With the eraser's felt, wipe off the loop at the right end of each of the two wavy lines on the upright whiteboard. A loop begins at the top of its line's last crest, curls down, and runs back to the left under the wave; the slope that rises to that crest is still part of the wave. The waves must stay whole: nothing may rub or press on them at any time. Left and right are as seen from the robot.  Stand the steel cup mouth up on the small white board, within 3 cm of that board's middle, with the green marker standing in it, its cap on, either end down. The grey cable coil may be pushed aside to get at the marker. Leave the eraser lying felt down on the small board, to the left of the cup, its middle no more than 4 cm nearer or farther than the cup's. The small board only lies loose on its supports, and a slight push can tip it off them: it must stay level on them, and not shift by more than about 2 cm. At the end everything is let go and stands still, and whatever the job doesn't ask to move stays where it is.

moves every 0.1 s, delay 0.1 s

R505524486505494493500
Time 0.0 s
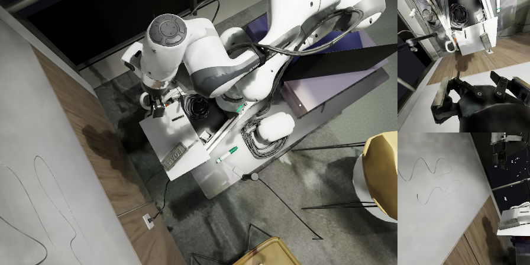C581 R462701305474596490523496403089e591643358

R510547473509488485500
R515568460514483479495
R515578453516480475495
R513581449516479473494
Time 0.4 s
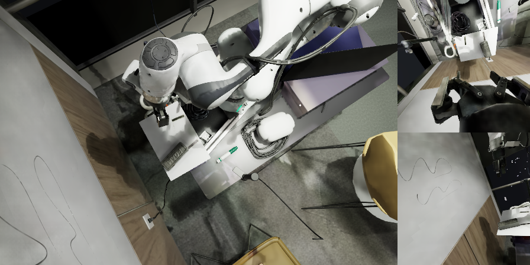C581 R467713299486599497532502405086e582637356

R510580447515479472500
R507577445515479472500
R506577443515480472500
R506578442515480472495
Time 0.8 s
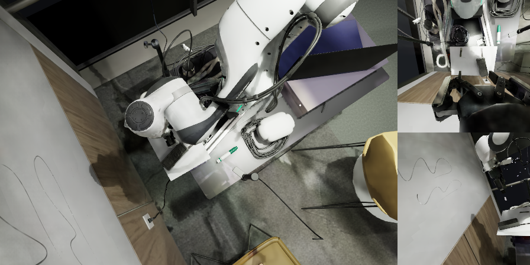C581 R473736287510599513552506415082e555623344

R506580441515480472495
R504578449512483476495
R501574459510487480500
R497566474507491487500
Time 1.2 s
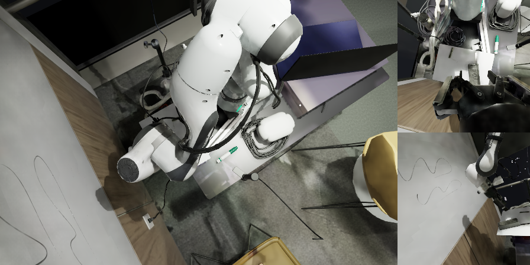C581 R478759273529591530567503426077e524622321

R492560485504495492500
R491539490502497497500
R491520493
R490505495
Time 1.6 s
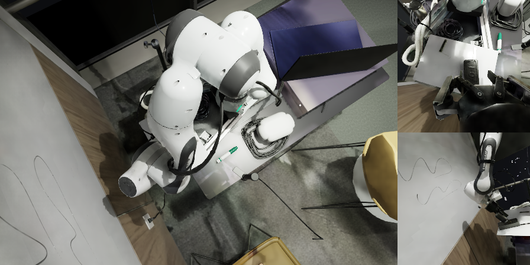C581 R479777269536586536571500429076e507630308

R490497495
R491495496
R494496498
R497498501
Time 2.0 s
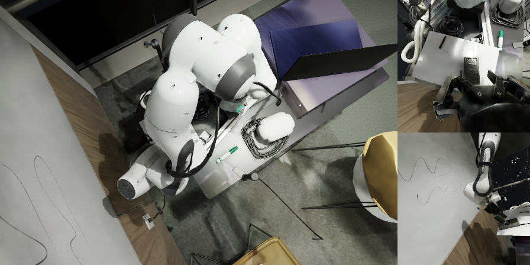C581 R477777268535586536572500430076e506632307

R499499503
R501499503
R502499502
R502499501
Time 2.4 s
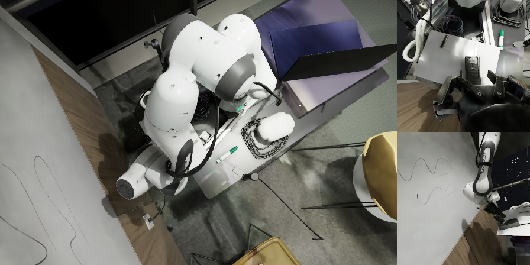C581 R476777268535587536572500430076e506632307

R502499501
R502499502
R502499502
R501499502
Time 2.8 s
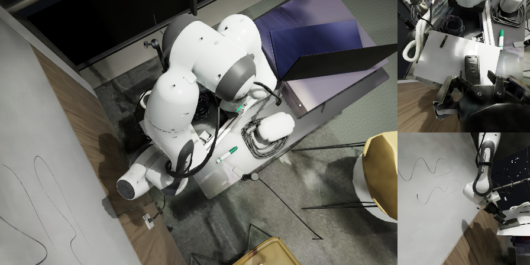C581 R476777268535586536572500430076e506632307

R502499502
R502499502
R501499501
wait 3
R501506501499498500500
R500513502499497500500
R500519502499497500500
R498524500
R497522497
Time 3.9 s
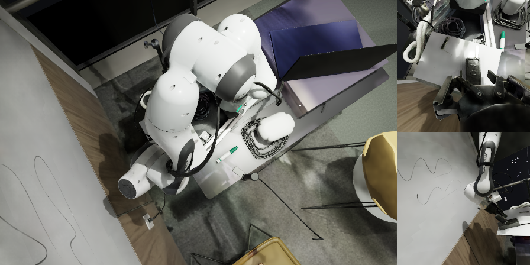C581 R477778270535586538573501431076e506632307

R496519495
R496515494
R495512494
R495510494498499501460
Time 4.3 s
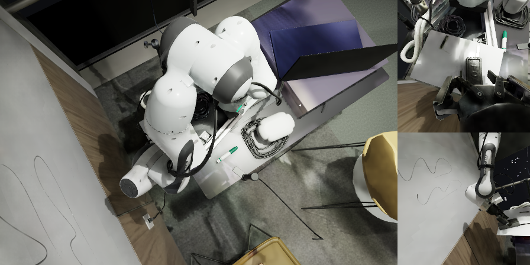C581 R477781270535586538573500432076e504633306

R495510494498499501460
R496509495499499500460
R497507496499499500460
R497504497499499500460
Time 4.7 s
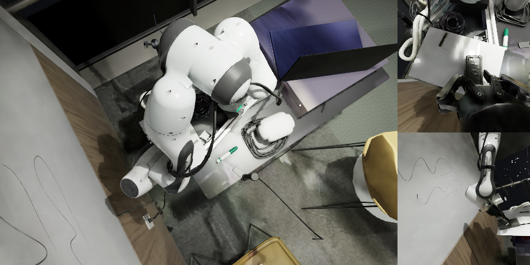C581 R477782269534586537574500432051e504633305

R498503497500500500460
R498488498500500500460
R498473497500500500460
R496460495500497505460
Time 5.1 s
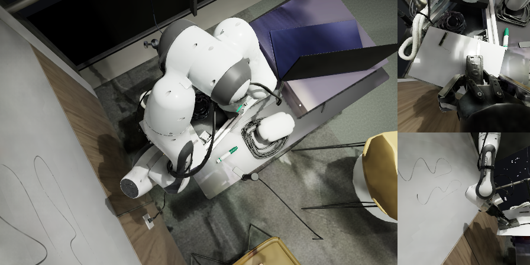C581 R476782269534587537574500433047e504633305

R495448494501494510490
R494442490503489519490
R494440488504485527490
R496442487504484532490
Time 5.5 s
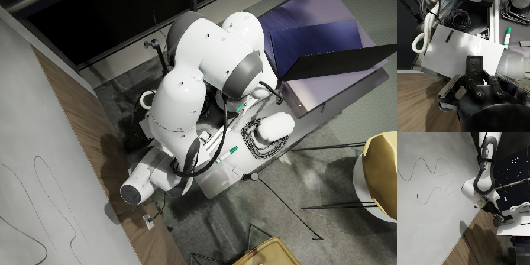C581 R471773265520590539579508440046e510629308

R498445489504484534490
R496448490503484535490
R493450491502484536490
R491451492502484536490
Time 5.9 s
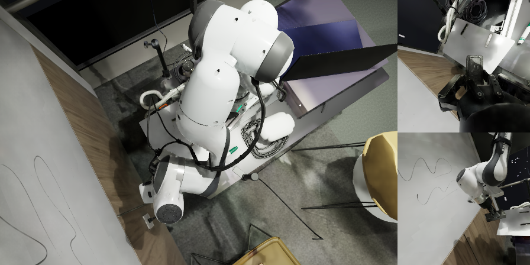C581 R468759257482589542583537458046e523624312

R490451492502484536490
R490450492502485536490
R489449492502485536490
R488448491501484537490
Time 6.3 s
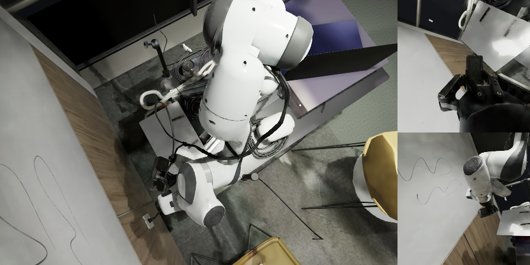C581 R464747250444575536572565475046e530622316

R487448491501484537490
R487448490500484537490
R487448490500484537490
R488447489500483537490
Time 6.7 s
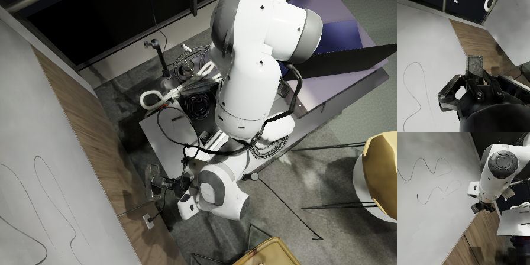C581 R459734244416550523549587490046e534622317

R488447488500483537490
R489448487499482537490
R490450486499482537490
R494465492498488526490
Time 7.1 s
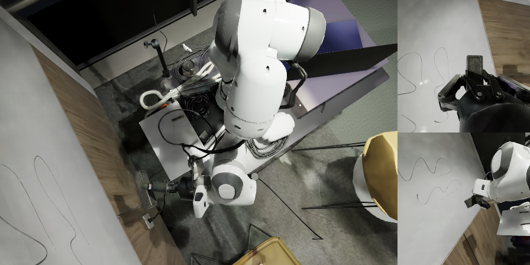C581 R454720238401516505516599500046e535622316

R499479498497493516490
R501487501497498508490
R502488503497499505490
R502489504497500504490
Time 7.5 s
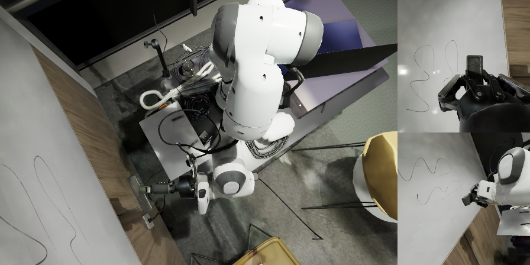C581 R453716236400502496502600501046e534622314

R502489504497500504490
R502491505497500504490
R501494505498500502490
R500496504
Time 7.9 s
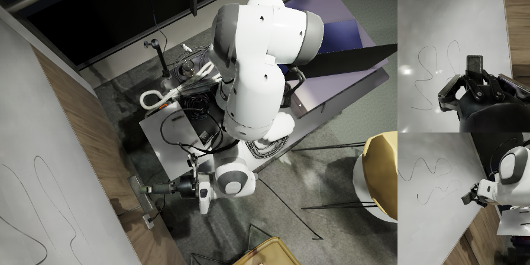C581 R454714236400499496499600499046e534622314

R498497503
R498497502
R498498501
hold
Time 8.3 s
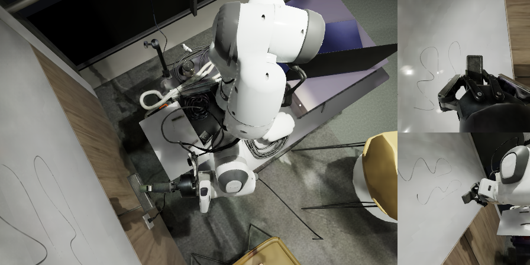C581 R454713237400498496498600498046e535622315

hold
R500502499
R500502499
R500502499
R500502499
R500502499
hold
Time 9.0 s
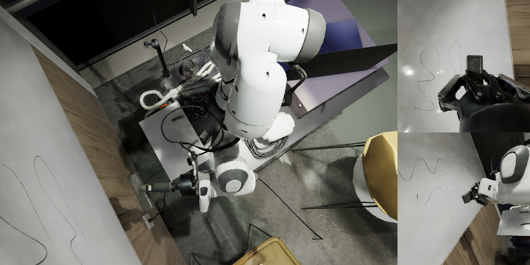C581 R454713237400498496498600498046e535622315

hold
hold
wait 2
R487479507
R475458514
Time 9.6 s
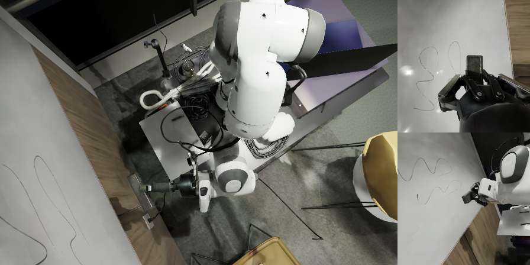C581 R453713237400498496498600498046e536622317

R464438521
R459426527
R460423530
R462424531
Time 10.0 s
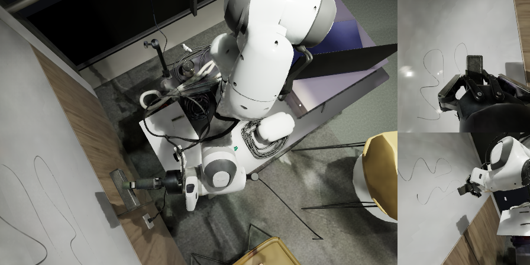C581 R442698241400499496499600498046e542620328

R463428531
R463430529
R461431527
R459430523
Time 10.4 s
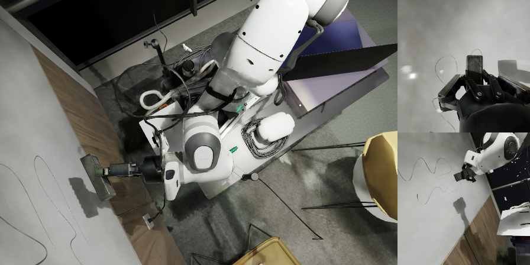C581 R431676250400498496498600498046e552621342

R457429521
R455430520
R454430519
R452431519
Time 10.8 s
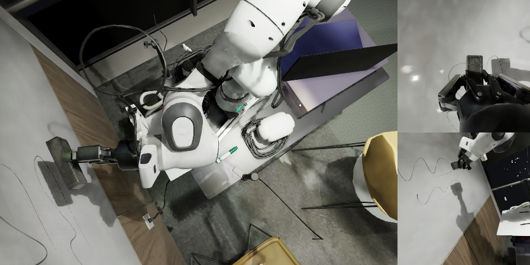C581 R420654258400497496497600498046e556623349

R451433517
R450435516
R450446506
R449458497
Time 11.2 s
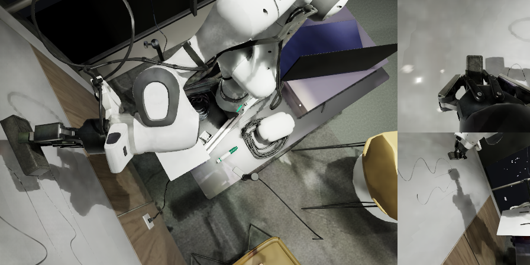C581 R409633266400496495496600498046e556623350

R448474483
R446485474500502497490
R456495475500502497490
R466501480500501497490
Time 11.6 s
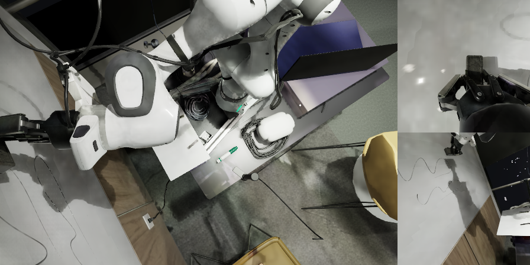C581 R400622265400495495495600499046e550621346

R476504487500501497490
R483504492499501497490
R486503495499501497490
R487503495499501497490
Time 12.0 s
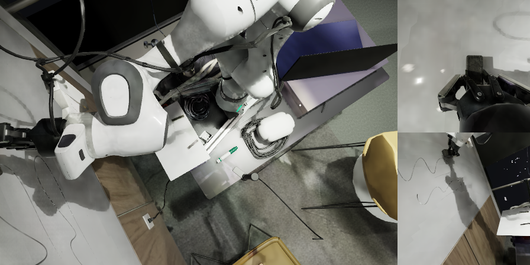C581 R395622262400496495496600499046e545620343

R488504495
R491504495
R495503496
R499501497
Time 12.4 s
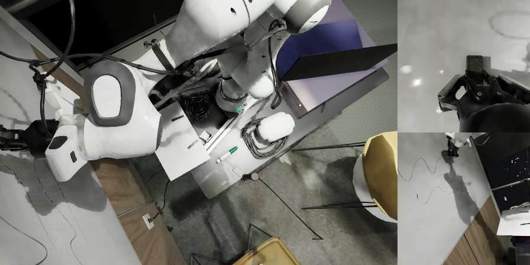C581 R392623262400498496498600499046e543620341

R502499499
R503498500
R503499501
R503500502
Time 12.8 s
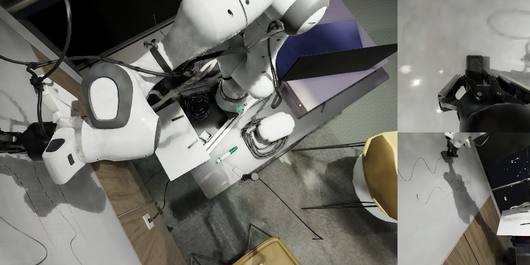C581 R392623261400498496498600499046e542620340

R503500502
R502500502
R502500503
R502500503
R502500502
R502501502
R502502501
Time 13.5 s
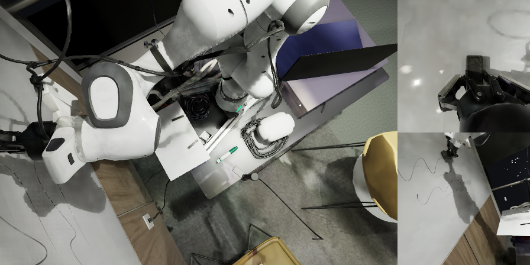C581 R392622261400498496498600498046e542620341

R502502501
R502502501
R502502501
hold
R499504499
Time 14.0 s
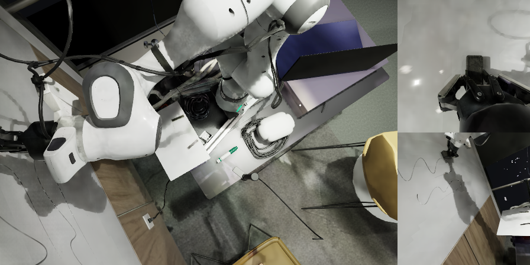C581 R392623261400498496498600498046e542620341

R495506497
R492509495
R490511494
R489514494
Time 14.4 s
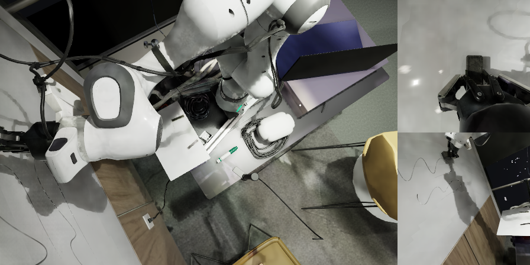C581 R392624261400499496499600499046e542620341

R489517494
R490520495
R491522496498501502490
R491529497498501502490
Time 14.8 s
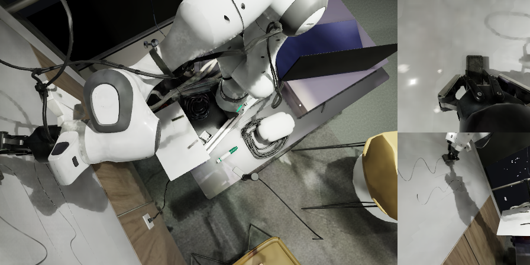C581 R391630260400500496500600501046e541620340

R492536497498501502490
R492545496498501502490
R493549495497501502490
R494536494497501502490
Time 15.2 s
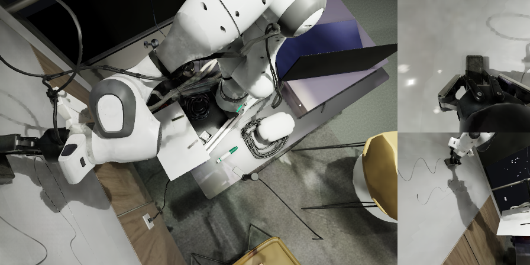C581 R390640261400500496500600501046e540620339

R494536493497500502490
R494537493498500503490
R494529494498500503490
R495533493498500503490
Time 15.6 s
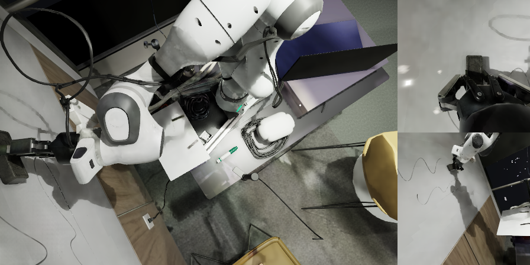C581 R390651261400500497500600501046e538620337

R496535491497500503490
R501532482497499503490
R506528473497499503490
R513516462497499503490
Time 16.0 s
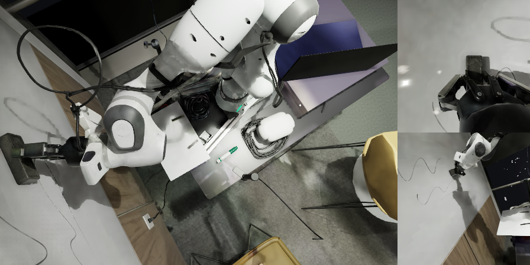C581 R391662259400500497500600501046e536620335

R517507455497499503490
R513502461497500502490
R513500460497500502490
R512499460
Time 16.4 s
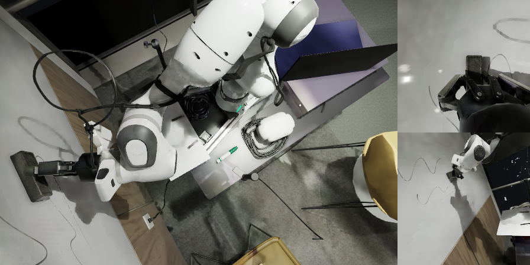C581 R397665249400499496499600500047e535620332

R507498465
R509498461
R510499458
R507499463
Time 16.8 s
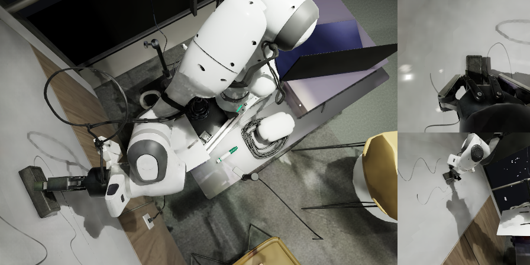C581 R403665239400498495498600499047e534620329

R508499461
R507499462
R506498463
R502498471
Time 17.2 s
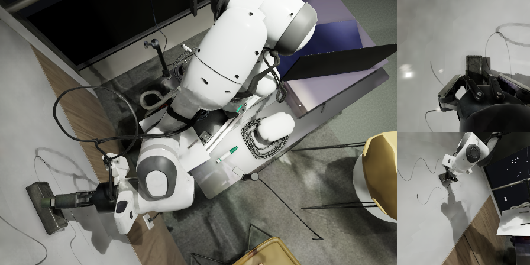C581 R408666230400498495498600499047e532620326

R500499474
R499499477
R500499477
R500498476
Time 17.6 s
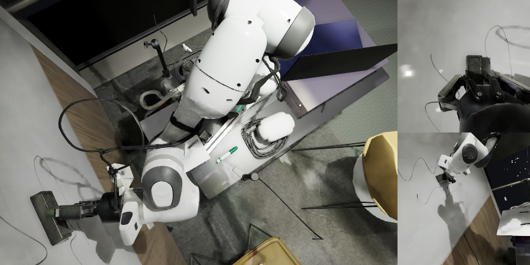C581 R410666225400498495498600499047e531621323

R499498478
R498498480
R498498480
R498498480
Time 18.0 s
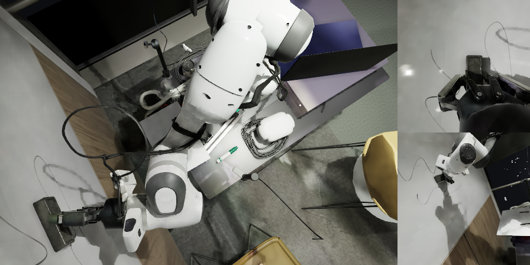C581 R412666221400498495498600500047e530621321

R498498481
R496498483
R495498487
R495498489
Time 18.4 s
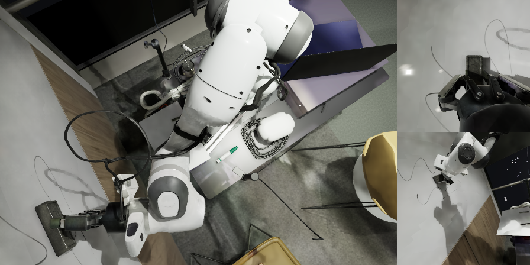C581 R413666219400498495498600500047e530621320

R494498489
R500500500500500500490
hold
hold
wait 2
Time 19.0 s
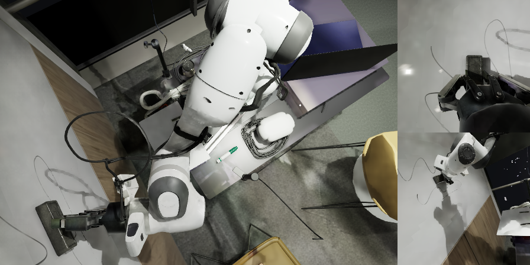C581 R414666219400498495498600500047e530621320

hold
hold
hold
hold
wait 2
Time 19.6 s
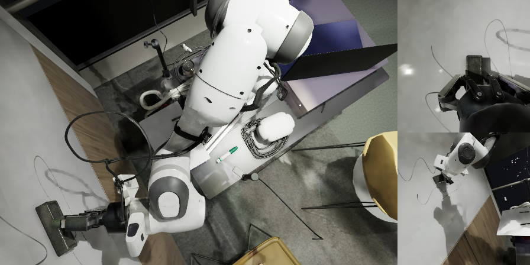C581 R414666219400498495498600500047e530621320

hold
hold
R511500507
R522501514
R511502535
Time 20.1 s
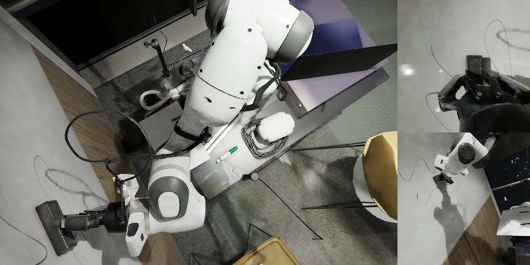C581 R414666220400498495498600500047e531621321

R496502555
R477503572
R465504579498499500490
R460505581
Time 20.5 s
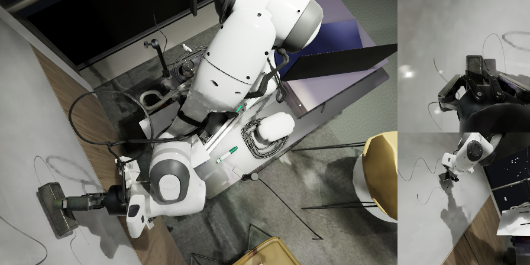C581 R412666233400498498498600501047e535620328

R461506580498498500490
R463506575498498500490
R464506571498497500490
R466505545498497500490
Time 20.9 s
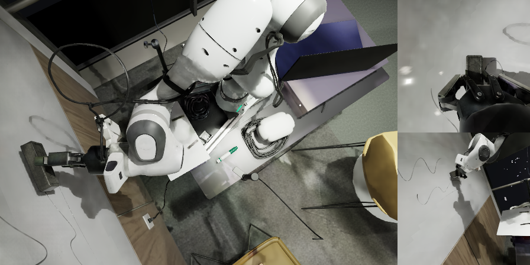C581 R399667258400498499498600500047e539620335

R467505521498497500490
R479504502499497500490
R486504490499496499490
R489504488499496499490
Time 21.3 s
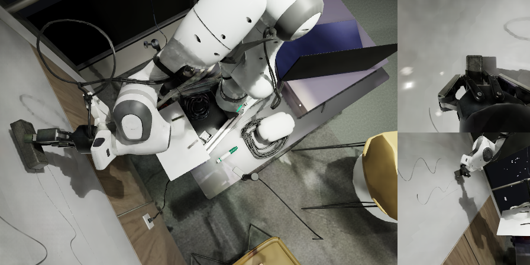C581 R392667269400497499497600499047e539620337

R490503490499497499490
R491503491499497500490
R492503492499497500490
R492504493
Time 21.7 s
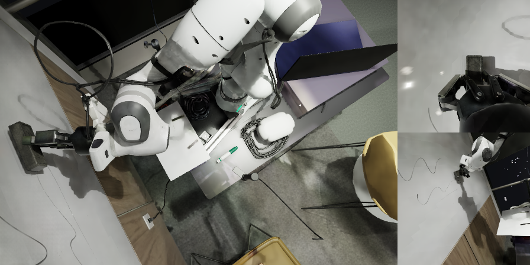C581 R391667268400497498497600498047e538620336

R494503496
R497501497
R500500497
R502499498
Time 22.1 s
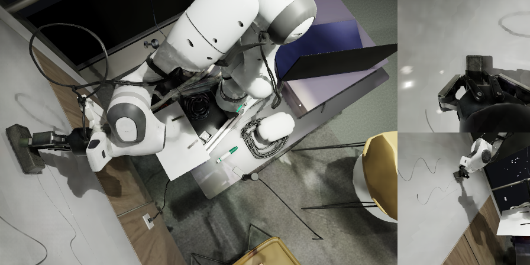C581 R388669267400498497498600498047e536620335

R502499500
R502499501
R501499502
R501499502
R502499502
R502499502
R502499501
R502499501
R502499501
R502499501
R502499501
R502500501
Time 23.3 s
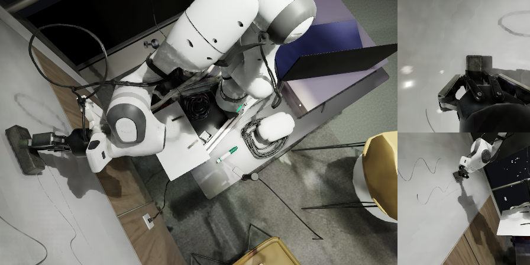C581 R389668266400498496498600497047e535620335

R502500501
R501501501
R501501501
R501501501
R499504500
R497507499501500500490
R495511498
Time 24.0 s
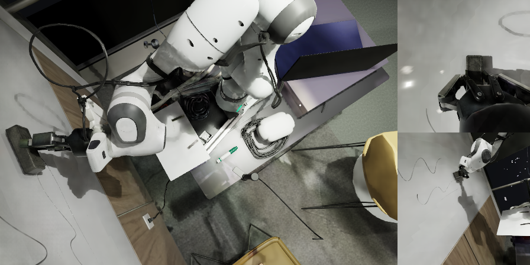C581 R389668266400498496498600497047e536620335

R492513497
R491518497
R490522497
R490526498
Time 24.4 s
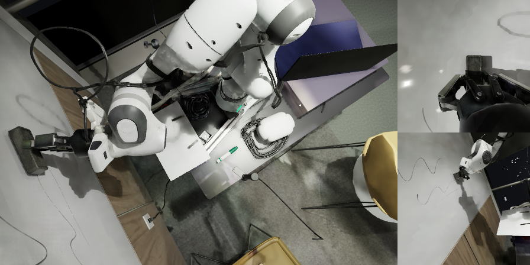C581 R389672266400499495499600498047e535620335

R491529498
R492535498
R492541497
R493546496
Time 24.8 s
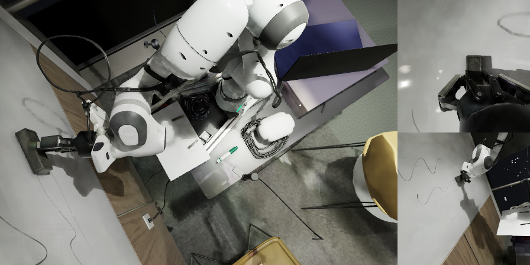C581 R388680266400499496499600499047e531620332

R493549495
R494548493
R494547491
R500537481
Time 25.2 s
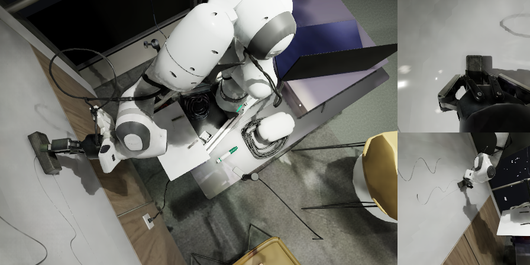C581 R387694266400499496499600499047e525621327

R505528472
R511516461
R514508456
R509504465
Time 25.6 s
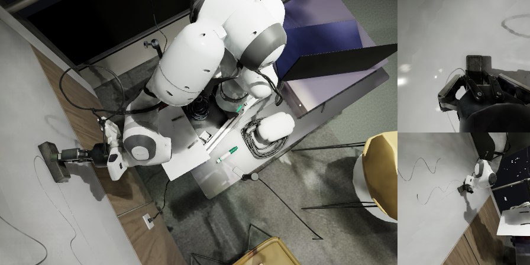C581 R390702259400498494499600499047e521622321

R509502464500503500490
R509502464502503500490
R505502469502504500490
R508503464502503501490
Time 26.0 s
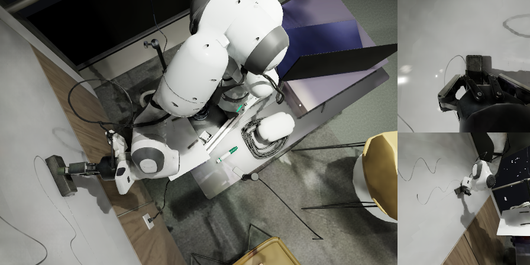C581 R396702249400499494499600497047e521623318

R510504460502503501490
R506504466502503501490
R508504461502503501490
R510504459502503500490
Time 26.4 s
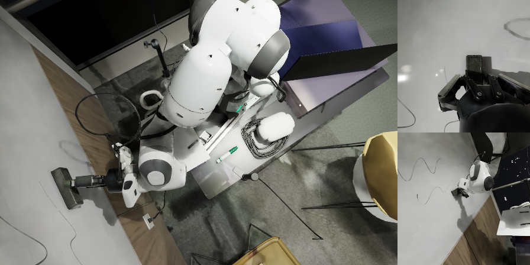C581 R401702240400498494498600497046e521624315

R506503464502503500490
R509504460502503500490
R510504458502503500490
R506504463502503500490
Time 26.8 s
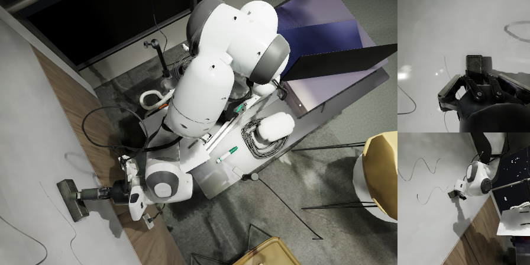C581 R406702231400498494498600497046e520625312

R510505462502503500490
R510505464502503500490
R510505465502503500490
R505505473502503500490
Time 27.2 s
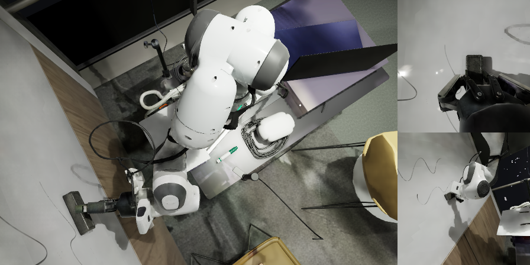C581 R411702222400498494498600497047e520626308

R503506477502504500490
R502506482502504500490
R502505482502504500490
R501505482502503500490
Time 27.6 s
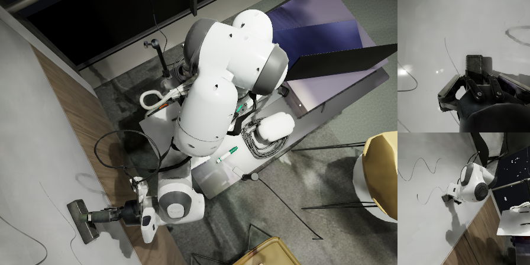C581 R414702216400497494498600497047e519628305

R500505483502503499490
R499505484502504499490
R499505484502504499490
R499505483502504500490
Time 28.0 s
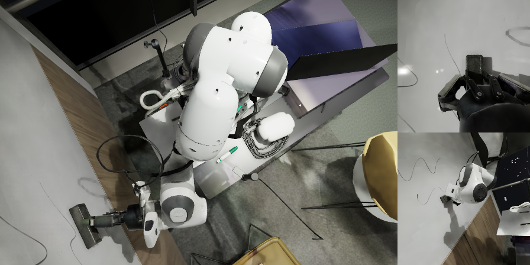C581 R416702213400498494498600497047e519628303

R498505484502503500490
R497506487502503500490
R495505490502503499490
R495505491502503499490
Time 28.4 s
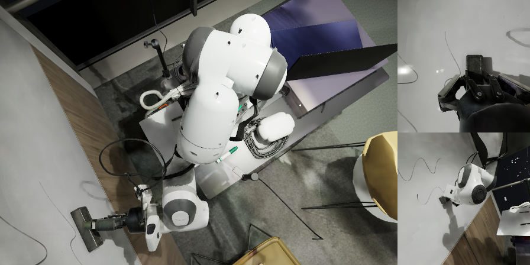C581 R417702211400497494497600497047e519629302

R495505492502503499490
R500500500500500500490
hold
hold
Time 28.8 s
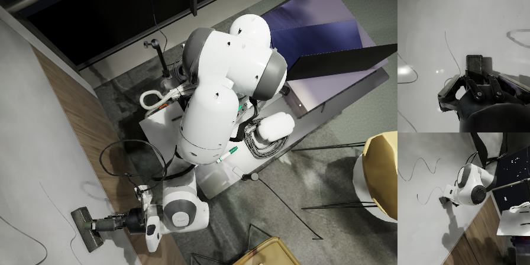C581 R417702211400497494497600497047e519629302

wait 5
R516501510
R532502520
R544509530498505493490
R549515539496511487490
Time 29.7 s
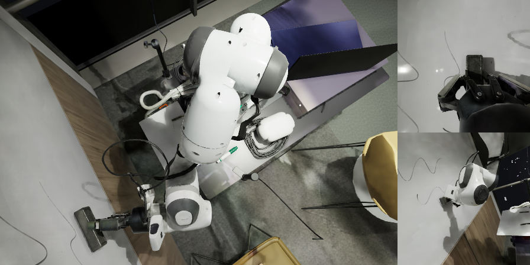C581 R421704212400498493498600498047e520628303

R549522543494518479490
R546527542494522474490
R544533539495523470490
R541536536495523468490
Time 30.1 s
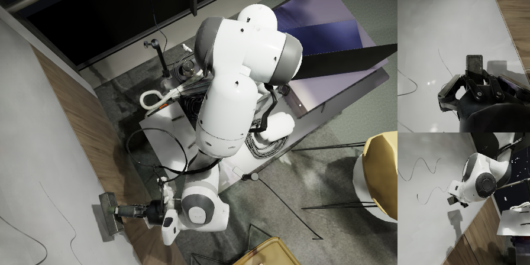C581 R434712223402518509517598490047e525625307

R540538533494522467490
R539539530493522466490
R539539528493522466490
R539539527493523465490
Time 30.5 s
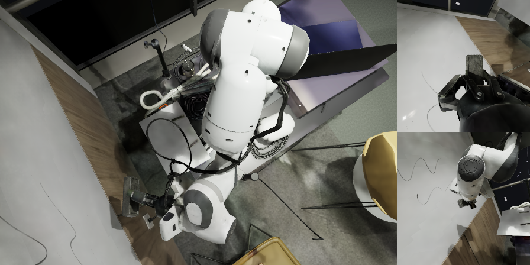C581 R446724234417548529542587476047e528624311

R538538527492523465490
R538538526492523465490
R538538525492522465490
R539537525491522465490
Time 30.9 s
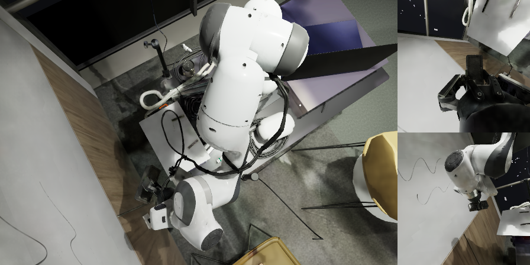C581 R458736243447574542560567457047e527623312

R540538525491522466490
R541538527491523466490
R542539528491523466490
R542540527490523466490
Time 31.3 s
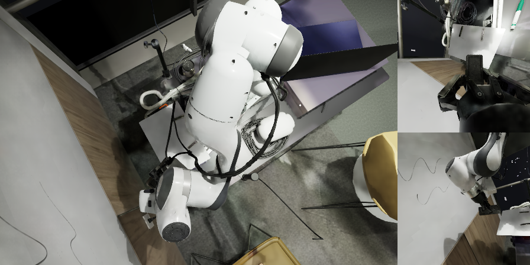C581 R470747252485589544565542437047e525623314

R541540525490523466490
R540541524490523467490
R535543519491520471490
R529544514492517476490
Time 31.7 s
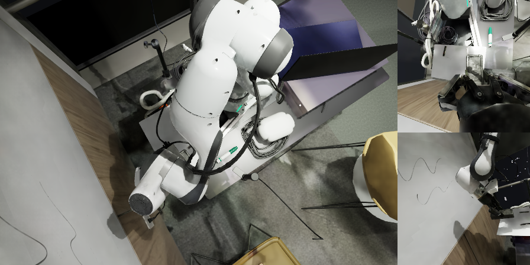C581 R481758261525590535558516420047e521624314

R520547506494511485490
R514548500496506491490
R509544496497503495490
R507539494498502496490
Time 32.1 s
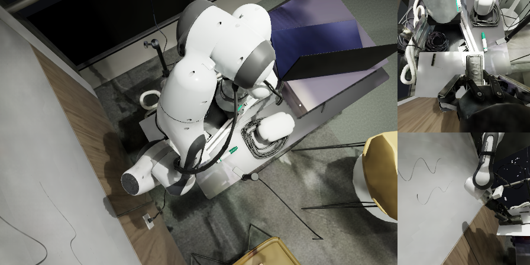C581 R486771265541587528550504414047e514627311

R505530493498502497490
R503524493498501498490
R502515492498501498490
R501508492498501498490
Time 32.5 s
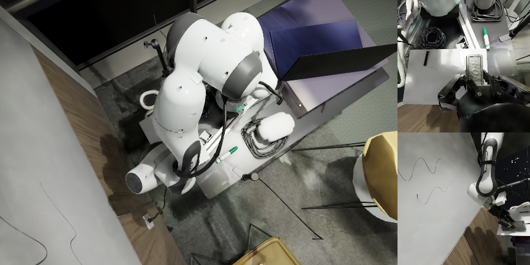C581 R488780265542586528550504413047e508630307

R501504492498501498490
R500502492
R500502492
R500502492
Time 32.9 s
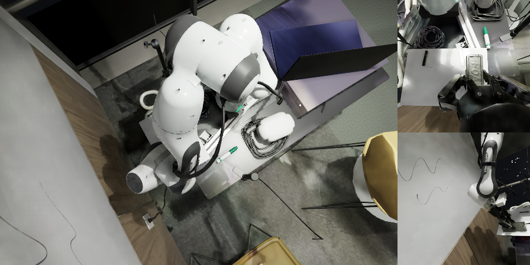C581 R488781265542586528550503413047e508631306

R500502493
R500502495
R500502498
hold
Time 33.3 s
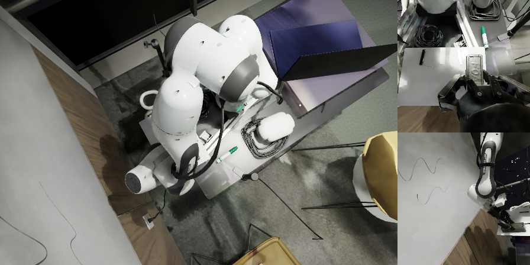C581 R488782264544586526549501413047e507631306

hold
hold
hold
R500500500500500500527
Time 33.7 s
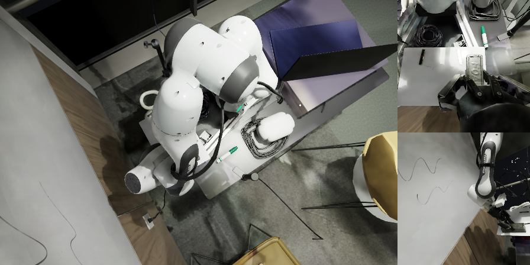C581 R488782263544586526549501413047e507632305

R500500500500500500527
R500500500500500500527
R500500500500500500521
R500484500500500501512
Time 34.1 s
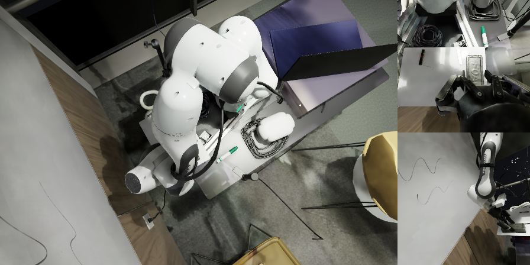C581 R488782263544586526549501413066e507631305

R500468500
R498454513499507501500
R498443527499513502500
R496439551498524503508
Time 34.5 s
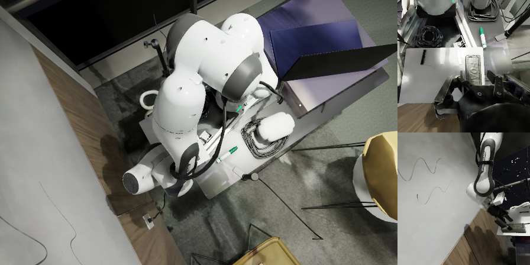C581 R486777263544586524547500412074e510629308

R496439571498532505508
R498443585498538506513
R503446590499541506505
R509450590498542505506
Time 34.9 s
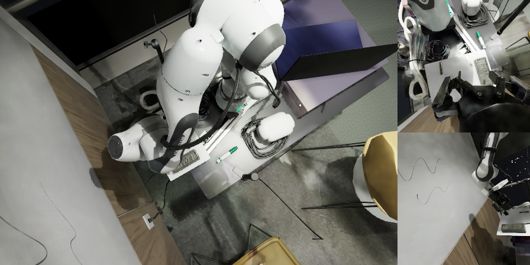C581 R480762279546589508520498402086e523622324

R513454587498543504500
R517459586497543503500
R518464586497543503500
R520469586498543502500
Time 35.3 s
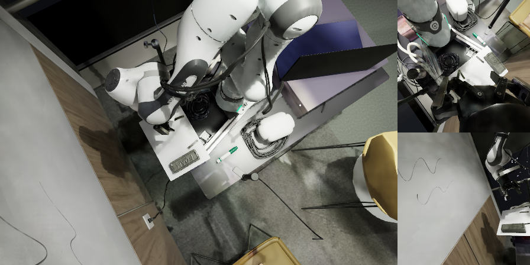C581 R479750304542589485478494403089e545620340

R521473585498543502500
R522481581498543501500
R523487577498543500500
R526499572498541498500
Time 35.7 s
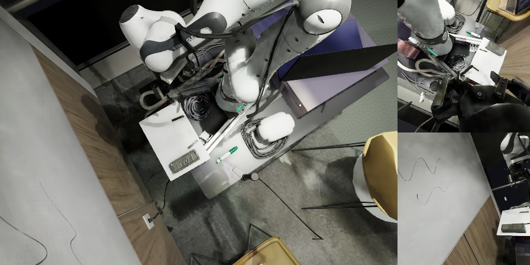C581 R481742329529588463440487421089e566625344

R528507567498539495500
R531519561498538493500
R532528557498537491500
R531537554498536490500
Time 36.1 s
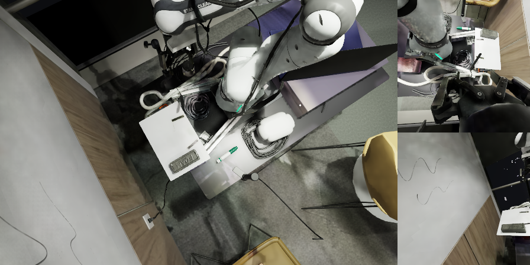C581 R486743349512585449414483451089e574628339

R528543553498536490500
R522548545498536489500
R517549539497535488500
R506550526496535487500
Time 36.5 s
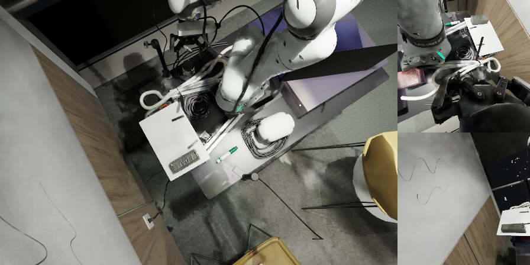C581 R492754364496582443402486485089e567625339

R497550517496535487500
R493550510497530487500
R493549506497525488500
R498547502498516490500
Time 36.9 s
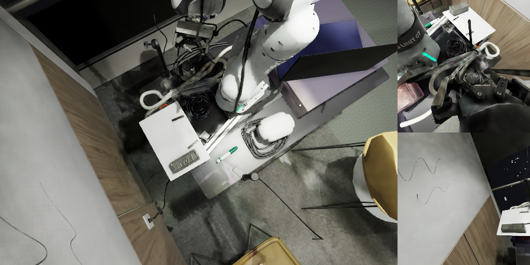C581 R490767369482580443402492520089e551622347

R503546502499507492500
R507533504500502494500
R508522505501499494500
R507512505501499496500
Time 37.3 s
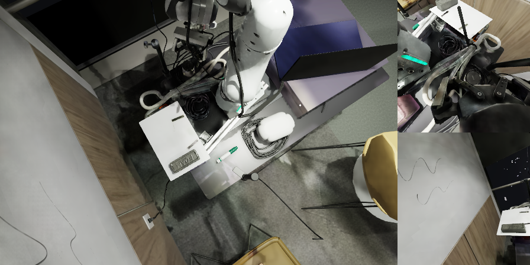C581 R488777369480580443405498531089e532622352

R503505503
hold
R501500498
R501500497
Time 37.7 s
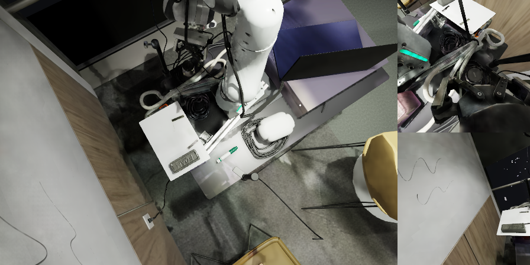C581 R489780370482581444405500530089e526623353

R501500497
R501500497
R501500497
R501500497
R501500497
R501500498
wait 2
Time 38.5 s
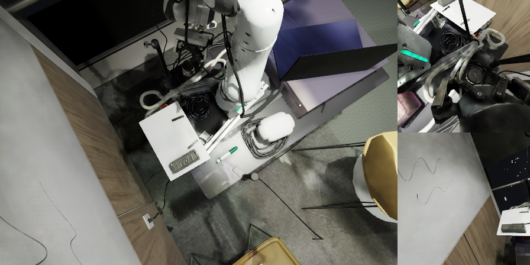C581 R490780370482581444405500530089e526623353

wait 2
R497505500
R495510499
R496517499
R499522500
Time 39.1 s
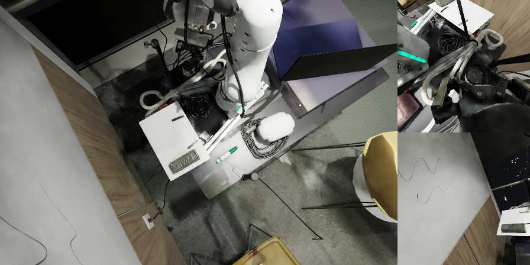C581 R488780369479580444405498532089e524623353

R501526502500497497500
R501527504501497497500
R501521505500497497500
R501514504499497497500
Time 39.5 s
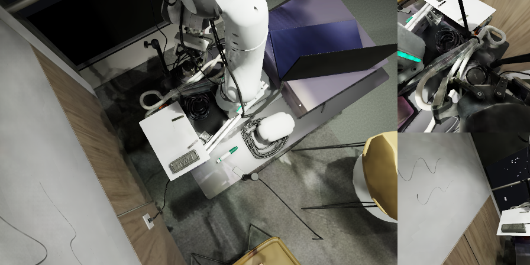C581 R488786368480581445405498532089e514625354

R500508504499498498460
R497503503499499500460
R496501502498499500460
R496500502498499501460
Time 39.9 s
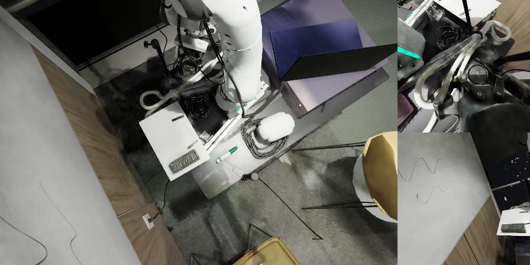C581 R489788369483582445405500530072e508628354

R497501502499500500460
R499501502499500500460
R500502501500500500460
R501502501500500500460
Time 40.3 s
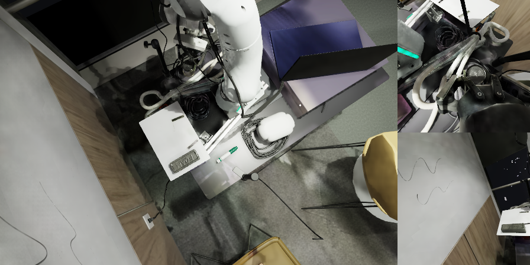C581 R488788369482581444405500530058e508628354

R501487500
R501473500
R507455506502493500490
R508440510503489503490
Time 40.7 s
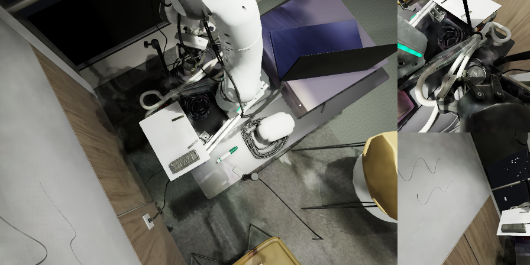C581 R491787371486581443404502527058e512627354

R510430510505482506490
R510426507505477510490
R505430492508474506490
R499437479511473501490
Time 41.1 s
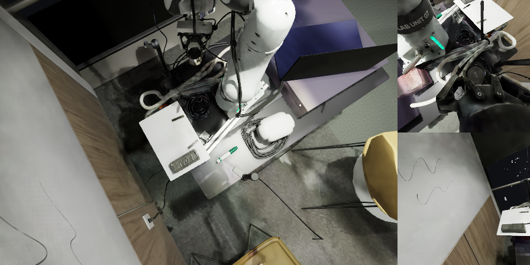C581 R497770377500583444400502503057e538622351

R487447456517471493490
R480456438521470487490
R477465427525470483490
R476472424526469481490
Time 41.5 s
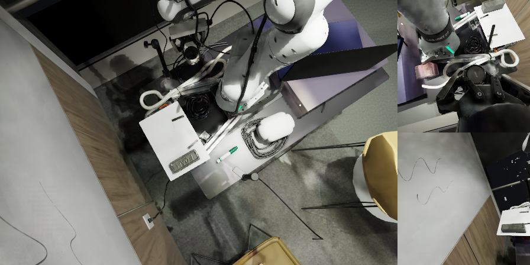C581 R494754366522588457404511473057e558622341

R474481428528470482490
R471487432528472483490
R463496437531478492490
R455503438533483501490
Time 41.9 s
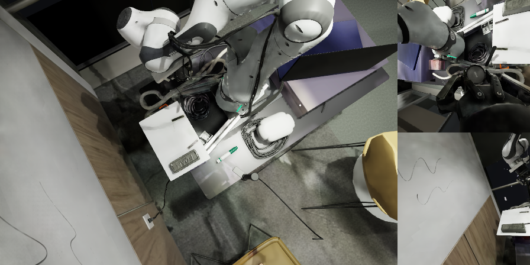C581 R486748343546589492421536450057e555622338

R449513439534486508490
R444521441534486513490
R442527443535486515490
R442531443534486516490
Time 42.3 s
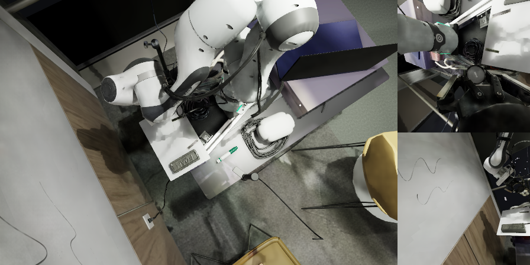C581 R474751325540587529428550452057e539620332

R451532443532487518490
R460532442530488520490
R478529445523490528490
R492523448516491537490
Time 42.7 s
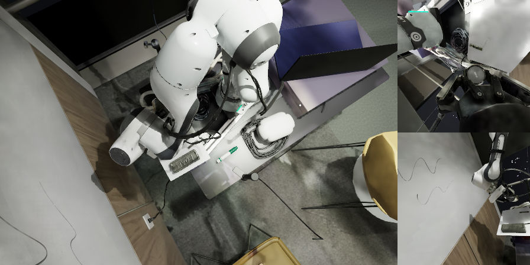C581 R463760309521577560427553457057e518623322

R510517453511491543490
R523511455507490547490
R530510459504489548490
R533511464503488548490
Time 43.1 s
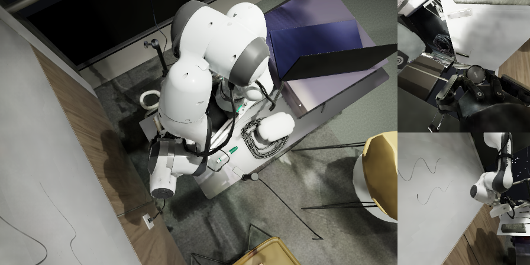C581 R467768294488569571415530457057e512628311

R523515476501491535490
R512520485500494523490
R499523492499497514490
R492526494497498508490
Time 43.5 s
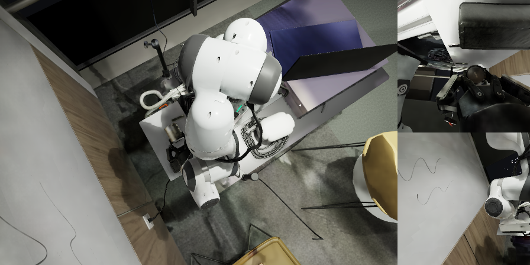C581 R477774288462558572414507450057e517631299

R490519493496499505490
R492511492496500504490
R495504491496500504490
R497500490495500503490
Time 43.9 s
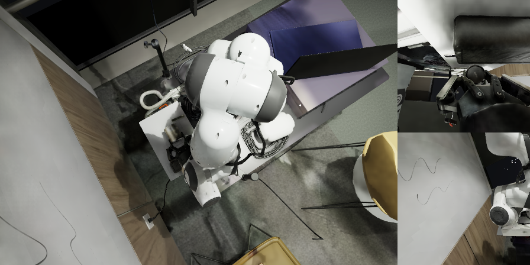C581 R475780289460556573414504449057e520635291

R499498490495500503490
R500498491495499502490
R500497493496499502490
R500497496497500501490
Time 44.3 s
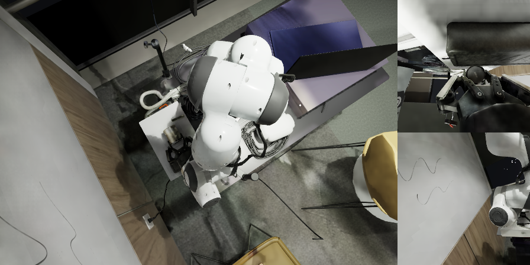C581 R474780287459557572414502449057e521635290

R500496499
R500497501
R501497502
R502499503
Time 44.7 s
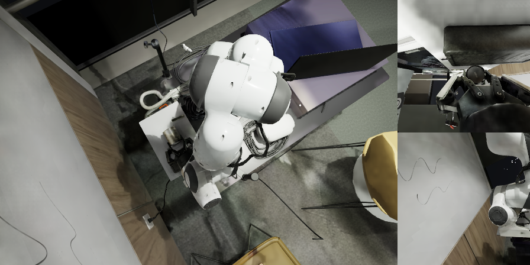C581 R474780285458558570414500449057e522635290

R502500503
R502500503
R501500502
hold
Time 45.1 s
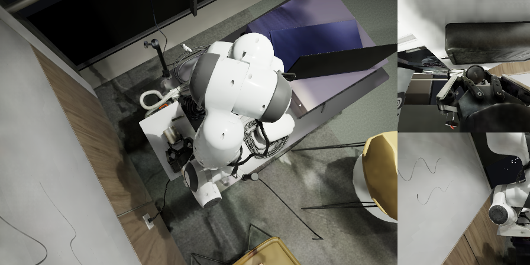C581 R474779286458558570414500449057e522634291

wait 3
R500504499
R501508498
R501508498
R500507499e503506491
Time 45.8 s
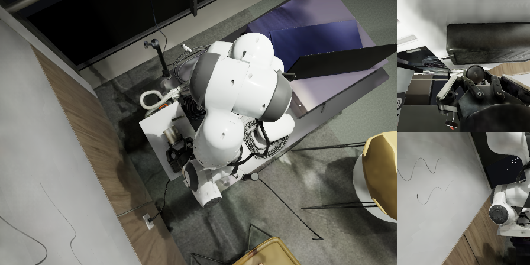C581 R475780286459558570414500449057e522634291

R500506500501500501532e505506490
R500506500501499501532
R500506500502499500532
R500506500502499500524
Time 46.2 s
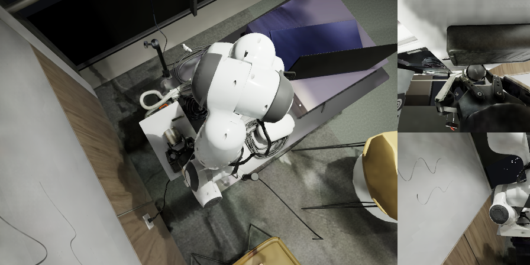C581 R475780286458559570414499449069e523634290

R499506500501500500516
R498505499501500500507e509505490
R499492496498500499500e512494506
R501479493495500497500
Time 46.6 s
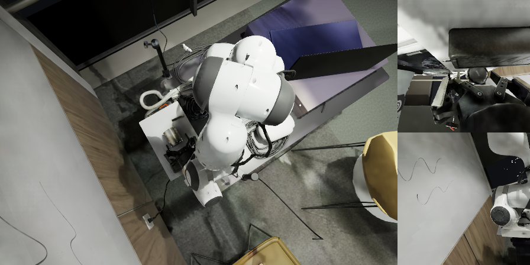C581 R475781287458558570414500449089e524635290

R502470492492500493500
R503464494489500490500
R502465500483502484500
R503470506478503478500
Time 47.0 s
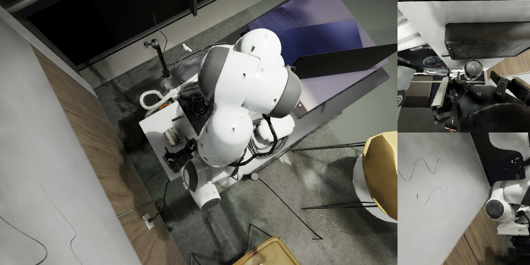C581 R475776283461564567414501450089e526631295

R503475511475504474500
R502477514473504472500
R503479514473504472500
R504480512473504472500
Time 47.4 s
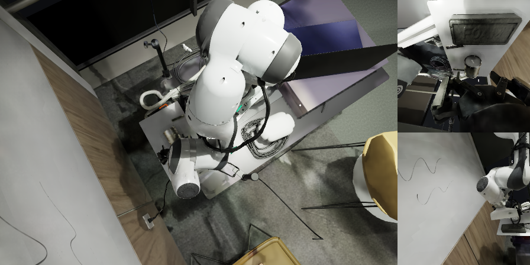C581 R474771284483584552412511453089e525623314

R505482510473503473500
R505485508473503473500
R505489507471502477500
R504492506470502480500
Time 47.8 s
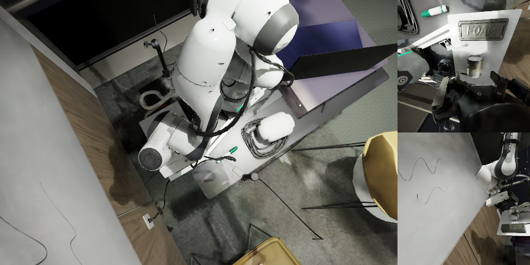C581 R473767286511595528415524454089e525621329

R503495506467502486500
R504498506465503490500
R505500506463503493500
R506501505462503494500
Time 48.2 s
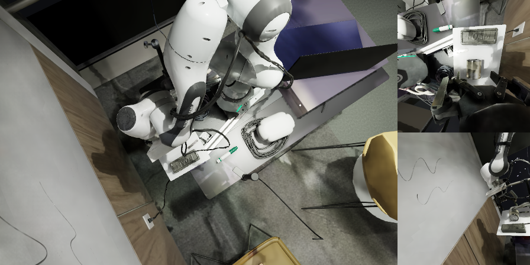C581 R472767288527596496416521450089e525621338

R507502502462503495500
R507503498463503496500
R507506495470502497500
R506508494477501498500e483501480
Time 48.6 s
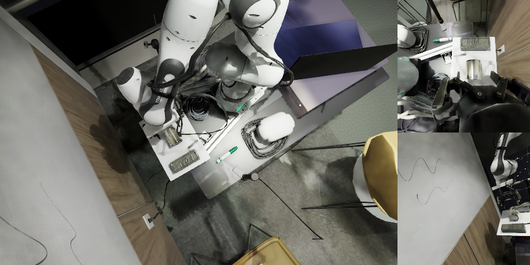C581 R472769290531586460414507449089e522622346

R506506494487499498500e488500476
R506504496495498498500
R503502497499497499500
R502498496499497498500
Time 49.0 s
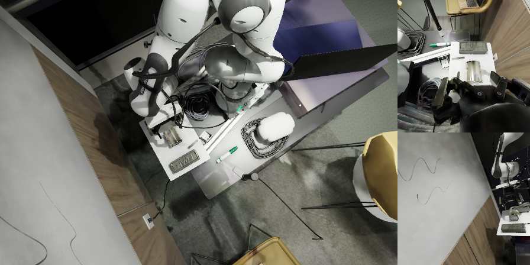C581 R473771289529580447413499451089e519622344

R502497496499498498500
R502496497498498498500
R502496497
R502497498
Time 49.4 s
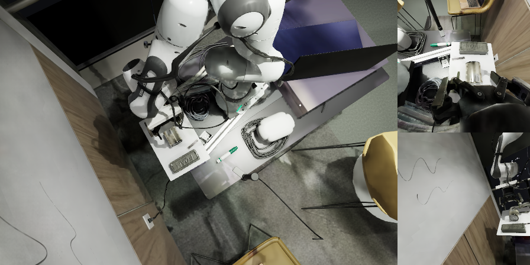C581 R473771289531579447414500449089e519622342

R501499499
hold
hold
hold
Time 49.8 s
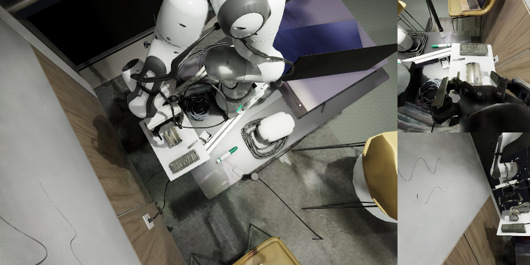C581 R473771288532578447414500449089e519622341

hold
hold
R501506497501498500500
R503512494501497500500
R502520496502496500500
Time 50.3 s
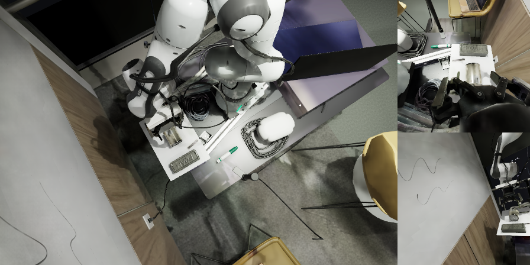C581 R473771287532577445414499449089e518622338

R501527501505495501500e499516389
R499534508508495502500
R501537510508496501500
R501529511506497499500
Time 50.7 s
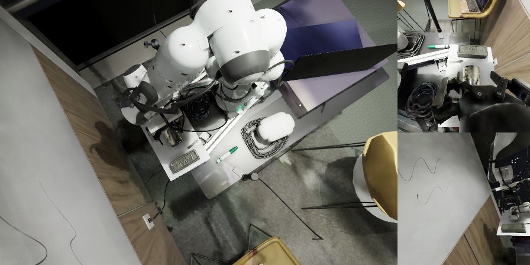C581 R474775284532577445415497447089e518625315

R501519511504499499500
R500511509502500499460
R500505506501501499460
R502503503500501499460
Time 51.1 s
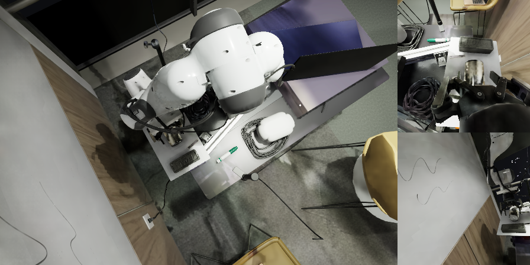C581 R473781286533579449417499445082e516629303

R502502502500501498460
R503502502500500499460
R502501501500500499460
R502501501501500499460
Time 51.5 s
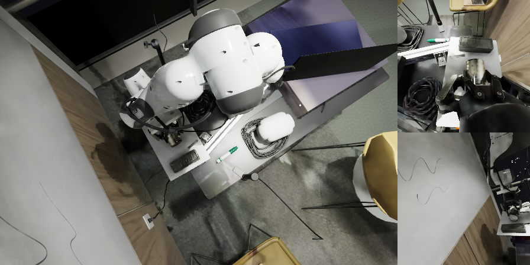C581 R473781286533578448416499446058e516630302

R503501501501499500460
R503489502505499500490
R503477502508499501490
R502468500512499502490
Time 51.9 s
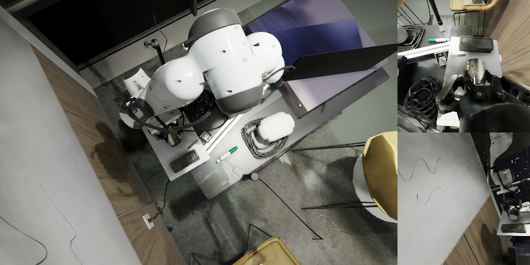C581 R473781288534580450417501444058e516629306

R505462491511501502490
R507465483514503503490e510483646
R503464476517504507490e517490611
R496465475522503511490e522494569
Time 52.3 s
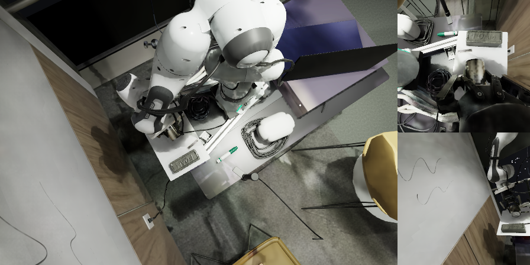C581 R474775292538588471420515441058e519622327

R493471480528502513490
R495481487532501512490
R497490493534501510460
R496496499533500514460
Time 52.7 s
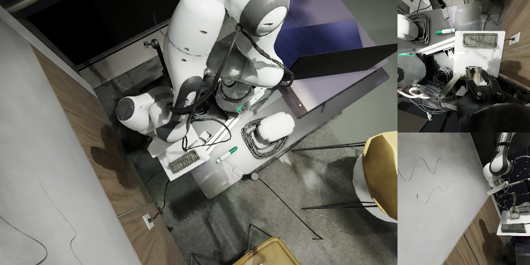C581 R473767286528596496419521446041e524621340

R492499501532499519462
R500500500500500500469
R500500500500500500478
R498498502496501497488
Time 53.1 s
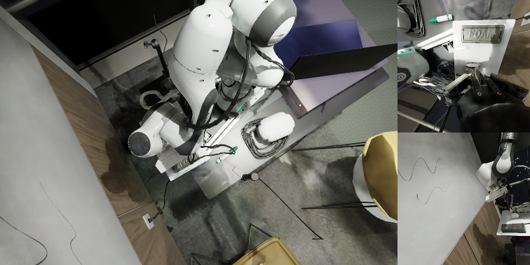C581 R473767286517597519417525449008e525621333

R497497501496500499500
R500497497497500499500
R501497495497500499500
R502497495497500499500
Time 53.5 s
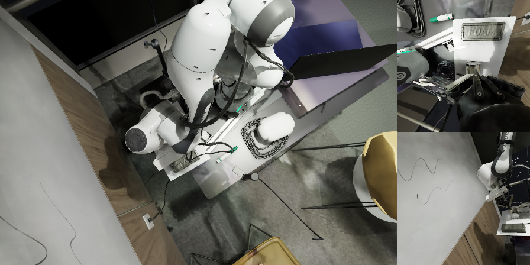C581 R473767287518597518417525450000e525621334

R502497495
R502498496
R502499497
R502500498
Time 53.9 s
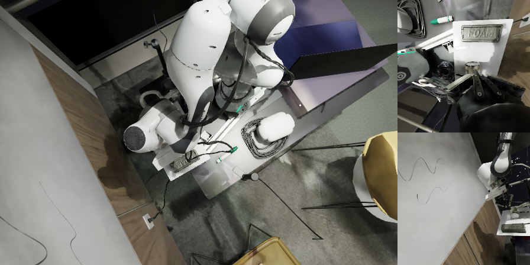C581 R472766286519597516417524449000e525621335

R502501499
R502501500
R501501501
R501501502
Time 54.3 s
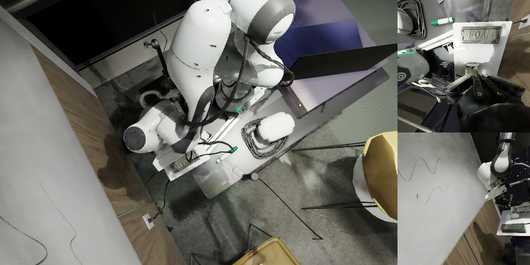C581 R473766286519597515417524449000e525621335

R501501502
R500502503492501498540
R500502505484501496540
R498502506476502495540
R498500508472503494540
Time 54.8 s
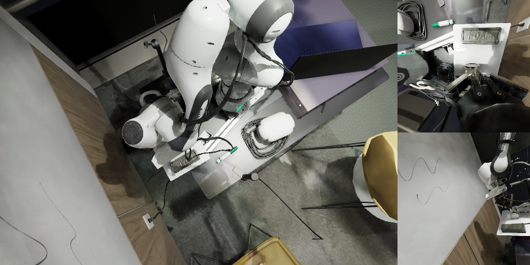C581 R473767286522597508418523448016e525621337

R499498507470503494540
R500497506470503494540
R499497504470503495540
R499497502470503495540
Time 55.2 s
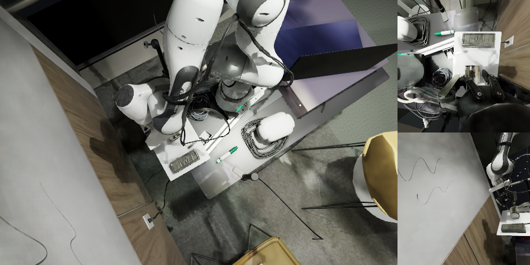C581 R472767289530593479417514446052e524622347

R498500501473502496532
R497503501476502497523e485505509
R498508501482501497515e481503493
R498512502487500497506
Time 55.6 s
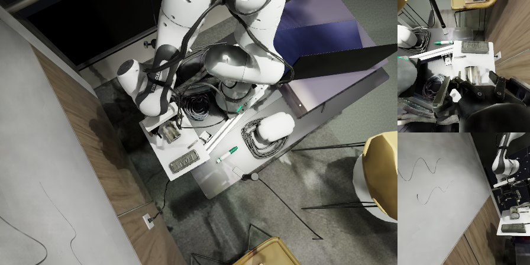C581 R472767290533582452416502446086e521624354

R496511504494499499500
R492506505
R490501505
R489499505503499501500
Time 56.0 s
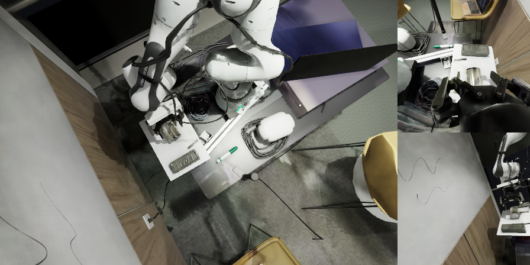C581 R474771290534575444415498447089e516625354

R490498505
R491498505
R492499504
R495500503
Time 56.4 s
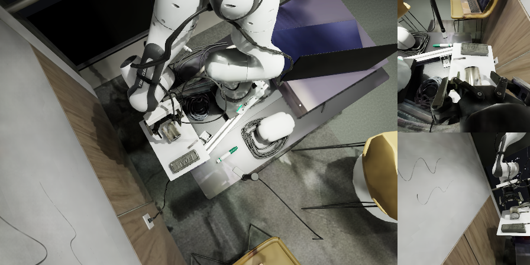C581 R472770290534576445415499447089e516624352

R498500502
hold
hold
hold
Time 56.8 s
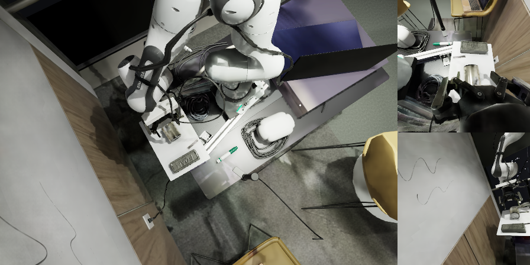C581 R471770291534577446416500446089e516624349

R501500498
R501500498
R501500498
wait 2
R502505499
R502511499
R502516499500499500500
R499519500
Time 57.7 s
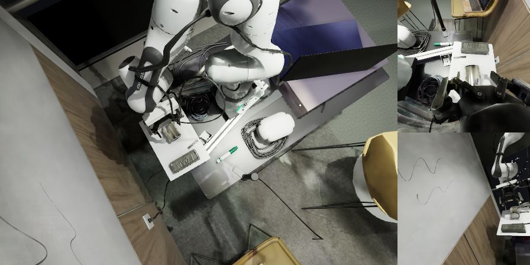C581 R472772291535577446416500446089e515624349

R497520499
R496520499
R496521499
R495521498
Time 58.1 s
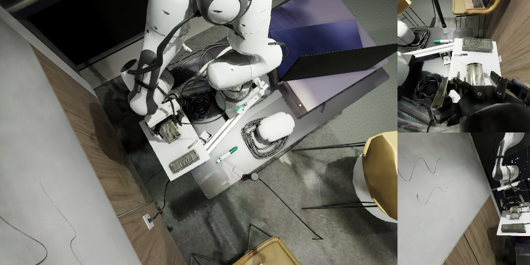C581 R473777291536577447417500444089e509626351

R495516497
R495511496
R494507497
R493505499
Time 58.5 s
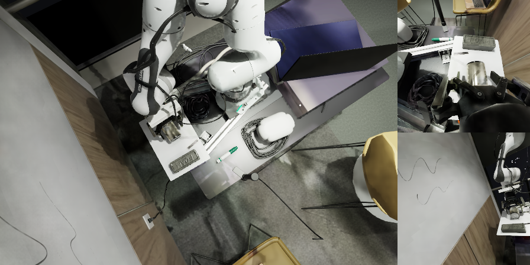C581 R474780291536576446417499444089e505630356

R493504500502502501460
R493504500502502501460
R495503499502502501460
R497502499501501500460
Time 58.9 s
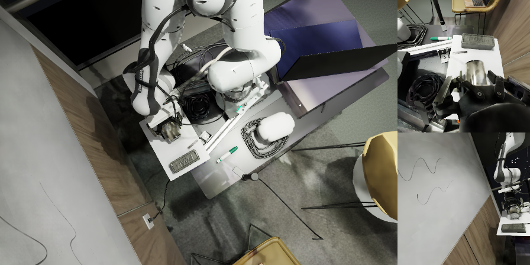C581 R473781291535577446417499445072e504630357

R498501499500501500460
R499500500500500500460
R500500501500500500460
R500500501500500500460
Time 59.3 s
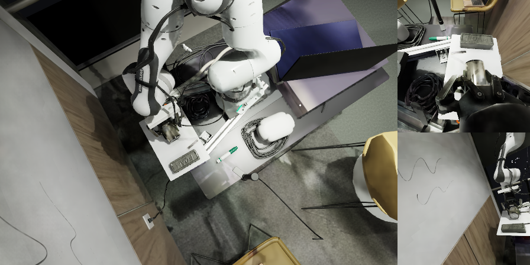C581 R472781291534577446416499446059e503631358

R501496501
R501491501
R500487501
R501483502
R503485503e520485477
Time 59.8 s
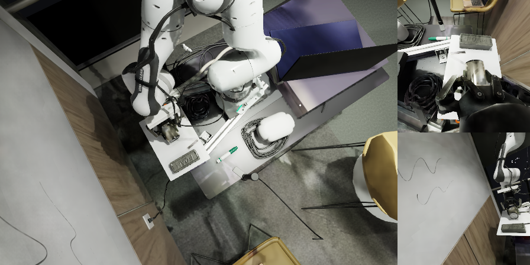C581 R471780290533577446416498446059e504631358

R505489505e517486477
R506493505
R506494504
R507494503
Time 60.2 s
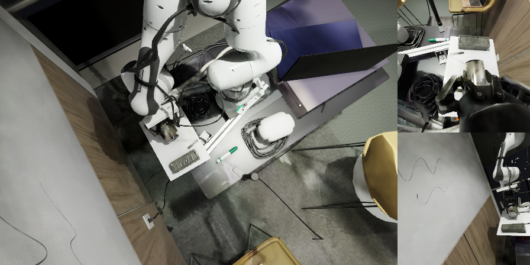C581 R470778290533578446415499447059e506629356

R507494502
R505496503
R503498504
R503500503
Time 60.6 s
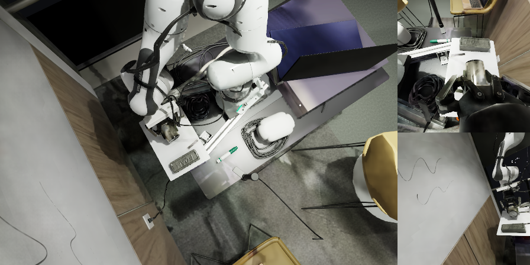C581 R471777290534577446416500446059e508628353

R502500502
R502501500
hold
hold
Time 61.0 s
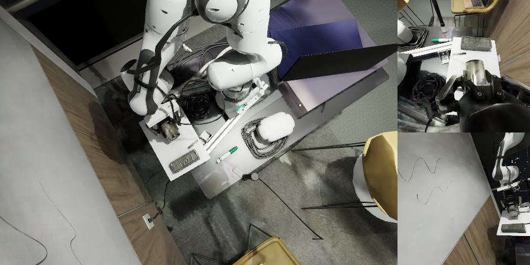C581 R472777291534578447416500445059e509627352

hold
hold
R499500498
R499500498
R499500498
R499500498
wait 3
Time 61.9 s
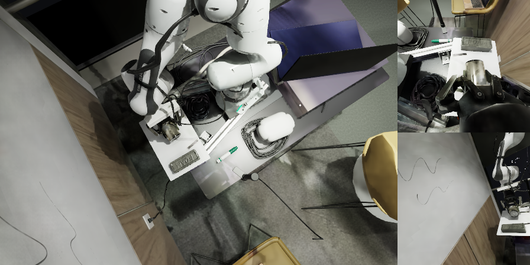C581 R472777291535577447416500445059e509627352

R498500500
R498500501
R498500501
R498491501505500502490
R498481501510499502490
R500479503519498503490
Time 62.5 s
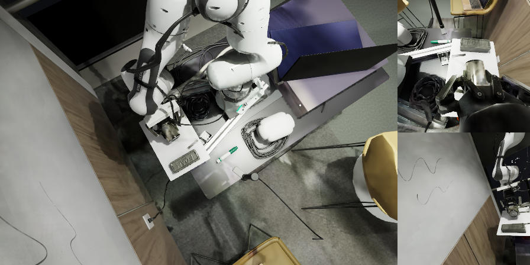C581 R471775289533577445416498446059e510626352

R506482508528496502490e542484476
R511488509536497500490e535488479
R512491507540497501490e528491479
R510492504541498502490
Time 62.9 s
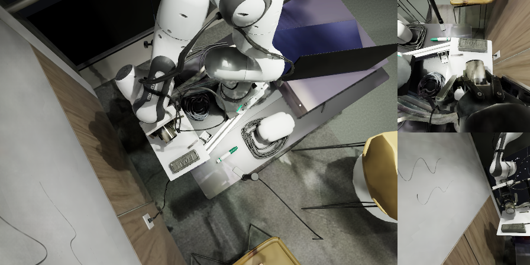C581 R469769289530587462417504444059e519623346

R509494501540499502490
R507496502538500502490
R504499505538500502490
R501503508536500509490
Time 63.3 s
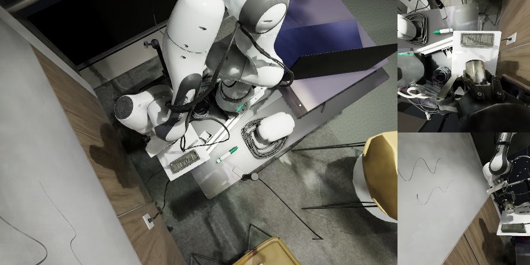C581 R471766286527596494418519446059e524621341

R499506508534498516490
R500508507533497521490
R502509505531497522490
R502509504530497524490
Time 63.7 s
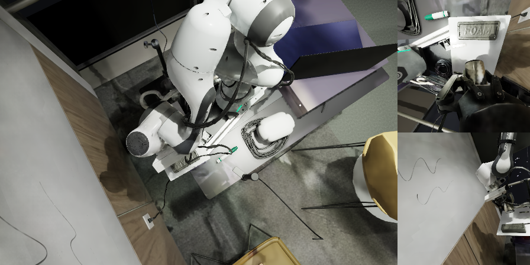C581 R470766286511597523416521450059e525621332

R500510504530496525490
R498510504530496526490
R496510503530496526490
R495512503528496525490
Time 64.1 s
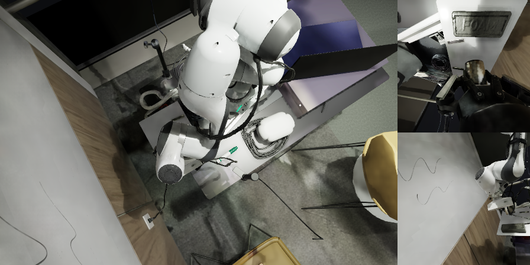C581 R471768285487588545414513451059e526622322

R493513502527496525490
R493517503521497519490
R493520504517498514490
R492522505513498510490
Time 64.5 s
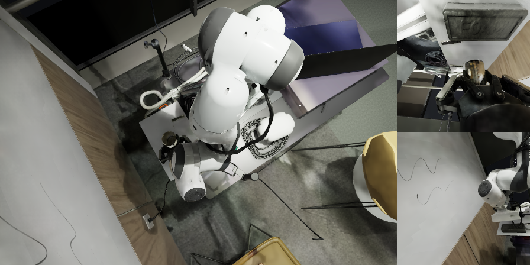C581 R471771284470574560414506450059e526626307

R492522506511498509490
R494515506509498507490
R496510504507498506490
R497506503505498504490
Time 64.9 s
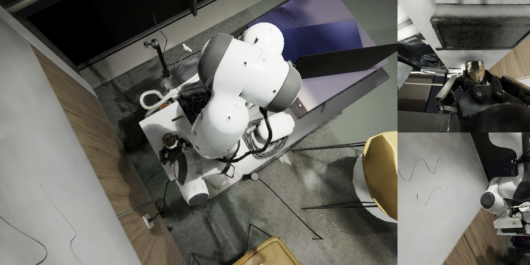C581 R470777285466568565413505450059e526630297

R498503503504498504490
R498502504504499503490
R499502505504499503490
R499501505504499503490
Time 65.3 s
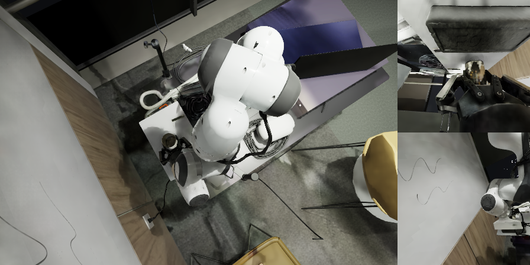C581 R469777285465567565414504450059e526631295

R500501504503499502490
R500499502503499502490
R500498501
R499497500
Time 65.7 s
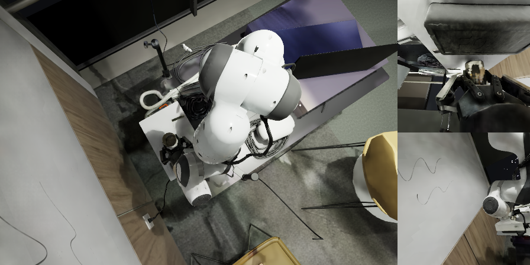C581 R469778286463565567414504449059e527632293

R499498500
hold
hold
hold
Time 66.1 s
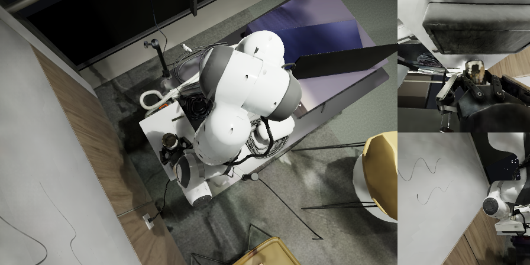C581 R469778286462564567414504449059e527632292

hold
R500503501
R500507501
R500507501
R500506501
R500506500499500499524
R500505499499500499524
R500505498498500499524
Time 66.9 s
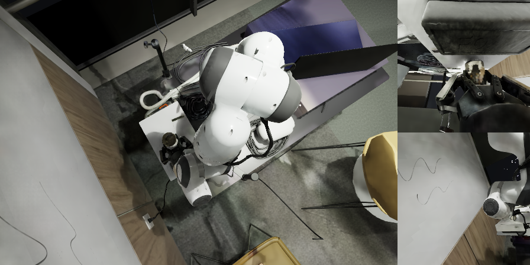C581 R469778286462563568414504449062e527633292

R500505498498500499517
R500504498498500499508e506502496
R500504498e507502495
R504490494
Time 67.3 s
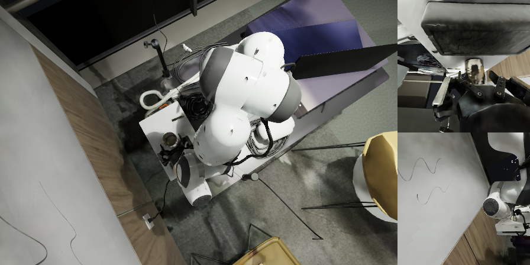C581 R469779286462564567414503449083e527633292

R510476490
R516465485
R519456484
R526459484500493489494
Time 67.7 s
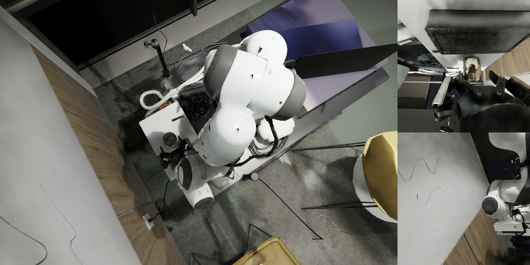C581 R470775282461564566415501448082e530631293

R532465486499484481494
R540475489498477474488
R547482494498473471493
R552488496497470468488
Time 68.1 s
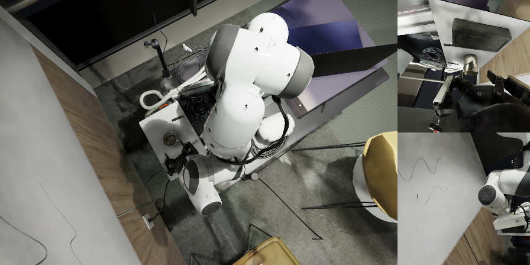C581 R475767275461570560425513435072e531626303

R554492495496469467494
R554494495495469467488
R553495494495468467493
R554498495495468467488
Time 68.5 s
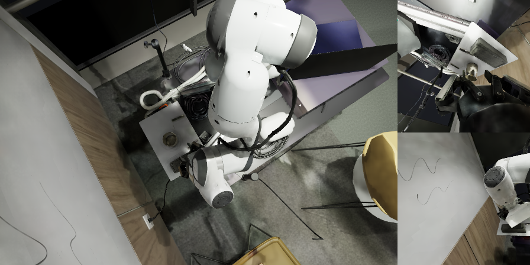C581 R488766271467582547454529416059e531622317

R554501495495468467494
R555506497495468467492
R554510499495468467500
R554514501495467467493
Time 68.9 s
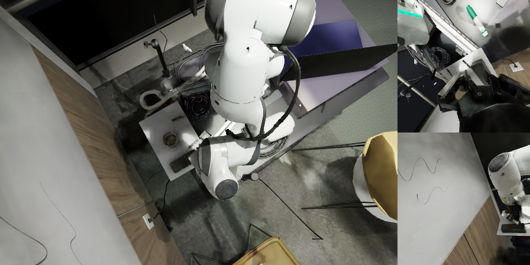C581 R502767268481592535492534406048e530620326

R555518502495467467500
R555520502495468468493
R555521502496468468500
R548524502496470471495
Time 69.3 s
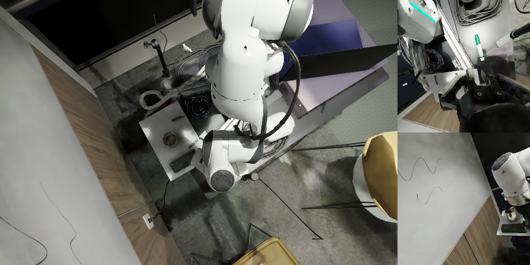C581 R517772267501596528533526409041e530620327

R541527502497472474500
R527531502498481483500
R517534502499488492500
R508536502500494497500
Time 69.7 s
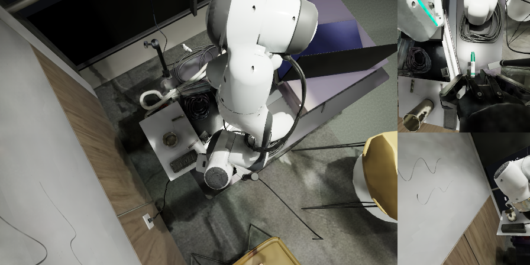C581 R529779267519595526558511419037e532621319

R505537501500496499500
R503528500
R501518499
R500509497
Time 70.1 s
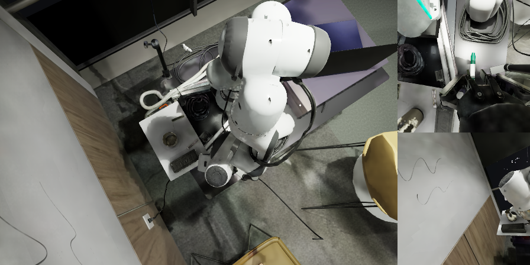C581 R531788268520594527561510421037e538624308

R502503496
R503501496
R504500497
R504500499
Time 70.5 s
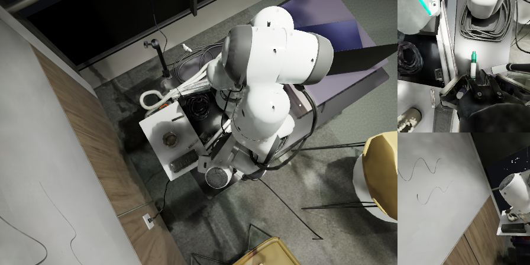C581 R530789268519594527561510422037e540625304

R503501500
hold
hold
hold
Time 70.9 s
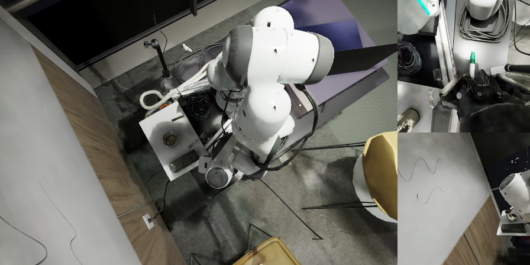C581 R531789268520594527562509422037e540625304

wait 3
R499506500
R499512500
R498517501501500501500
R497521502
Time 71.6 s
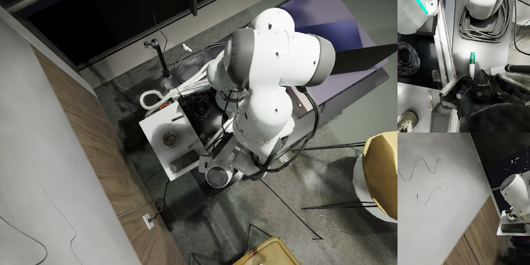C581 R532791268520594526562509422037e541626302

R496520501
R495518501
R495515500
R495512499
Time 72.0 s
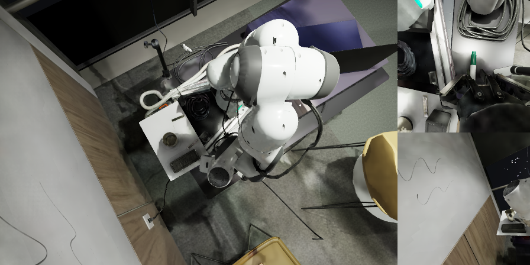C581 R532796269518594527562510422037e544630296

R496508498
R497504498
R497501498
R498500498
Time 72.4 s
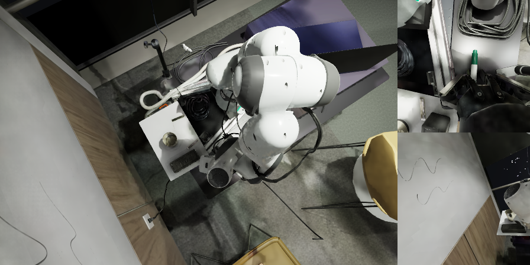C581 R531799269518594528562511422037e545632293

R498499498
R498499499
R498499499
hold
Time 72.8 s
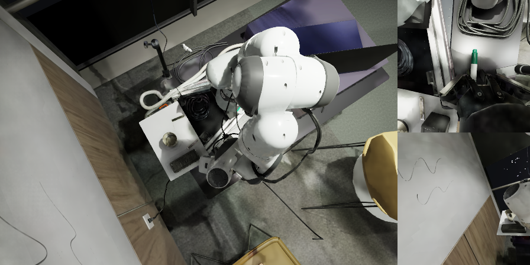C581 R531799268518594528562511422037e545632292

hold
hold
hold
hold
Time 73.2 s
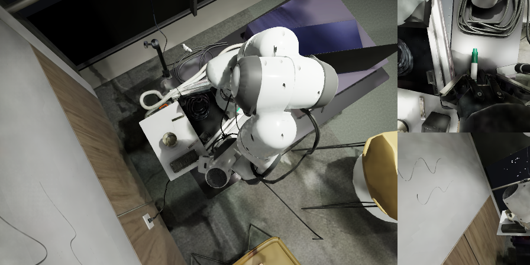C581 R531799268519594527562510422037e544632292

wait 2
R501499500500500500483
R501500500500500500483
R501500500500500500466
R501500500500500500476
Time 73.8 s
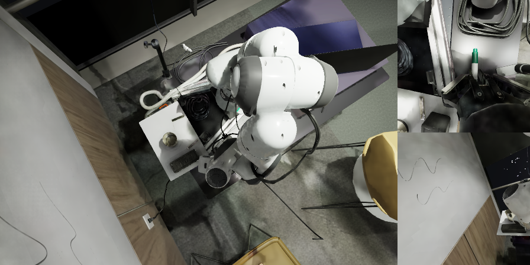C581 R531799268519594527562510422022e544632292

R501500500500500500482
R500500500500500500482
R500500500500500500482
hold
R500486501
R499472501
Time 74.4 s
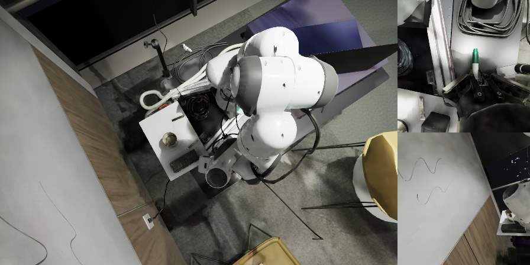C581 R531799268519594528562510422019e544631293

R498458502
R500448505
R493441510501509505490
R485437514501516512490
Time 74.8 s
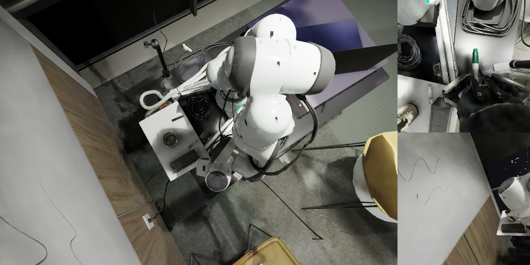C581 R527790266515595528563512424019e540627303

R474435517501522520490
R467433518501527524490
R461436518501529527490
R457440518501530529490
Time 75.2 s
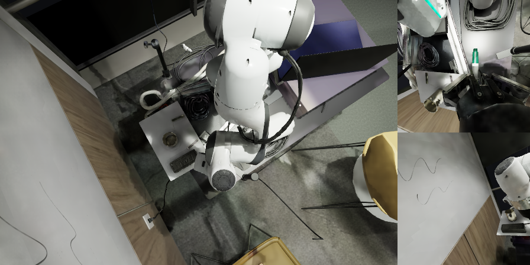C581 R518774268500596529546525415019e530621325

R457450519501530531490
R457459519502529533490
R456469518503529534490
R456475518504529534490
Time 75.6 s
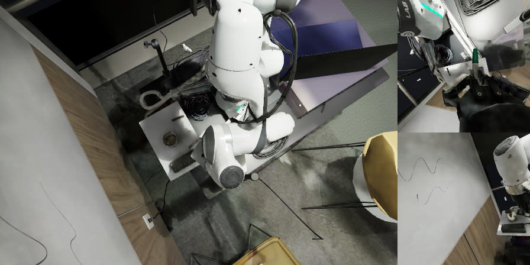C581 R506759272481593531511534406019e528621343

R455479517505529534490
R455481516506529535490
R454482515506529535490
R454483514506529536490
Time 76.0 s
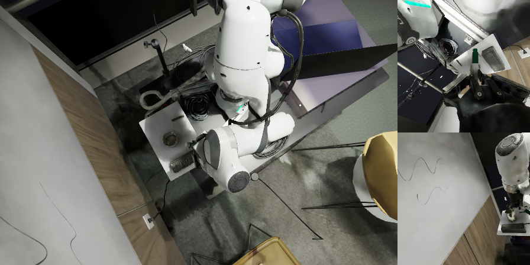C581 R495753278464584542473533410019e530620341

R454483513507529536490
R454482513507528536490
R455483512507528535490
R455485511507528535490
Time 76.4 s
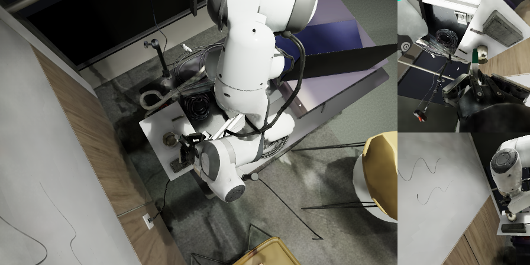C581 R483748283454568557439522424019e532620330

R458492510507525532490
R460499509507522529490
R470501505506514520490
R479500503505508513490
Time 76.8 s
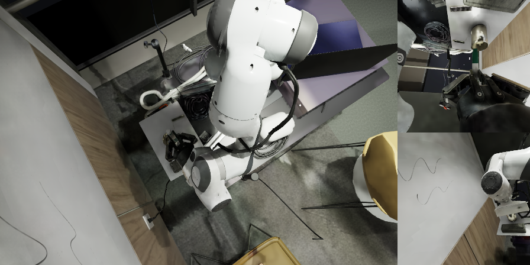C581 R473747286453553570419505442019e531622316

R487497501504504508490
R491494500503502506490
R492492501503502505490
R493492501502501504490
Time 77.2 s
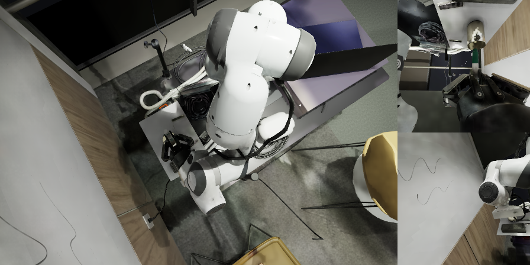C581 R471748287453549573416501445019e531624309

R494495501502501503490
R496498500
hold
hold
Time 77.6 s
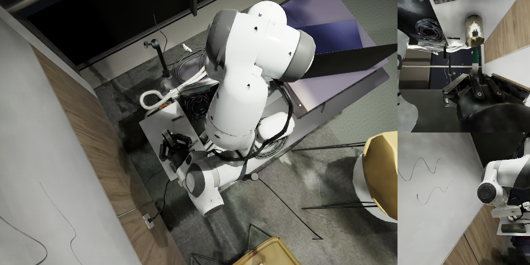C581 R469746287453547575416500446019e531624309

hold
hold
hold
hold
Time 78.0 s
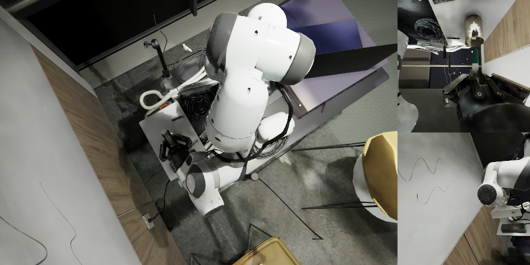C581 R469746287452546575416500446019e531625307

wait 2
R500507500
R500516500
R500526500
R501535499
R502541498
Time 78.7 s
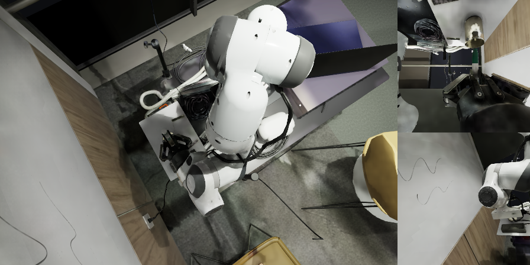C581 R469749287452545575416500446019e531625305

R503544498
R503540498
R503536498
R503531497
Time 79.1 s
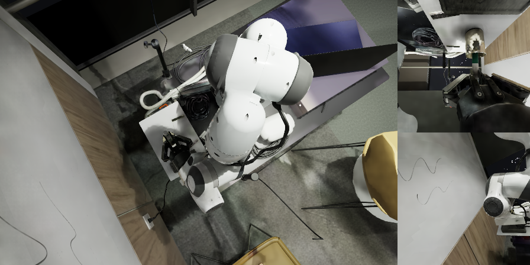C581 R469758287451544575416500445019e531629297

R503527497
R503521497498501498490e504509485
R504516497498502498490e504506490
R505512498498502498514
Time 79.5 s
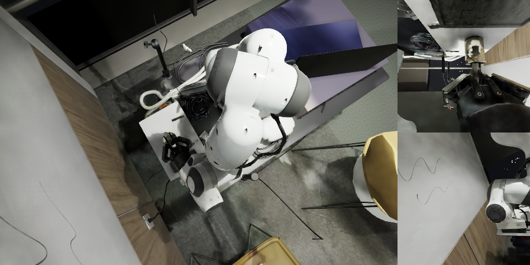C581 R468763287450543575417500445018e531632292

R506510497497502498511
R505509498497502498511
R505509499497502497500
R504508500498501498500
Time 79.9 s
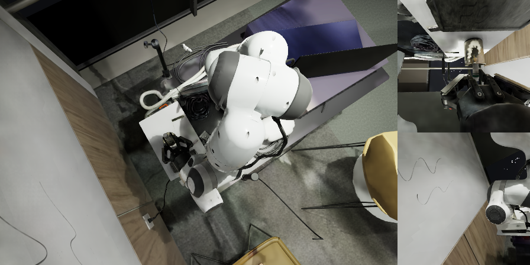C581 R469764286451544575416499445030e532633291

R503505500e508501497
R506496496500500499504e510499501
R509487491
R512478485501499498509
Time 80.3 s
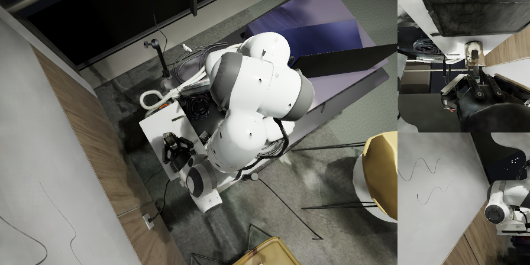C581 R470765286452546575415498447032e533633291

R513470481501499498506
R516459476502500498513
R520450472502500498508
R524445468502500498514
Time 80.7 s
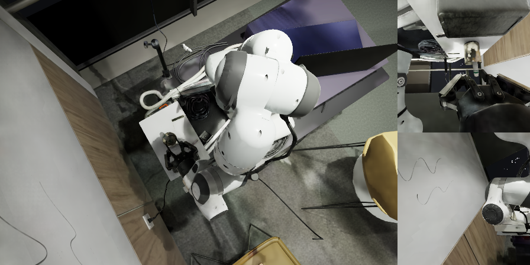C581 R473760279451546574416497446045e536632292

R527443466501499498508
R520457477501499498507
R512471489
R505482500503500498500
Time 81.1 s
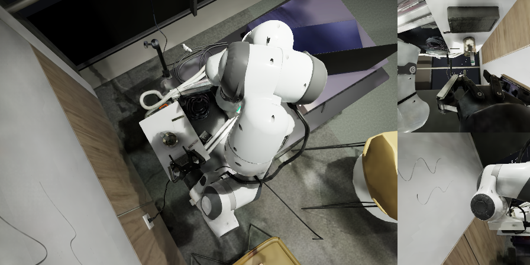C581 R480748269451547573416497446055e538629296

R502488505503501498500
R501490505503501498500
R501491503
R501493501
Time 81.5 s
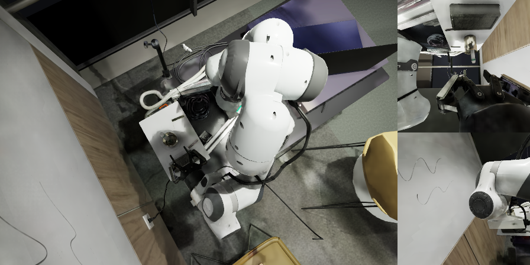C581 R480746269452546575416499446055e538629298

R501496500
hold
hold
hold
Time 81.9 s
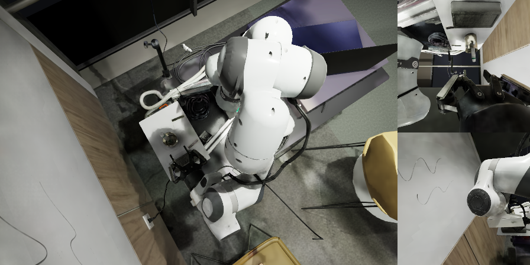C581 R480744269452546575416500446055e537628299

hold
hold
hold
hold
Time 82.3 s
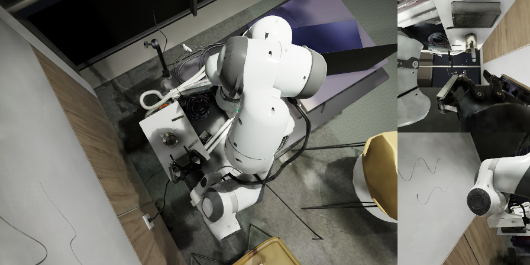C581 R481744269453546575416500446055e537628299

hold
hold
hold
hold
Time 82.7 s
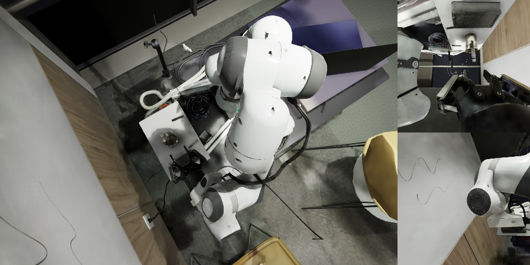C581 R481744269453546575416500446055e537628299

hold
hold
hold
hold
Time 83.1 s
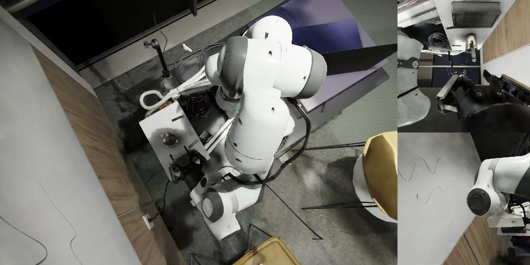C581 R481744269453546575416500446055e537628299

done
